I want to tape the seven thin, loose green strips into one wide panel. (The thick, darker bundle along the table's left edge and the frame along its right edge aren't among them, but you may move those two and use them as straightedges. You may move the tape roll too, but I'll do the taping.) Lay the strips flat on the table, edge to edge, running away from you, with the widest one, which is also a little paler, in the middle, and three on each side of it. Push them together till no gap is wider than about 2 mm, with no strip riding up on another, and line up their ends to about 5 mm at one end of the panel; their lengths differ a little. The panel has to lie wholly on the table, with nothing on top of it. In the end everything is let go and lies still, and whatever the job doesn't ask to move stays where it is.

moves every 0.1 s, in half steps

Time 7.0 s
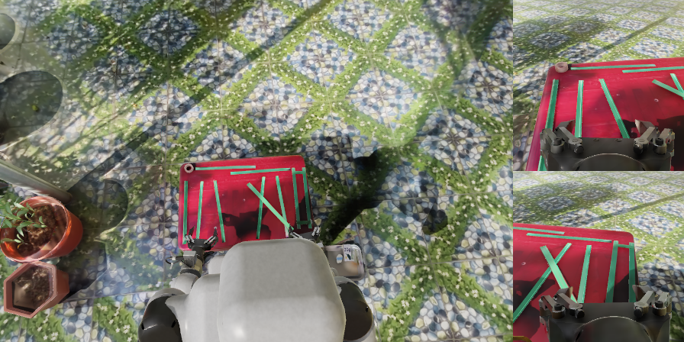C569 R549813312485558580598497521088e587737171 L451813306506558581600497494088e429741162

R491506507494496498460 L504506522490506501460
R483512513490492495460 L511512545478512502460
R466516527485486493460 L517506590471526506460
R457524533479482490477 L524510612465534509472e247532759
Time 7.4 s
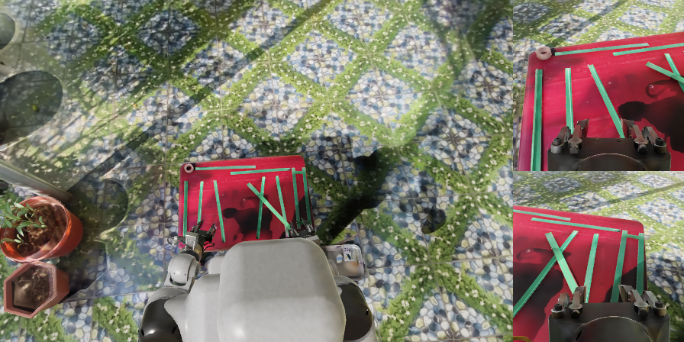C569 R546817313483566573596496526047e589741175 L454818312513572569599497484047e424750173

R453518543481480489488 L518508630467540514484e182444855
R455522541479480488500 L513538615456554523493e212364913
R455526539477482490500e685494735 L485552621453562535500e301312928
R461528539477478486500 L447558636454566545500e386274920
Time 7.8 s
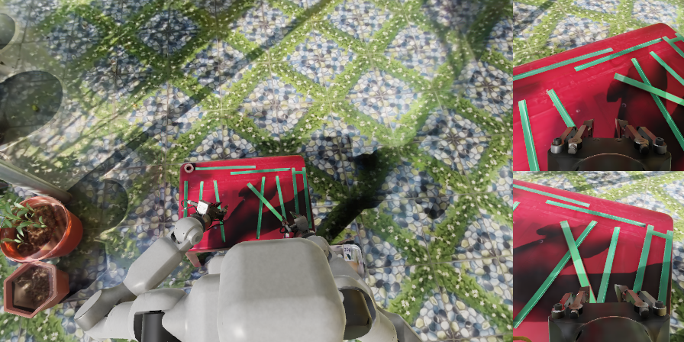C569 R536821321479577560592495538036e608749204 L471818330532578553591491460031e387747223

R459534535475476484500e611446779 L424558657460572549500e459242908
R469532542477478480500e555440757 L402558681464580555500e521252879
R469528544479478482500e511440723 L380550709475588558500e576266847
R464526545479478486500 L372538735485596559500e630288813
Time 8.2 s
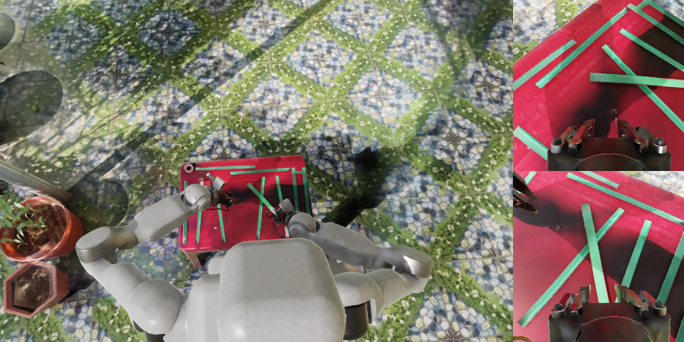C569 R525829326479590538583497555036e621737259 L481830343540589522565490424031e389727272

R468528548479480486500 L373522749498604554500e672330766
R464528547479482486500e440424676 L389508742504604546500e707394704
R477522542485486487500 L417500690507586535500e692456635
R489514537491488489500 L445500640506570525500e672506581
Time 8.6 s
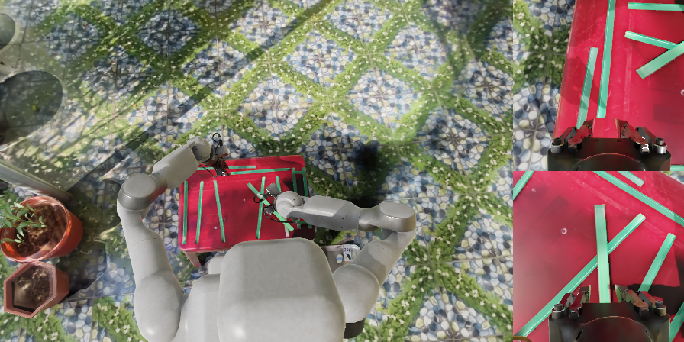C569 R518834333482596522576499565036e612726288 L471834374531595503512499401031e415712304

R497512514492494493500e472468548 L464498581505534514500e602516536
R503502510e488482521 L477502532504502506500
R504500504 L488506501
L496502500
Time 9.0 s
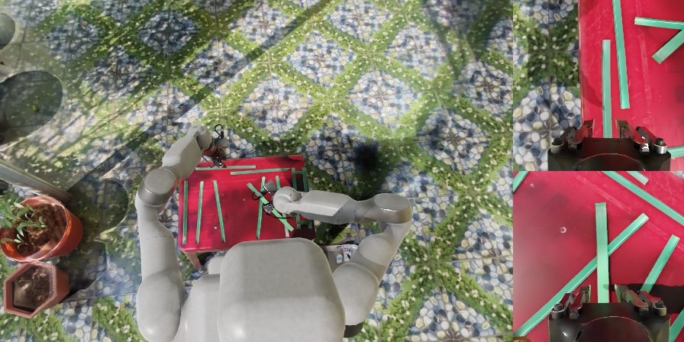C569 R518835334484597520575499566036e609722294 L467834381527596502503501400031e426713308

L498502500
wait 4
R500510498 L496508498
R500516498 L492516497500502500500
R500518496 L494518498
R500516496e488474525 L498516498
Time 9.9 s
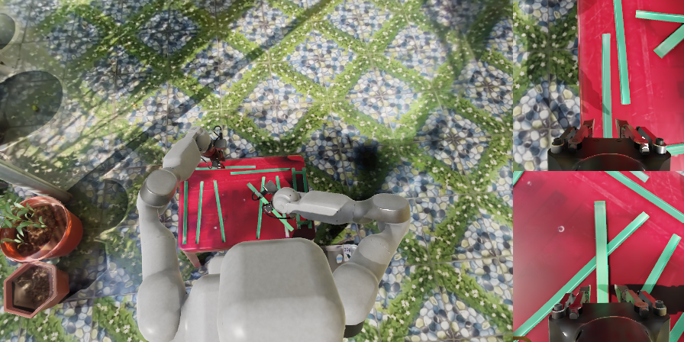C569 R518838334484597520575499566036e608723294 L466837381526596502503501400031e427715308

R498516496e484466531 L502514498
R502510504 L502512498
R502508500 L502508498
R502506500e490476519 L502506500
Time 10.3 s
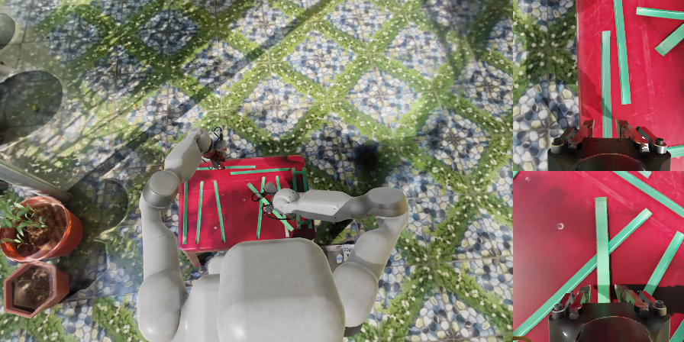C569 R518840334484597520575499566036e605719298 L466839381526596502503501400031e428717308

R500506500e486468525 L502506500
R502504504 L502506498
R500506500 L502506498
R500504498e493486512 L502504498
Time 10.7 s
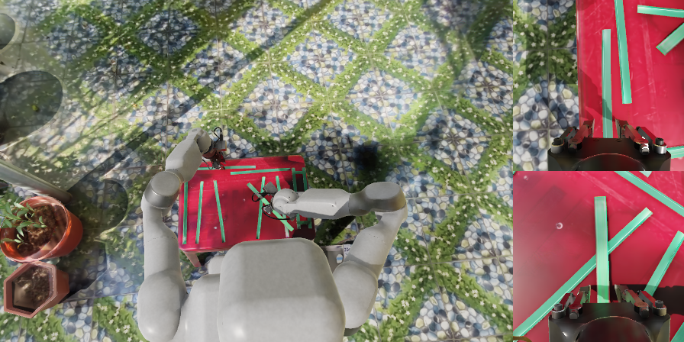C569 R518841334484597520575499566036e603716302 L466840381526596502503501400031e429718308

Re493486512
hold
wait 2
R500504498 L502502498
R500506498 L502506500
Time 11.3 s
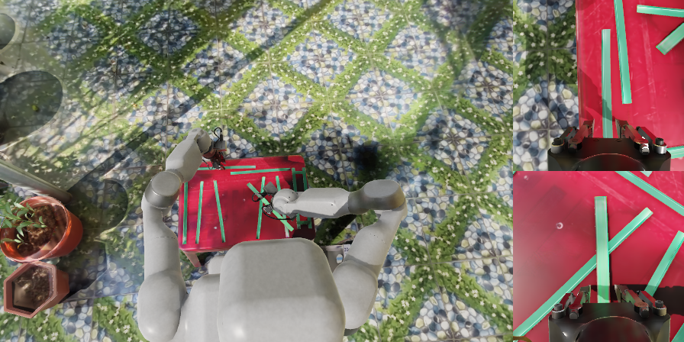C569 R518841334484597520575499566036e602714303 L466840381526596502503501400031e429718308

R500506498 L502506498
R500504498e493488510 L502504498
R500504498e493488510 L502504498
R502504498 L502504498
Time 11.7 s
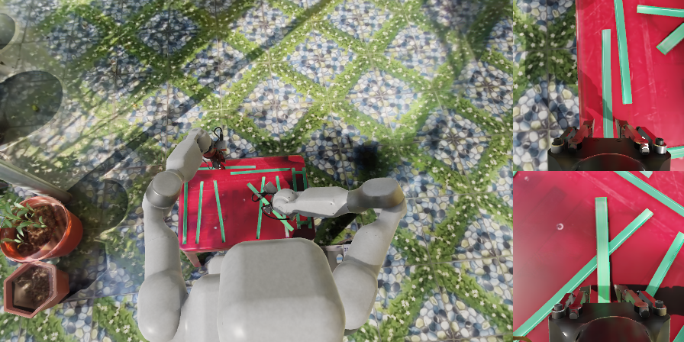C569 R517841334484597520575499566035e601713304 L466840381526596502503501400031e430718308

R502504496 L502504498
R502504496 L502504496
R502504496 L502504496
R502504496 L502504498
R502504496 L502504498
R502504496 L502504498
R502504496 L502506496
R502504496 L500506496
R502504496 L500504496
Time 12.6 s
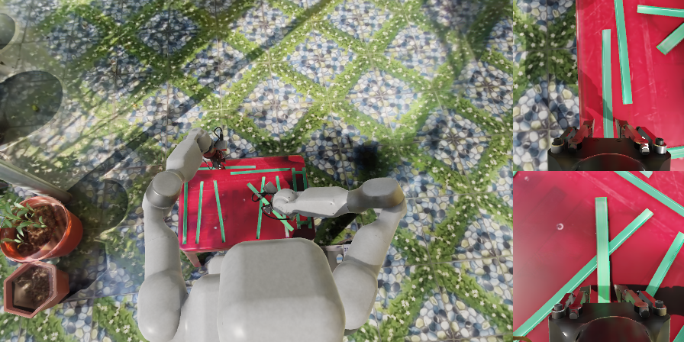C569 R517841334484597520575499566035e601713304 L466840381526596502503501400031e430718308

R502504496500500500474 L500504498498500500479
R502504496500500500474 L502504496498500500479
R504504498500500500482 L500504500500500500485
R504502500500500500492e487478517 L498496500
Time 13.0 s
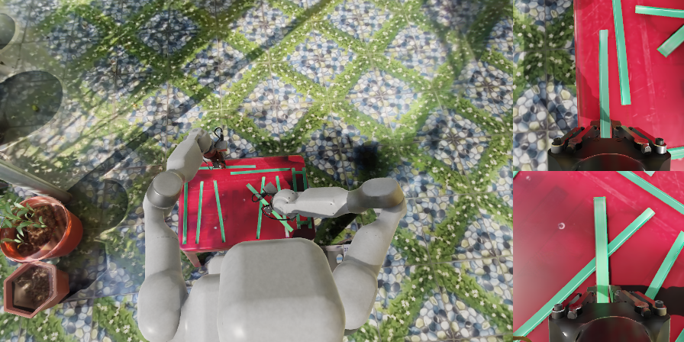C569 R517841334483597520575499566018e601713304 L466841381527596501502500400013e430719308

R504488500500500500492e489466519 L498482500
R504476500500498498492 L498470500
R498462502 L500446504502500500505
R496454504 L500430504
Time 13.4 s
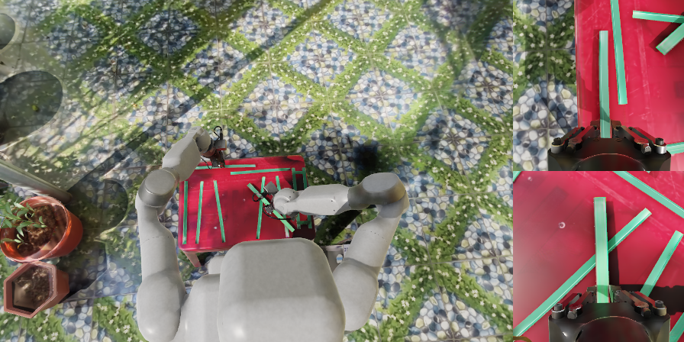C569 R518837333484597519575499567018e600707306 L466835380526597501503501400013e424714307

R494468504502506502490 L507450488500488498500
R490486503502510502490e489484511 L512478475500474498500e439488479
R488496497500518502490e483492513 L520496443498458498500e421502462
R490494501500524500490 L534494428498444496500
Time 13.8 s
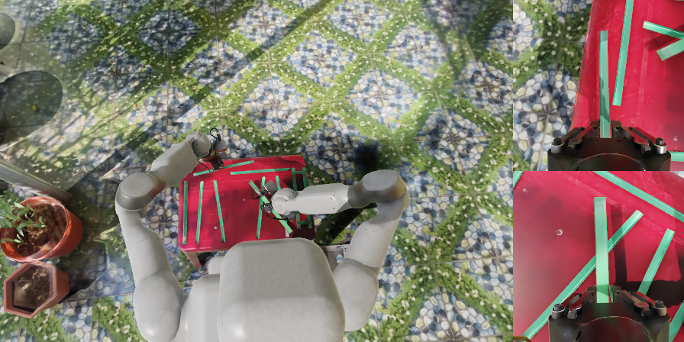C569 R518835334486597521581499558018e600705307 L466831375523597509529502404013e412710303

R486496501500524500490 L538492417498442496500
R482498499502524502490 L540492417498444496500
R484496499502526502490 L540492417498442494500
R486496495500526502490 L522494417500438500500
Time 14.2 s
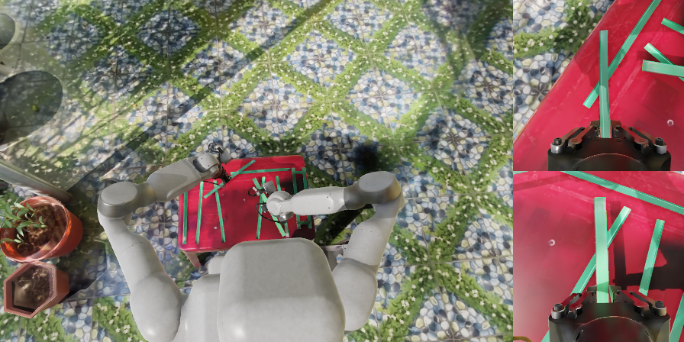C569 R516835334491597524591498541018e598709308 L473830362520596520566501425013e402709297

R484496497500524502490 L515498409498434502500e472504476
R486498497500524502490 L525500404496436500500e478524474
R484498499500526502490 L533496410498438498500
R486496501500526500490 L534494416498440496500
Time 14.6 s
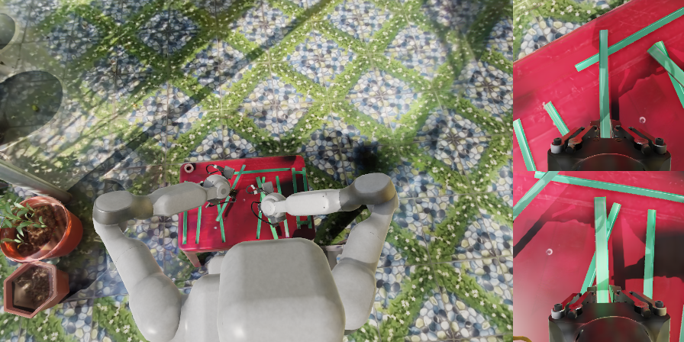C569 R515835333496597525597498524018e595713308 L476831346507596526593502464013e398714292

R486496501500526500490e490532493 L532496422498440496500
R486498501502526502490e493532491 L532496424500440496500
R488508499500520502490 L531522438500454496500
R490514499500514502490 L528548452498468496500
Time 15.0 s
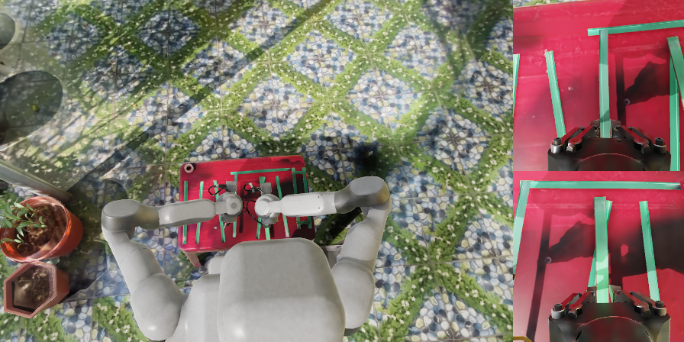C569 R513836333499597525600499508018e593718307 L481833333499596527600501502013e400724290

R496508504502508502490 L510536479498482498500
L504512496
R498496504 L501498510
R498496504 L501498510
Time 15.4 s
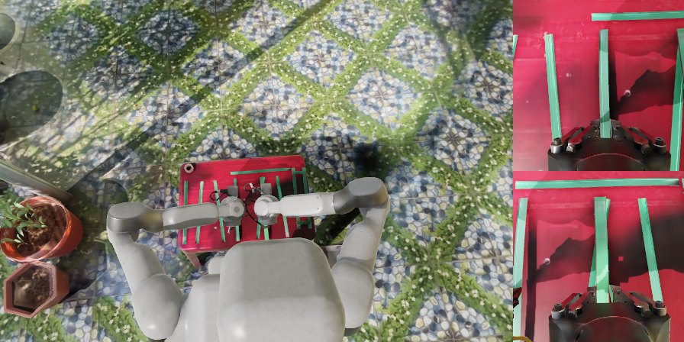C569 R513837333500597526600499506018e593719307 L481837330498597526600501506013e402727289

R498496504 L501498508
R498496504 L501498508
R498498502 L502498506
L502498504
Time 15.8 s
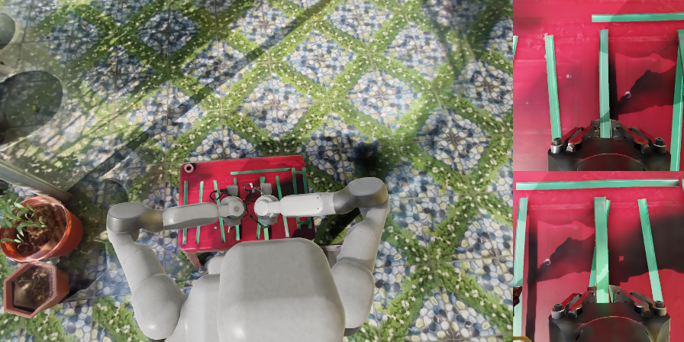C569 R512836333499597526600499506018e593719307 L481837331498596526600500507013e402727289

L502498502
hold
L500506500
L500512498
L498516496
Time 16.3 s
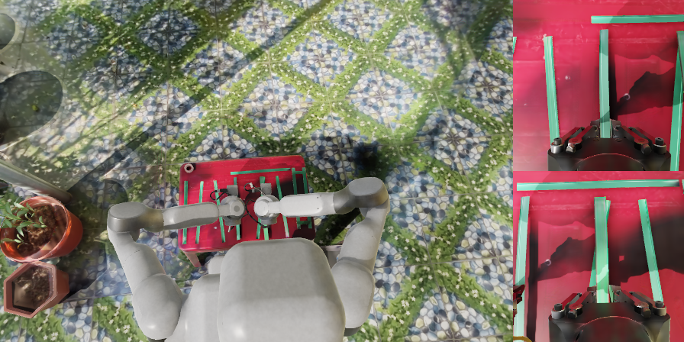C569 R512836333499597526600499506018e593719307 L482838331498596527600500507013e402728289

L499518492500498502500
L498518494
L498512494
L496506496
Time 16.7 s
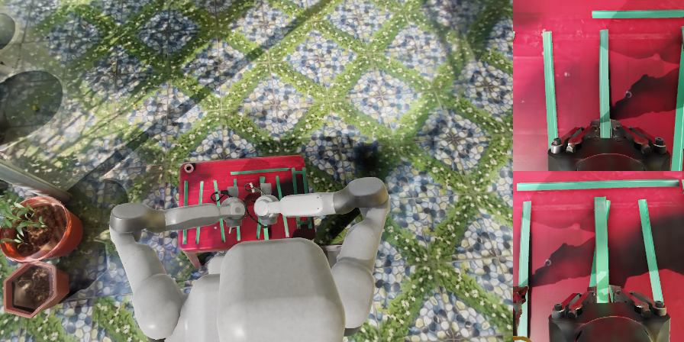C569 R512836333499597526600499506018e593719307 L482840331497596527600501508013e403729289

L498502496
L498502496
L498502496
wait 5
L500500500500500500514
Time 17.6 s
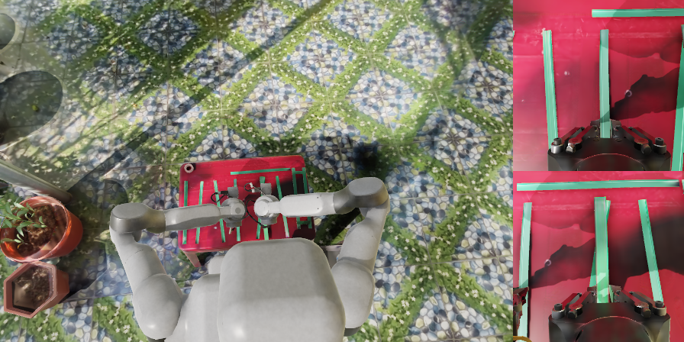C569 R512836333499597526600499506018e593719307 L482840330497596527600501508015e403729289

L500500500500500500509
L500498500500500500505
L500496500
L500486502
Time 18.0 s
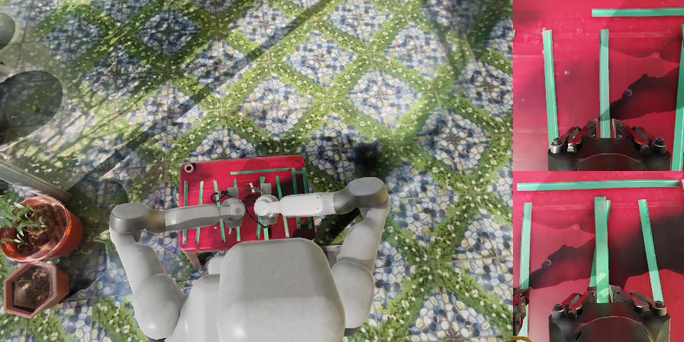C569 R512836333499597526600499506018e592719307 L481840330497596527600501508022e402729288

L500476502
R486500499 L480476502
R474498498 L460484501
R454500496 L424494498500504500500
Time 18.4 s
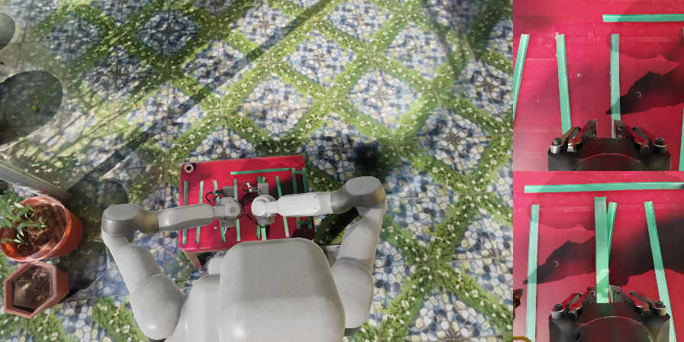C569 R508836333499596527600499506018e589720308 L475836330498596527600500508022e397725285

R444502494 L404498495500508500500
R436502493 L390498494e425472432
R438504493 L394498492500506500500e431474429
R438504493e448536500 L396498492
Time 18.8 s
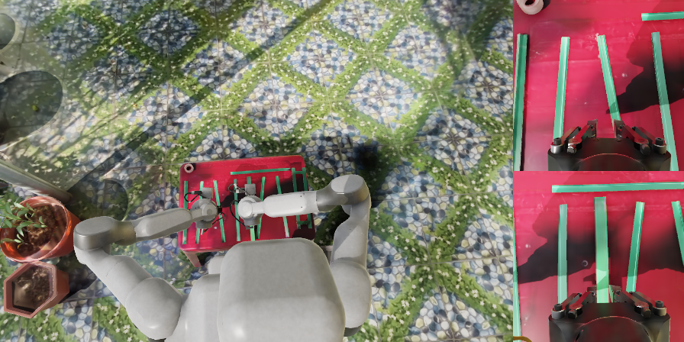C569 R495835332499596527600499506018e579724310 L454836329499596527600500503022e383719274

R438504493e448536498 L392498492500504500500
R450512494 L414500495
R464518497 L434504495498504502500
R488514497 L468502500e488496477
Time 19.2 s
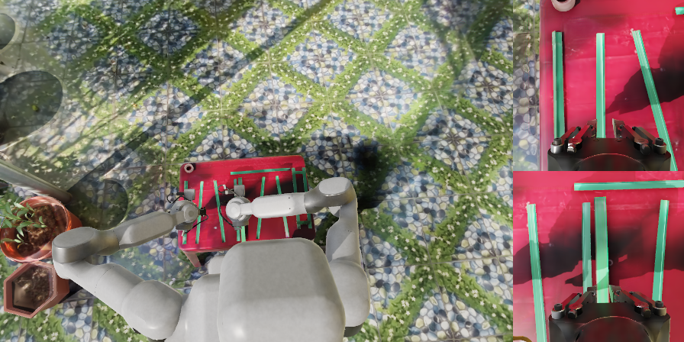C569 R486837332499596526600500506018e571728310 L439837327499596526600501500022e376713265

R498506498 L484500503e495504486
R502504498
R502504498
R502504496
R502502496
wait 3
R502506500 L500506502
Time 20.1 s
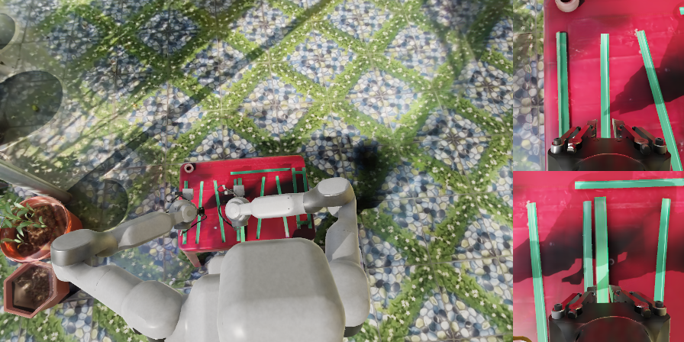C569 R486838332499597526600499506018e571729310 L438837327499596526600501500022e376714264

R504512500 L502512502
R504514500 L504516502
R504512500 L506516500
R502512500 L504518500
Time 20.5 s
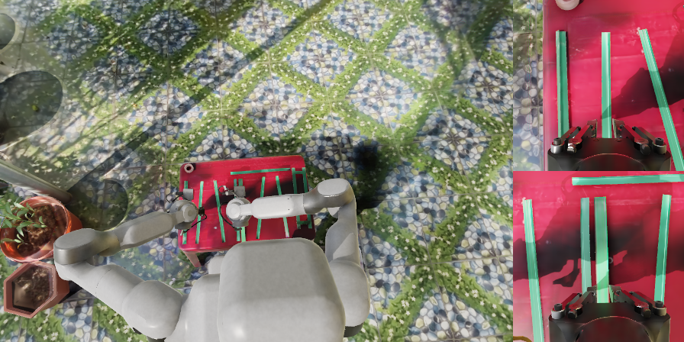C569 R487840331499597526600499505018e571730310 L438839328499596526600501500022e376715265

R502510500 L504514500
R502506502 L504508500
L504502500
hold
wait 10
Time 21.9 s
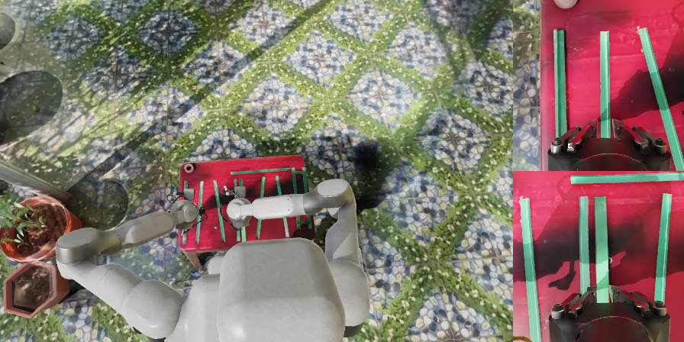C569 R487841332499597526600499506018e571730309 L438840328499596526600501500021e377716265

R500498500500500500514 L500502498500502500488
R500498500500500500509 L500502498500502500488
R500498500500500500506 L498500498500500500492
R500496500
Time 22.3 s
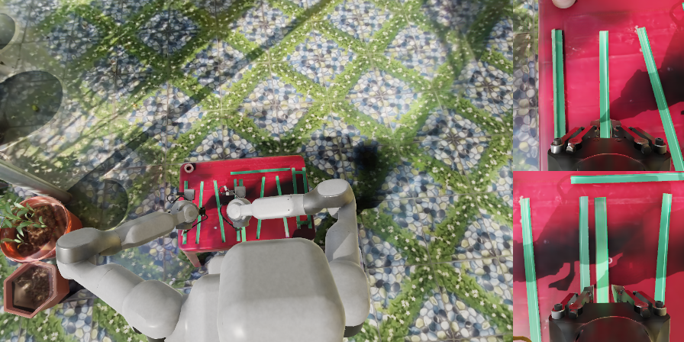C569 R487841332499597526600499506026e571730310 L439841328500596527600501499013e377716265

R500486500 L498482498
R500476500 L498464498
R505478514500488500500 L514464505502500498505
R510486527500474500500 L527476510
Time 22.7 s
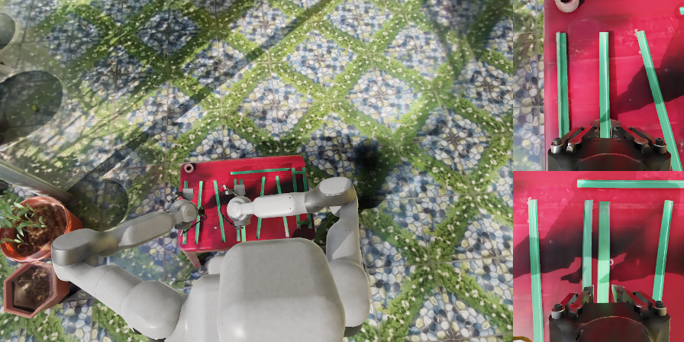C569 R487838333497597526599499513026e573727311 L439836327499596526600501500013e376714265

R524494550500458498500e538474503 L544488507
R529498562500446498500e544468503 L556492508500498498500
R537500571500444500500 L562494509
R537498573502442500500 L559496511502498498500
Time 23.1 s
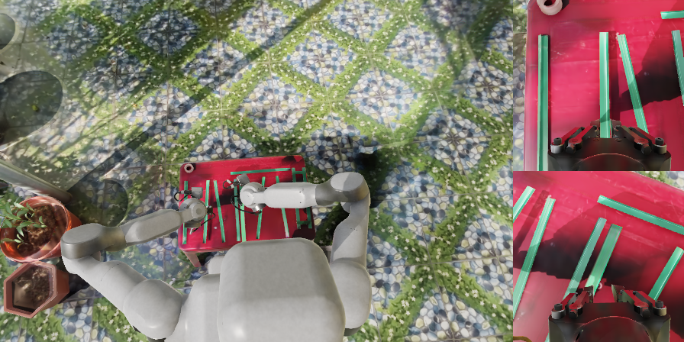C569 R491837344487597522586500552026e579719312 L448835329499596526600501501013e380718269

R539500573502444498500 L558496508502496500500
R539500573502444498500e492428525 L558496506e529536520
R540498575502442498500e476422530 L560496509e529536516
R542496577502442496500 L556498508500498498500
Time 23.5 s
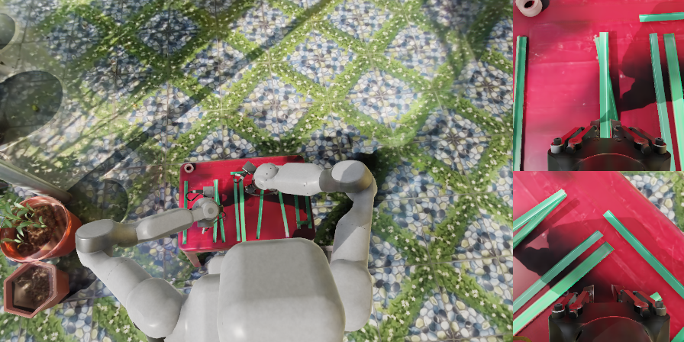C569 R497837356478596514555501584026e578707317 L459835329498596526600502503013e386724274

R542498577502442496500 L557498510500496498500
R538500577502442498500 L555498510
R540500579502442498500 L555498510502496498500
R540498581504444498500 L556498508
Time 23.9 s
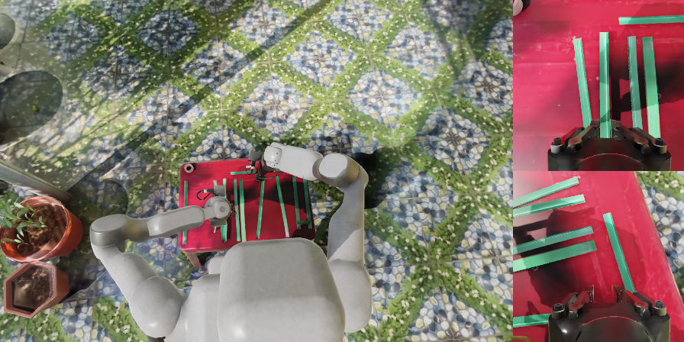C569 R502838366474596504518501598026e570701320 L468835331497596527600501506013e392728278

R535500569504456498500 L546504507
R528504552502468498500 L536510507500498498500
R516506525502484498500 L516508505e514518499
R509502515e504512496 L508502505e506512496
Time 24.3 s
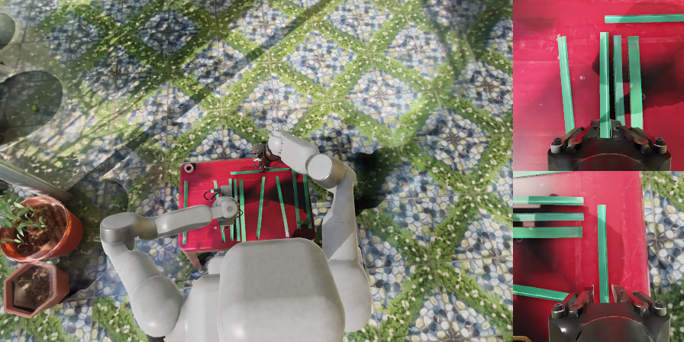C569 R507838377474597499493499600026e562704320 L475837331498596526600501507013e397732281

Re510508497 L502498504
L502496504
L502496504
L502496504
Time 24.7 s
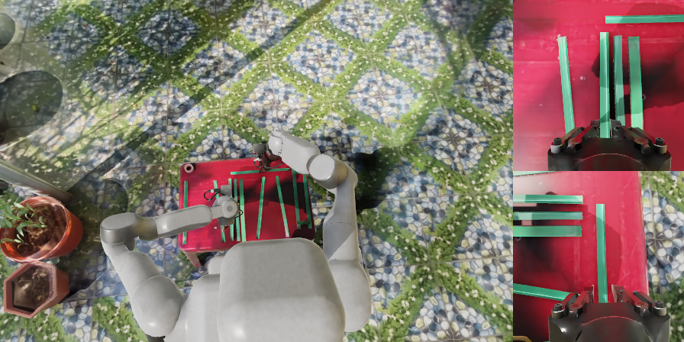C569 R507838377474597500493498600026e563705320 L475837331498596526600501507013e397732281

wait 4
R504502500 L500500496500498500500
R510506501 L501502490500496500500
R508510501 L501508492
R504514502 L500512496
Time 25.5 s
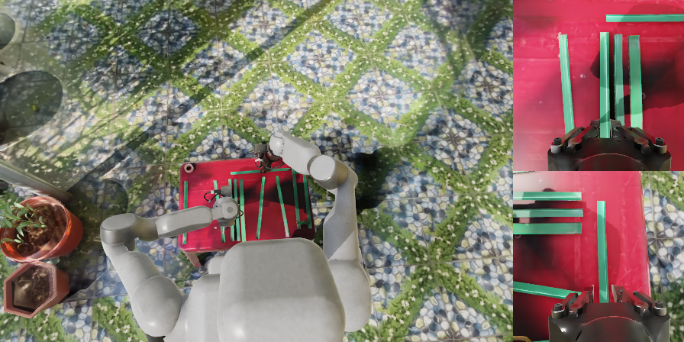C569 R508839377474597499493499600026e563706320 L475837331497596527600500508013e397733280

R502512502 L500512498
R500508502e504518494 L500510498
R502504502e508518495 L500510498
R498504502 L500510500
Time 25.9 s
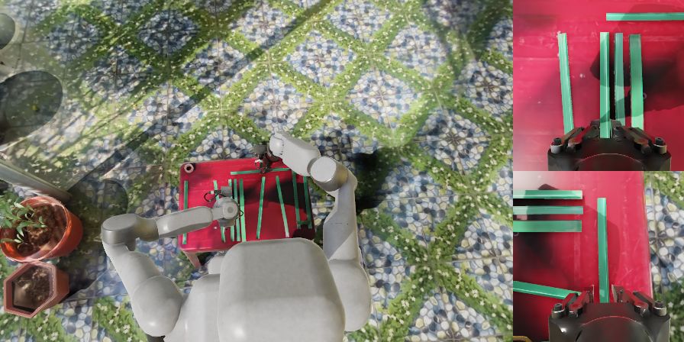C569 R509841377474597499493499600026e564709319 L475839331497596527600500509013e397733280

R500506502 L500510498
R500506502 L500510498
R500504500 L500506498
L500504498
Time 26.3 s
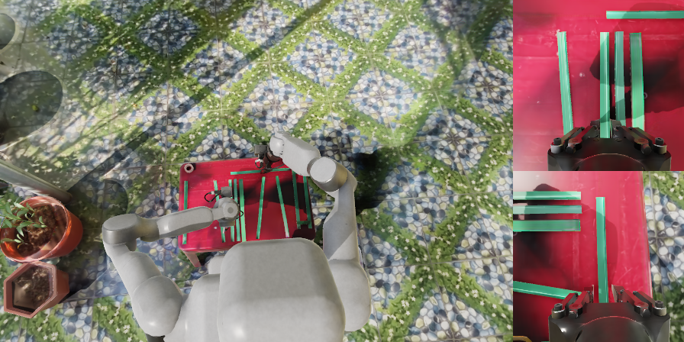C569 R509841377474597499493499600026e564710319 L475840331497596527600500509013e397734280

hold
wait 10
R500504500500500500483 L500500500500500500514
R500504500500500500483 L500500500500500500509
R500502500500500500489 L500498500500500500505
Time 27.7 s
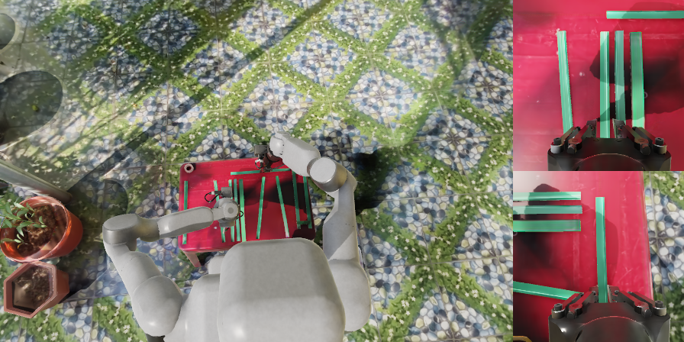C569 R509841377474596499493499600013e564710319 L476840331497596527600500509023e398734280

L500496500
R500488500 L500486500
R500476500 L500474500
R500460502500500500506e526480502 L496476502
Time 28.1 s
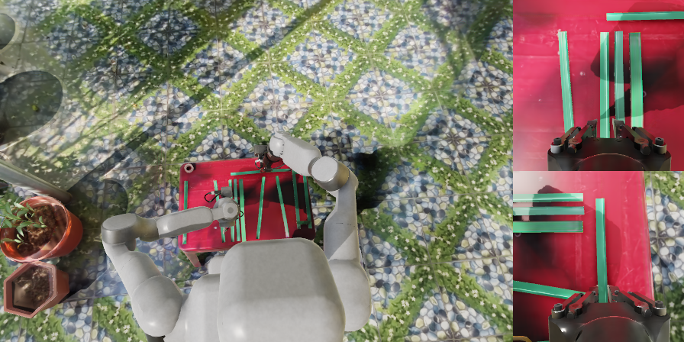C569 R509839376474597499493499600013e566708319 L476838330497596526600500509022e397733280

R500452506e530476500 L492482503500498500500
R489468489500514502500 L484492501
R484486475500526500500 L480494502502496500500
R476496446498540502500 L478496502
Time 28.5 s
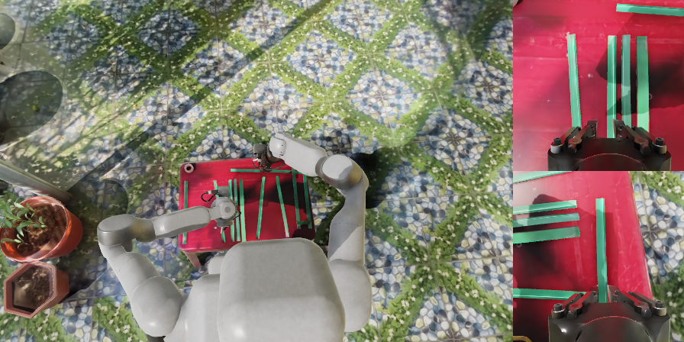C569 R509835375476597504509498600013e573705318 L472837330496596526599501511022e395732279

R469494433498554504500 L480498500500496500500
R466494421498558504500 L480498500
R462496417498556504500 L480498498500496500500
R460494419498556504500 L480498498500496500500
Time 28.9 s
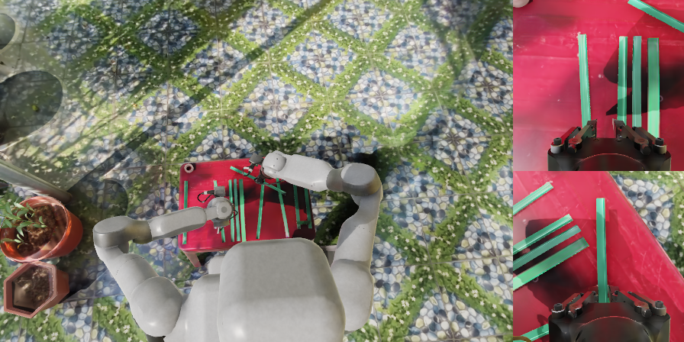C569 R504835362479597515551497586013e585711313 L468837330495596526599501513022e392731277

R464494423498556504500e515522487 L480496498500496500500
R468494425498556502500e507532486 L478496498500496498500
R472498426498558502500 L480498498500496498500
R468498425498558504500 L478498498500494500500
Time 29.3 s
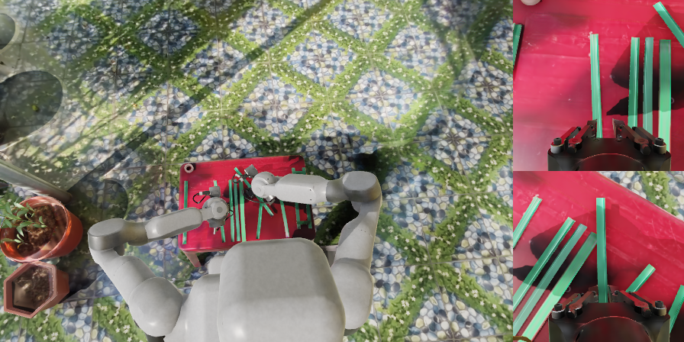C569 R499835349488597523583497556013e586718310 L464837330495596526599501516022e390729275

R467496427498558504500 L482498499
R465496427498558504500e473548488 L484500501
R467496429498558502500e467552487 L486502501500498500500
R474512444498546502500 L492500499
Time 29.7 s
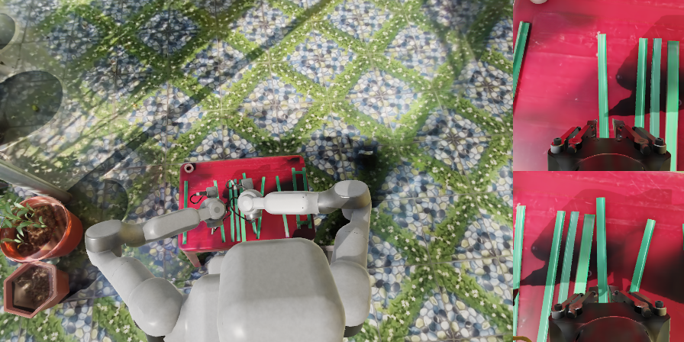C569 R495835336498597526599498516013e582729307 L462837329495596526598501518022e389729274

R475528456500532502500 L496498500
R492522479500518500500
R494506496
R501496508
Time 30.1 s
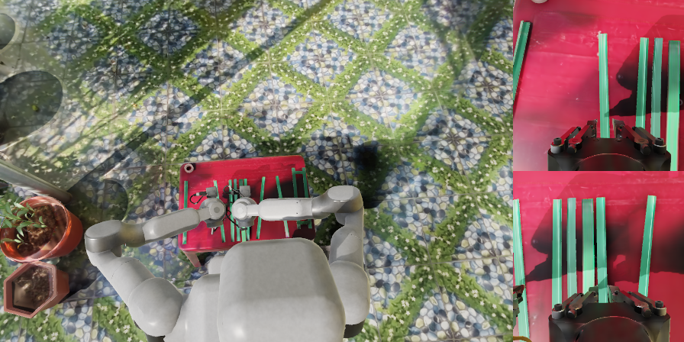C569 R493838331500597526600498506013e578734305 L461837329495596526598501518022e389729274

R500496506
R500496504
R498496504
R500498504
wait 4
R502502500500498500500 L500510502
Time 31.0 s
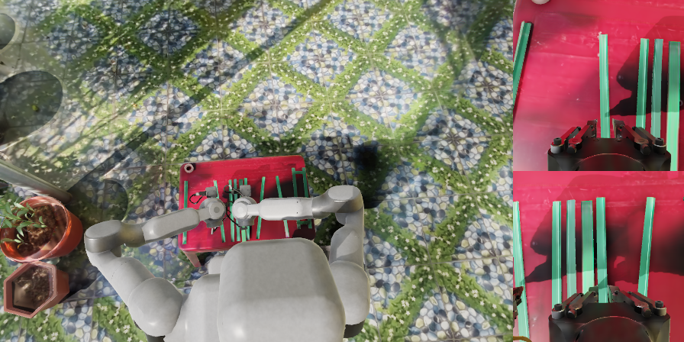C569 R493838332500597526600499505013e578734305 L461837330495596526598501518022e389729274

R504504500500496500500 L500518502
R506504500 L500522500
R506504498500496500500 L500522498
R504504498 L500516498
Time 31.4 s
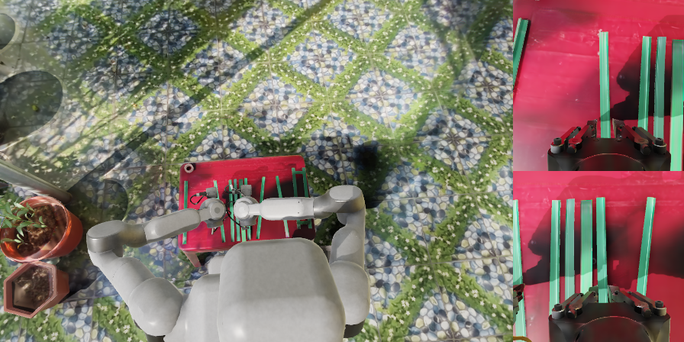C569 R494839332499597526600499507014e579734305 L461840330495596526598501518022e389730274

R502508498 L500508498
R500512500 L500504498
R500518500
R500514496
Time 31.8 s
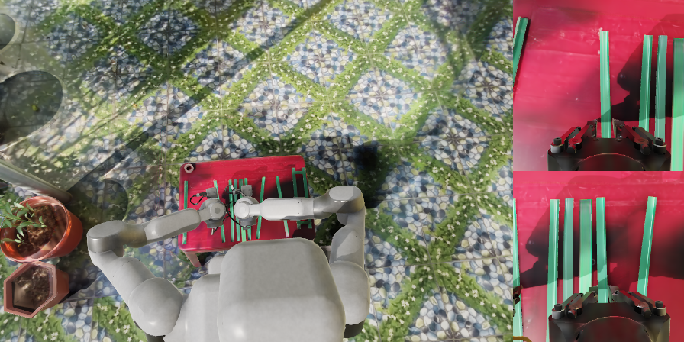C569 R494841332499597526600499507014e579734305 L461840330495596526598501518022e389730274

R500506496
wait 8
R500500498
R500500496
R500500496
hold
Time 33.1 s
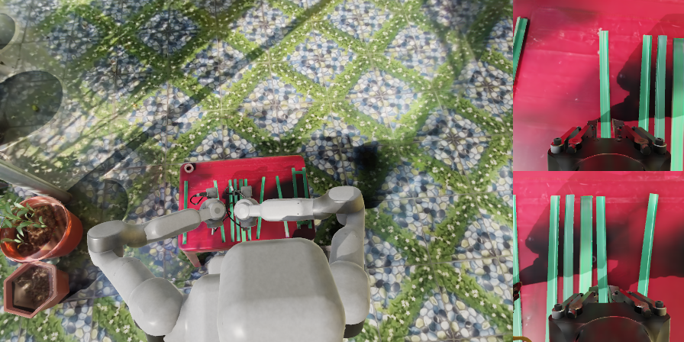C569 R494841331499597526600499508014e579734304 L461840330495596526598501518021e389730274

hold
hold
R502498500500500500514 L500502500500500500488
R500498500500500500509 L500502498500500500488
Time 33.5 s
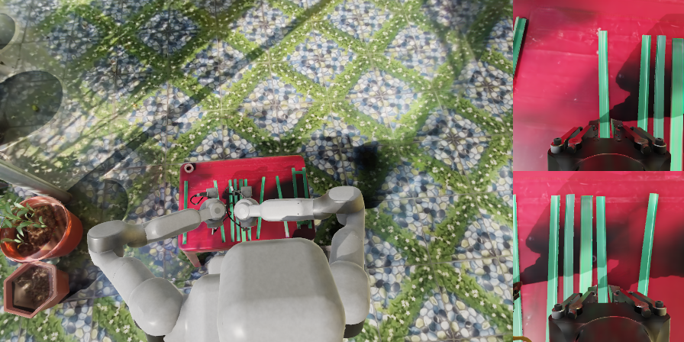C569 R493841331499597526600499508016e579734304 L461841330495596526598500518017e390730274

R502498500500500500505 L498502498500498500492
R500496500
R500486500 L498484498
R500476502 L498464498
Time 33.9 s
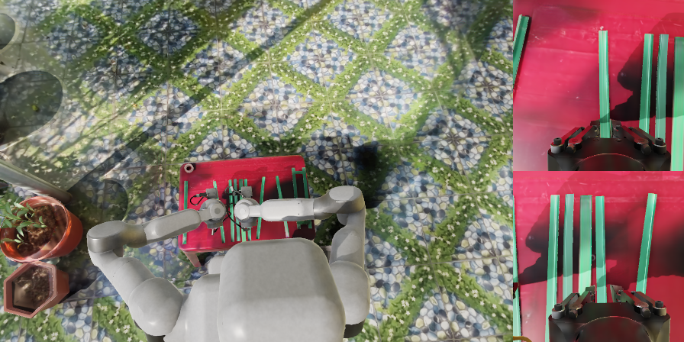C569 R494840331499597526600499508022e580734304 L461840329494596526598501519014e389730274

R514478507500506500500 L510464505500504500505
R527486508500512500500 L521474512502508498500
R551494512500518500500 L535488511500512498500
R567496515500524502500 L543492509500516500500
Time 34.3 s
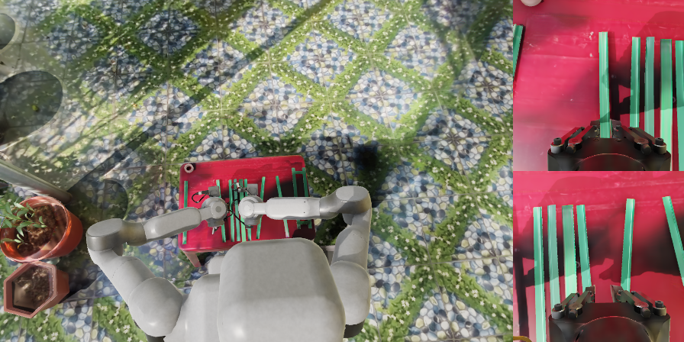C569 R502837333502597526600499498022e585732304 L465836330496597526599501513014e390729275

R559502513500522500500 L537500511502514500500
R542504507500516500500 L525510508502510500500
R516502501500506502500 L512508505e508512499
R506500500 L506500502e502508494
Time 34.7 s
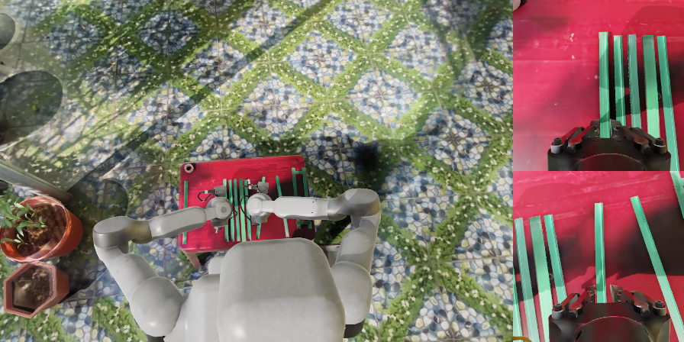C569 R510838335504596526599499488022e590732301 L469838331497596527600501507014e393731277

R496498498 L502496502
L502496504
L502496504
L502496504
L502496504
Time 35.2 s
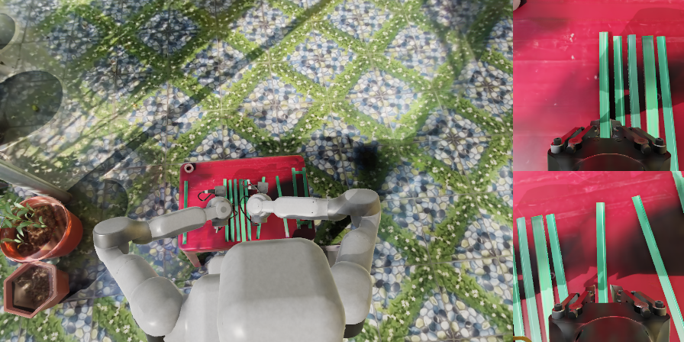C569 R509837335504596526599499489022e590732301 L469837331497596527600501507014e393731277

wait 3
R500510500 L500502498
R500518500 L500504494
R502522500 L501506492
R502518500 L501506490498498500500
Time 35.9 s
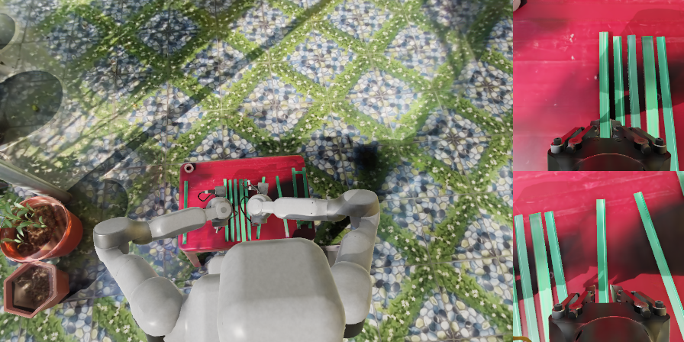C569 R509840335503597526599500489022e590733301 L469838331497596527600501507014e393731277

R502512500 L501504492
R502506500 L500510496
L502514498
L500518498
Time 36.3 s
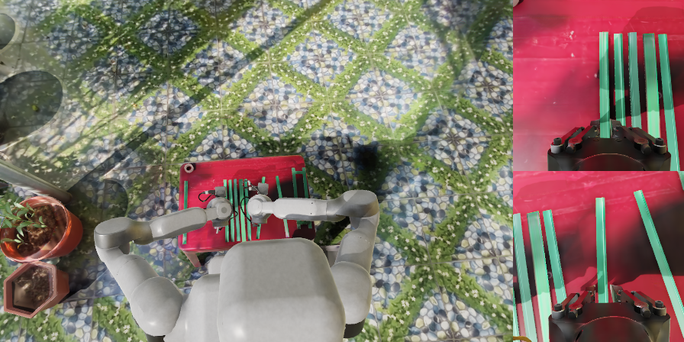C569 R509841335503597526599500489022e590733301 L469839330497596526600501508014e393732277

Re493494508 L500512496
Re493494508 L500508496
L500504498
L500504498
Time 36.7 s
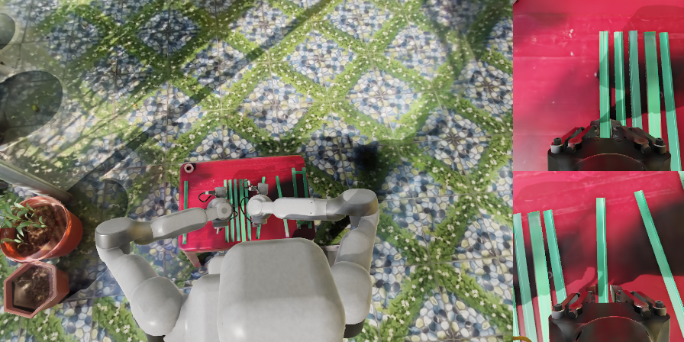C569 R509841335503596526599499489021e589732301 L469840330497596526600501508014e393732277

L500504498
L500502498
hold
R500504500
R500506500
R502504500
R502504498
R502504498
R502504498
R502504498
R502504498
R502504498
R502504498
R502504498
R502504498
R502504498
R502504498
R502504498
R502504498498500500489 L500500500500500500514
R502504498498500500489 L500500500500500500509
R504502498498502498492 L500498500500500500506
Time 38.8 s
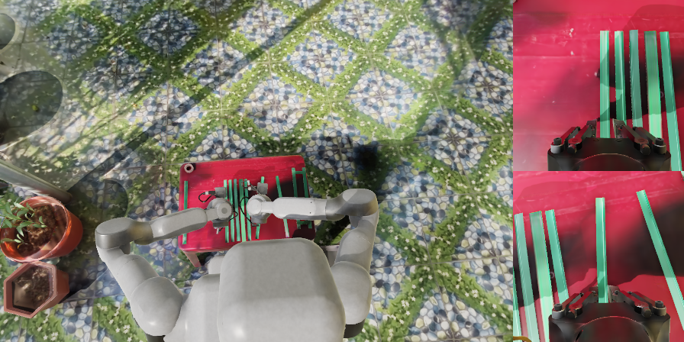C569 R508841335503597526599500489014e589732301 L469840330497596526600501508023e393732277

R506502498 L500496500
R504482498 L500486500
R504464498 L498476500
R492464503502496502505 L474478504
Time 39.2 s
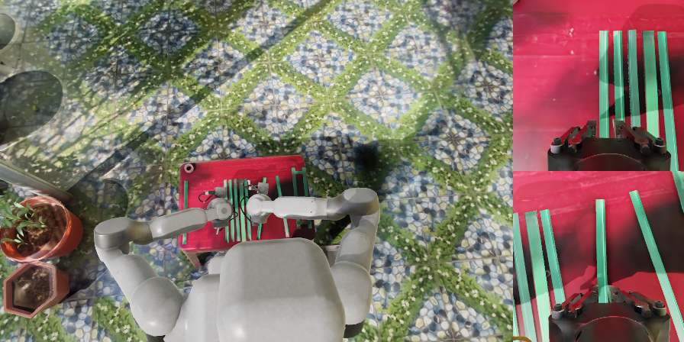C569 R510839334505597525599498488014e589731302 L469838329497597526600501508023e392731276

R482476505502494502500 L450484504
R476488500502490502500 L409492503
R470490500502488502500 L389496504
R468492498500488500500e481490517 L373496502502500502500e437460427
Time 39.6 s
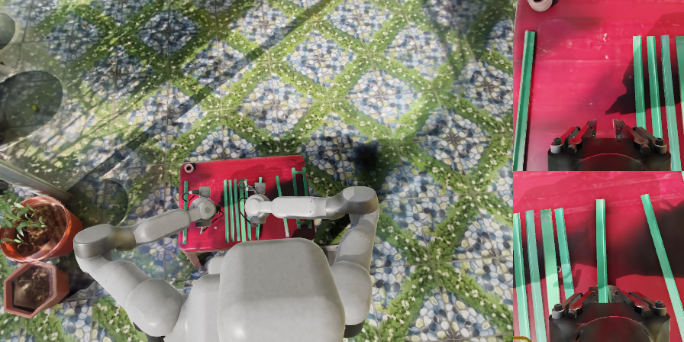C569 R506837333503597525600498495014e588730303 L452837330498596526600501507023e382724268

R468494500500488500500e479490516 L376496499e444462425
R470494502502488502500 L378494497
R472496500502488502500 L376494499500500500500
R474500500502490500500 L396494502
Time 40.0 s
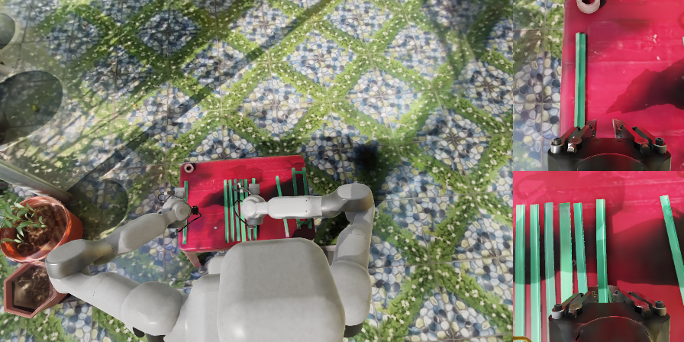C569 R501837332501597525600499503014e585730305 L429836329499596526600500506023e373716256

R478508502502492500500 L417496504
R488506503 L460498501
R496500502 L480498500
R496496504 L496498502
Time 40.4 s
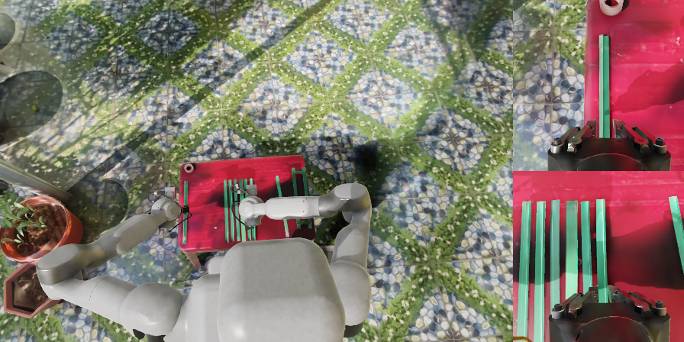C569 R499838332500597526600498505014e583730306 L422835329498596527600500507023e371713253

R496496504
R496496504
R496494502
R496496502
R496496502
R498498504
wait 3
R502504500
R504510500500498500500
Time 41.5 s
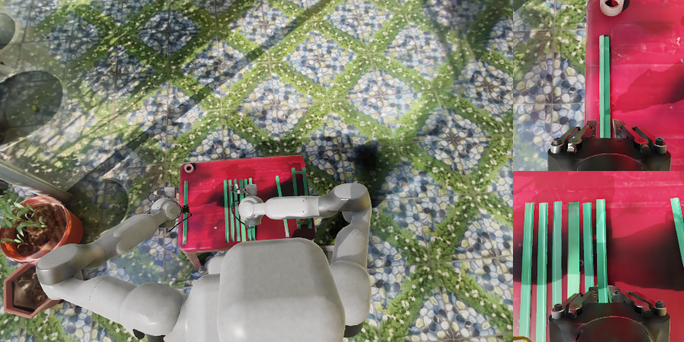C569 R498838333499596526600499506014e583730306 L422835329498596526600500507023e371713253

R506516500
R508518499498498500500
R508516497
R506510498
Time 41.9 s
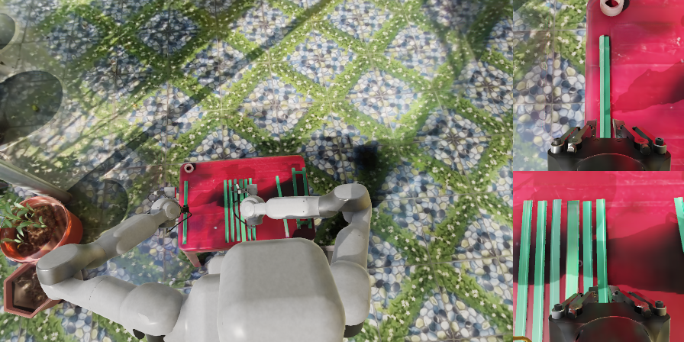C569 R499840333499597526600499507014e583731305 L421835329498596526600500507023e371713253

R504506496
R504504496
R502504496
R502504496
R502504496
hold
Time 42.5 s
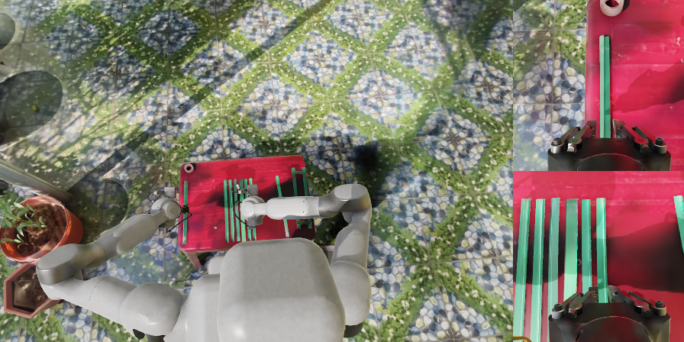C569 R499841333499597526600499507014e583731305 L421835329498596526600500507023e371713253

hold
hold
R500500500500498500514
R500498500500498500509
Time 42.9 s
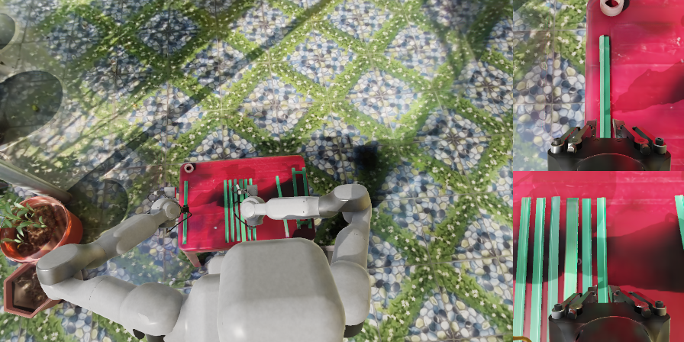C569 R499841333499597526600499508016e583731305 L421835329498596526600500507023e371713253

R502496500500500500506
R500496500
R500484500
R500474502
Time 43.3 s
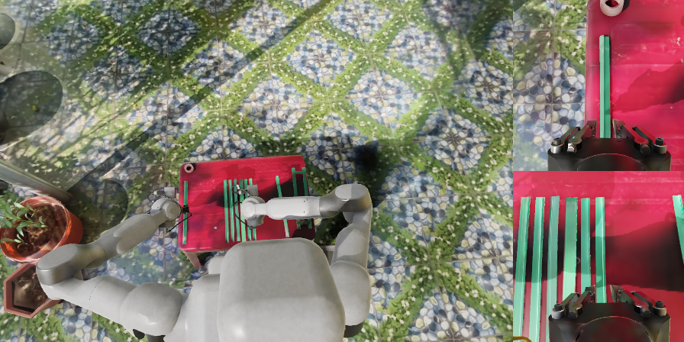C569 R500840332499597525600499508023e585730305 L421835329498596526600500507023e371713253

R520476506
R544486505500498500500
R582494506500496500500
R602496508502494500500
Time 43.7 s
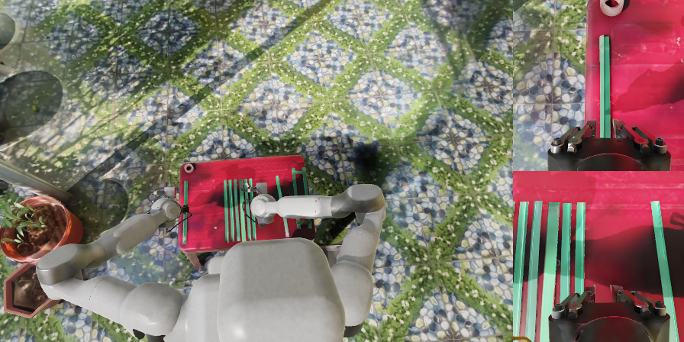C569 R512838334498597526600499509023e594726302 L421835329498596526600500507023e371713253

R614496509500494498500e594476449
R608496508500494500500e589478443
R584500506
R564502501500496500500
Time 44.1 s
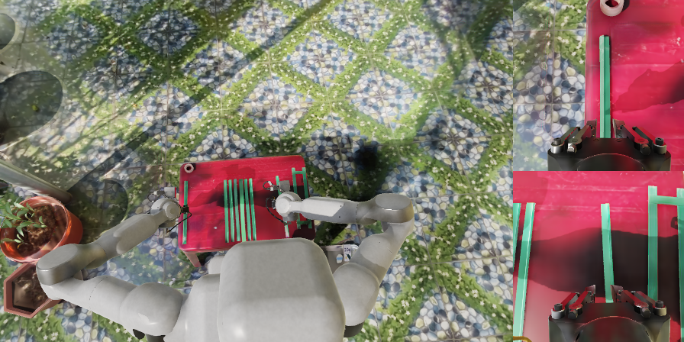C569 R532838336498597526599499512023e610721293 L421835329498596526600500507023e371713253

R528500498
R510498501
R494498502
R496498502
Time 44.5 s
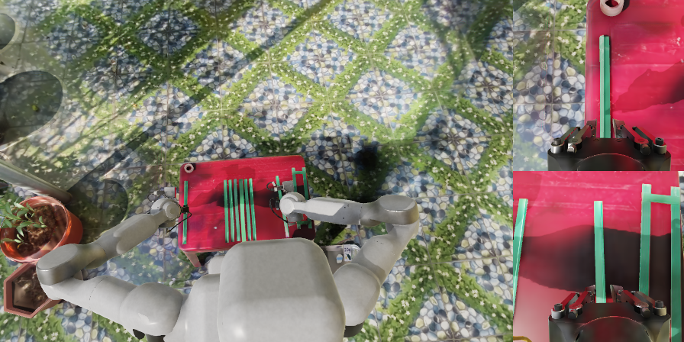C569 R535838336498597526599498513023e612719292 L421835329498596526600500507023e371713253

hold
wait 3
R498506500 L500508500500502500507
R498510500 L500514500500502500507
R500516500 L502518496500500500505
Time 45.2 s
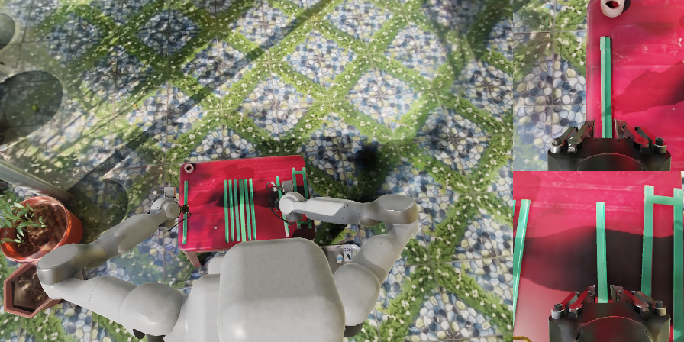C569 R534838336497596526599499514023e612720292 L421836330498596527600501506028e371713253

R502516498 L504520494
R502516498 L504518494
R500514498 L502516496
R500510498 L504510496
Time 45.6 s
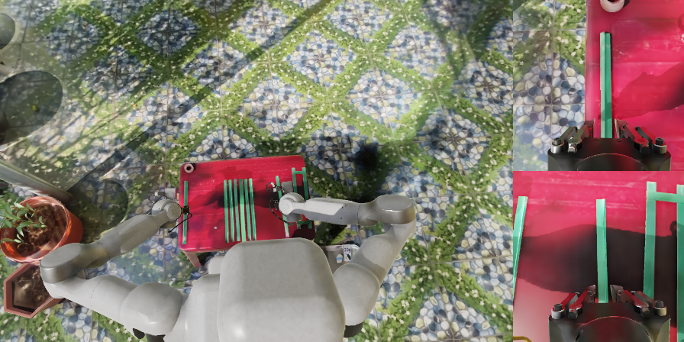C569 R534841336498596526599499514023e611721292 L421839329498596527600500506029e372714253

R502504498 L502506496
L504504496
L504504496e501496508
L504502496e501496508
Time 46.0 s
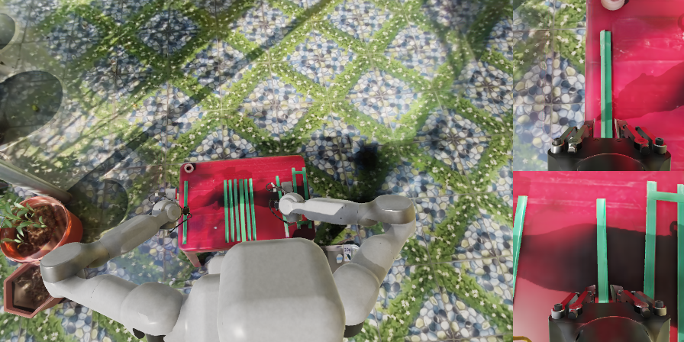C569 R534841336498596526599499514023e611721292 L421840329498596527600501506029e372714254

L504500500
hold
R500502498498502500487 L502502498500500500480
R500502498498502500487 L500502498498500500480
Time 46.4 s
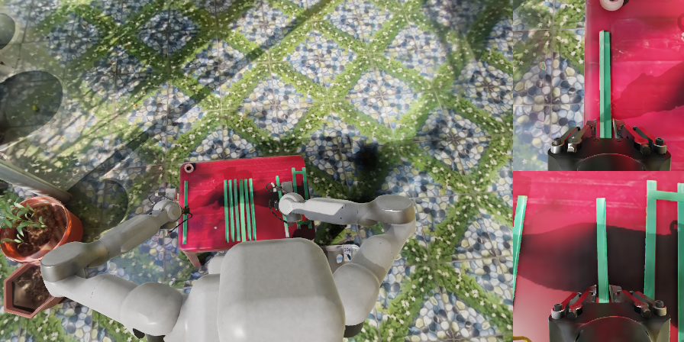C569 R534841336497597526599499514016e611721292 L421840329498596527600500506019e372714254

R502502500500500500491 L500500498498500500486
L500500500500500500495
L500500500500500500495
L498500500500500500495
R500500500500500500505 L500500500500500500504
hold
R500482500 L500486500
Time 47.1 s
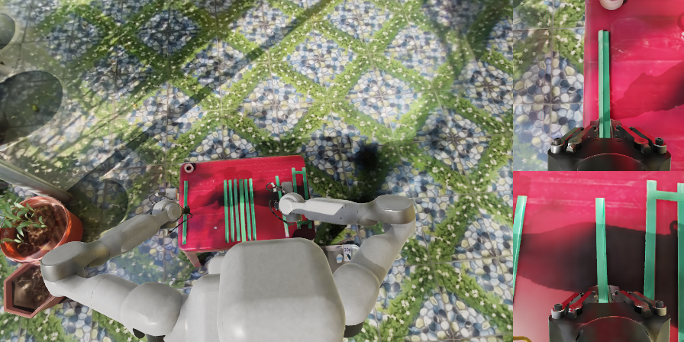C569 R534841336497597526599499514014e611721292 L422840329498596527600500506015e372714254

R500464500 L500474500
R476464502 L528474502
R454476502502502502500 L556482506
R422488496500506502500 L606490508
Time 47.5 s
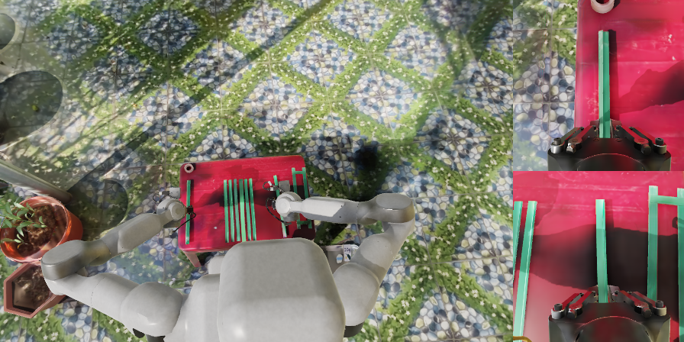C569 R529837335499597526599498512014e608722294 L428836329497596526600502507015e374715257

R406494493500508502500 L632494508
R396496492500506502500e430556521 L650496507
R404498493500506500500e429556515 L646498503
R420506494500506502500 L616502505e557564540
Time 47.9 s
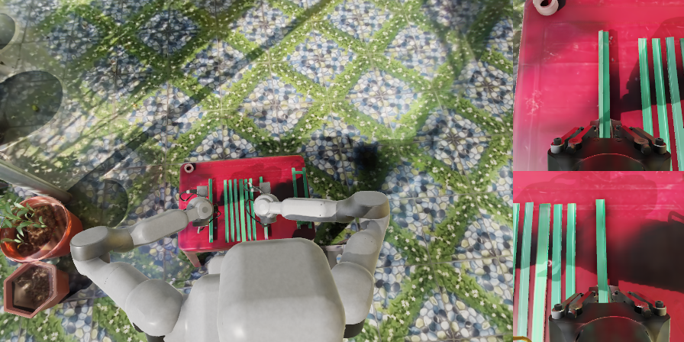C569 R510836333499597525600499507014e595730299 L455835330497596527600501506015e383725268

R440512497 L588508503e548556524
R474510502 L540508501
R490502501 L514502501
R500498504 L498500504
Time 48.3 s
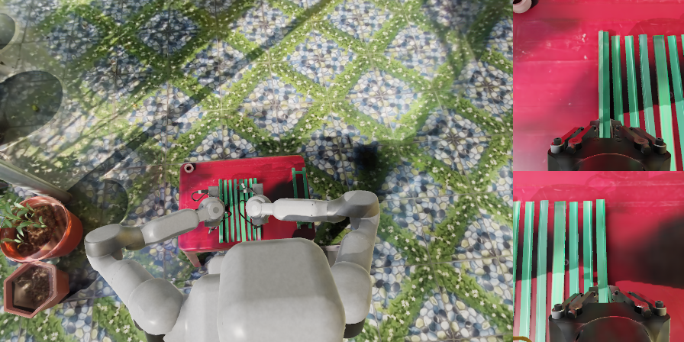C569 R505838333499597525600499507014e590733300 L464836330498596526600500506015e388731271

R498496504 L498500504
R498496504 L498500504
R498496502
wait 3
R502502500 L500508498500498500500
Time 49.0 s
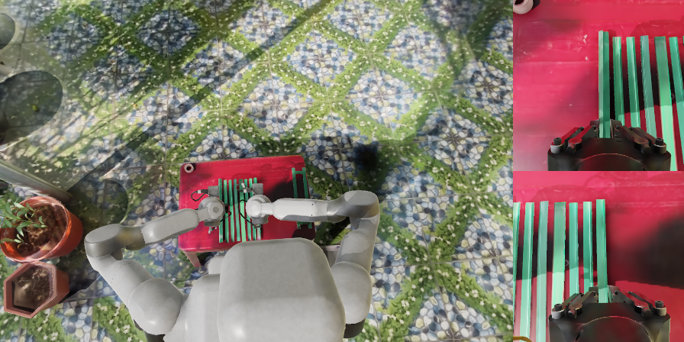C569 R505838333499597525600499506014e590733300 L463837330498596527600500507015e388731271

R504504500 L500516496
R506506500 L500518494
R506506500 L502516494500498500500
R506512498 L502510496
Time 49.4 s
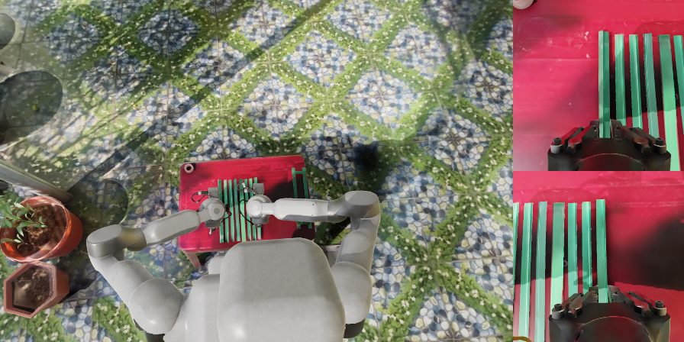C569 R505838333499597525600499506014e590733300 L463839330497596527600500508015e389733271

R504516498 L502504496
R504518498
R502512500
R500506500
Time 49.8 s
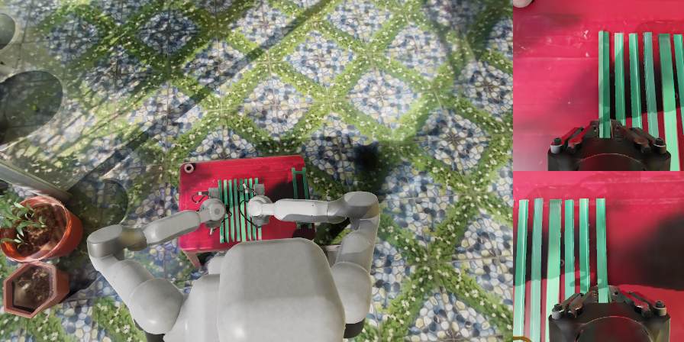C569 R506841333499597525600499506014e590734299 L463839330497596527600500508015e389733271

hold
hold
hold
R500502498500498500514 L500500496500500500514
R500500498500498500509 L501500492500500500505
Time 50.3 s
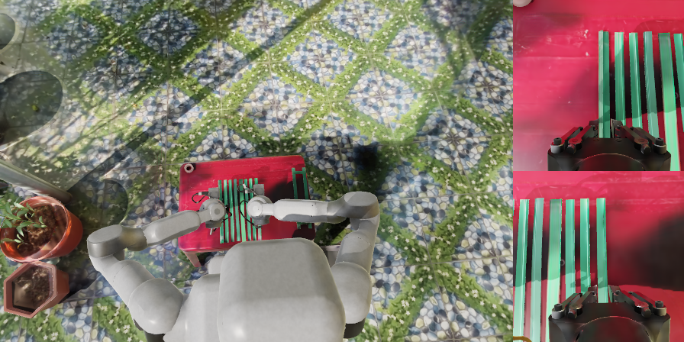C569 R506841333499597526600499506019e590734299 L463840330497596527600500508020e389733271

R500498500500500500506 L500500494
R500496500 L498500496
R500484500 L504500498
R500474500 L510500499
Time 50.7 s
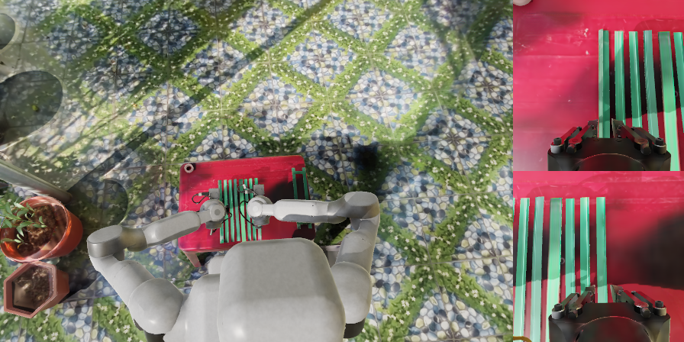C569 R506840333499597525600499507023e591734299 L464839329497596527600501508020e390733271

R520474504 L524500500
R540480503 L530500500
R570478503 L532502500
R586472503 L530502500
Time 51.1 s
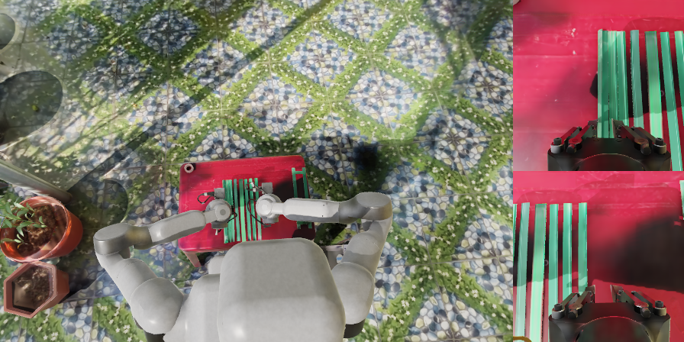C569 R514836333499597525600499506023e598730297 L469839329497596527600500508020e392735273

R598468505 L530500500
R594468503 L530500502498502500500
R594468503e575466444 L530502502
R594470501502502500500e571468437 L530500504
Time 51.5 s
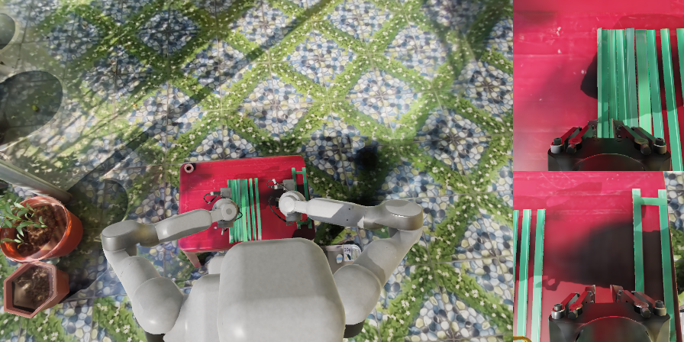C569 R537829334500597526600499506023e616720287 L475840329497596526600501507020e397738276

R574476500 L532498504
R552482500 L532498504
R524488502 L524500504
R508494505 L518500503
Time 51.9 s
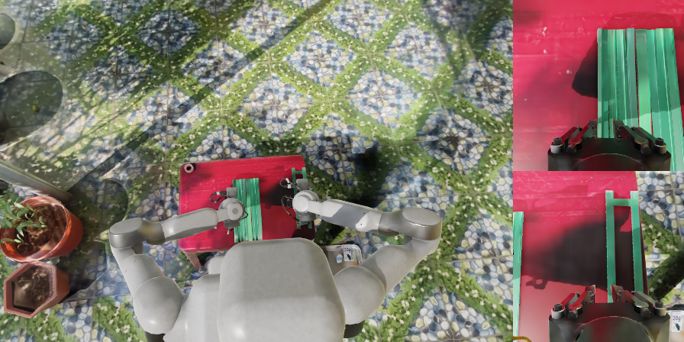C569 R547827334500597526600499505023e623716281 L481840330498596526600501507020e401740278

R496496502 L508500503
R498496502 L504498502
R498496502
R500498504
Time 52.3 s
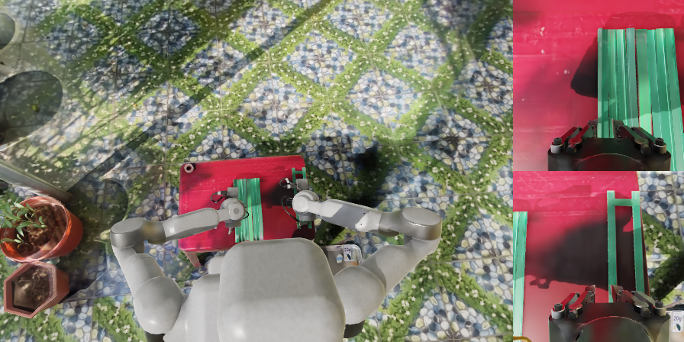C569 R546827334499597526600499505023e623716281 L482840330498596526600501507020e401740278

R500498504
hold
hold
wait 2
L500500500500500500490
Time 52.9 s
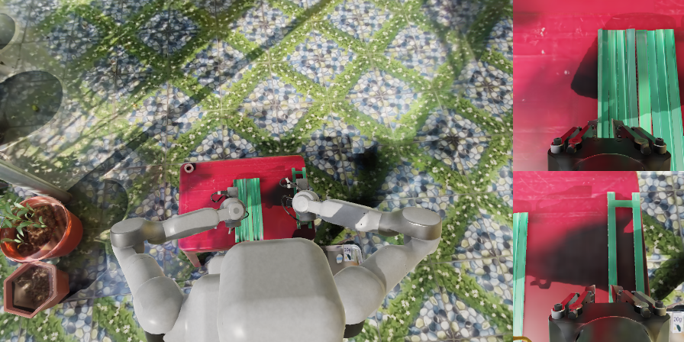C569 R546826334499597526600499505023e623715281 L482840330498596526600501507018e401740278

L498502500500500500490
L498502500500500500493
L496500500500500500495
L484500499500500500495
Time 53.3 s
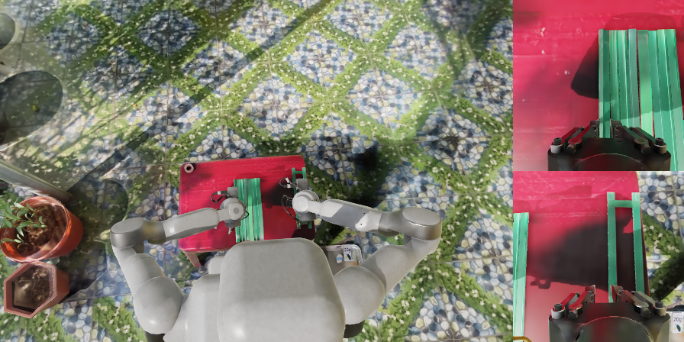C569 R546826334499597526600499505023e623715281 L481840330498596526600500507015e401740278

L472498498500500500495
L454500496500500500504
L446500496
L452500496
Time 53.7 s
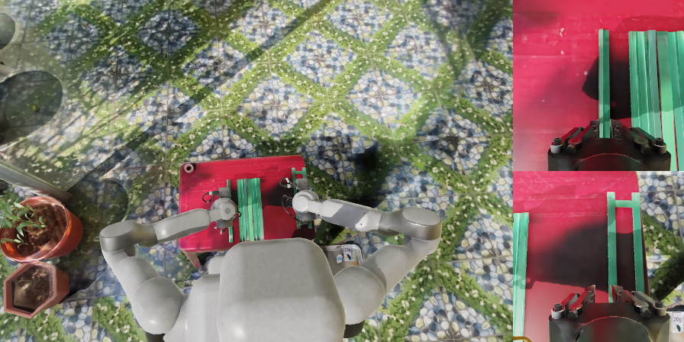C569 R546826334499597526600499505023e623715281 L472840330498596526600500508015e395737275

L464500495
L482500497
L492500497
hold
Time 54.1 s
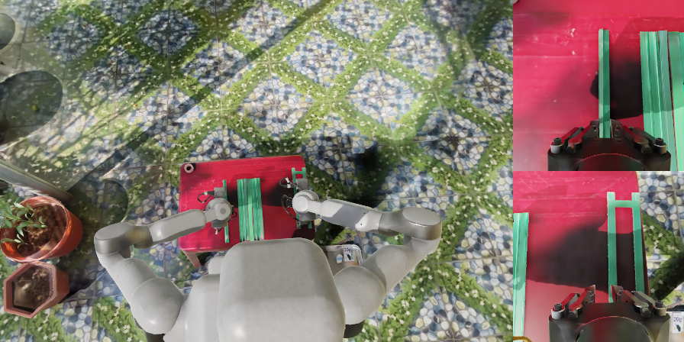C569 R546826334499597526600499505023e623715281 L469840330497596526600500508015e393735273

hold
L500500498500502500516
L500500498500502500516
L500498498500500500512
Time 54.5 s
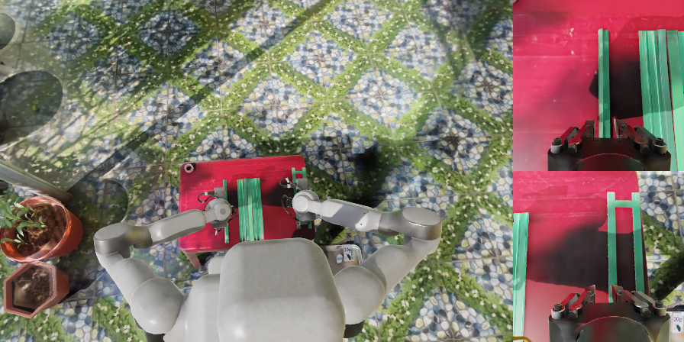C569 R546826334499597526600499505023e623715281 L469839329498596526600500507028e392735273

L500494500
L500478500
L500464500
L488464503
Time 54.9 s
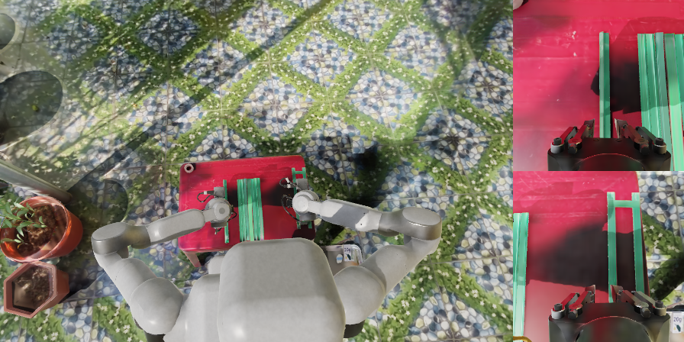C569 R546826334499597526600499505023e623715281 L469836329497597526600501507029e392734273

L472470502
L446466500
L436458501
L442462504
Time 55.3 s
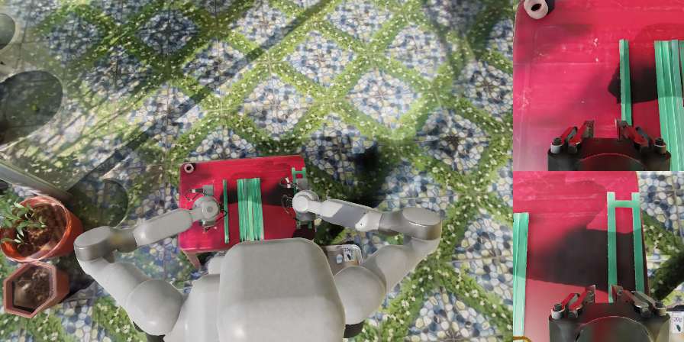C569 R546826334499597526600499505023e623715281 L458829329497597526600501507029e384727268

L460470501
L482484499
L496494502
hold
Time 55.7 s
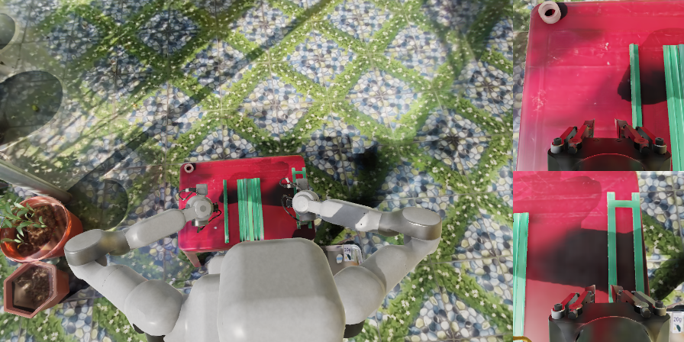C569 R546826334499597526600499505023e623715281 L454826329497596526600501507029e380723265

hold
hold
hold
hold
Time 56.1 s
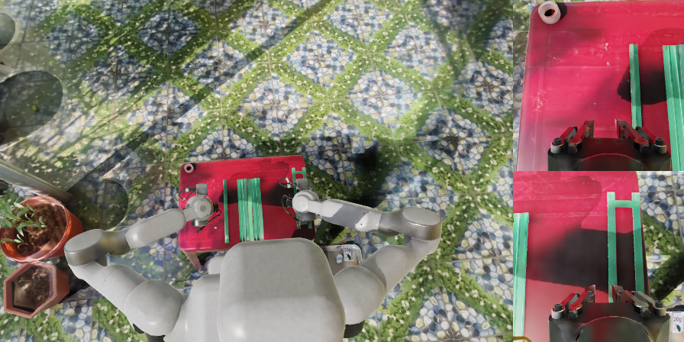C569 R546826334499597526600499505023e623715281 L454826329498596526600501507029e380723265

hold
hold
hold
hold
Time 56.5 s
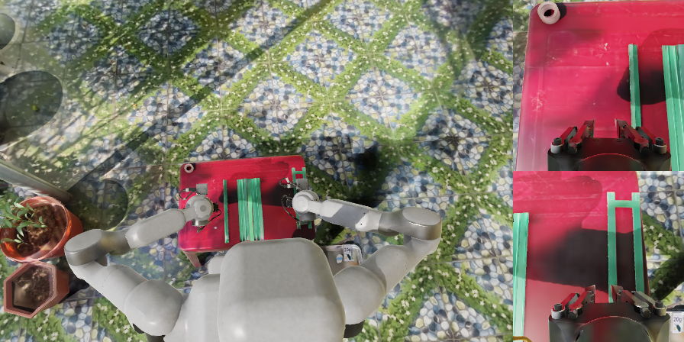C569 R546826334499597526600499505023e623715281 L454826329498596526600500507029e380723265

hold
hold
hold
hold
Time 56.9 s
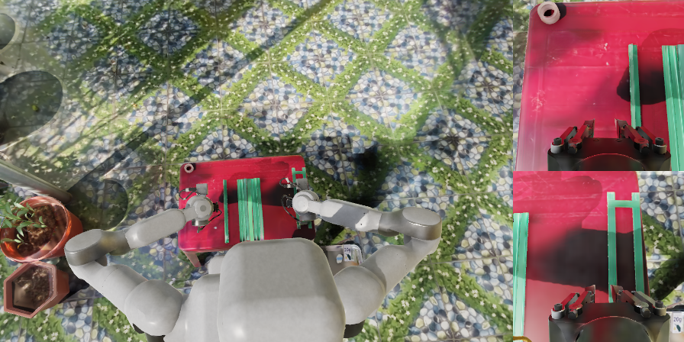C569 R546826334499597526600499505023e623715281 L454826329498596526600500507029e380723265

done
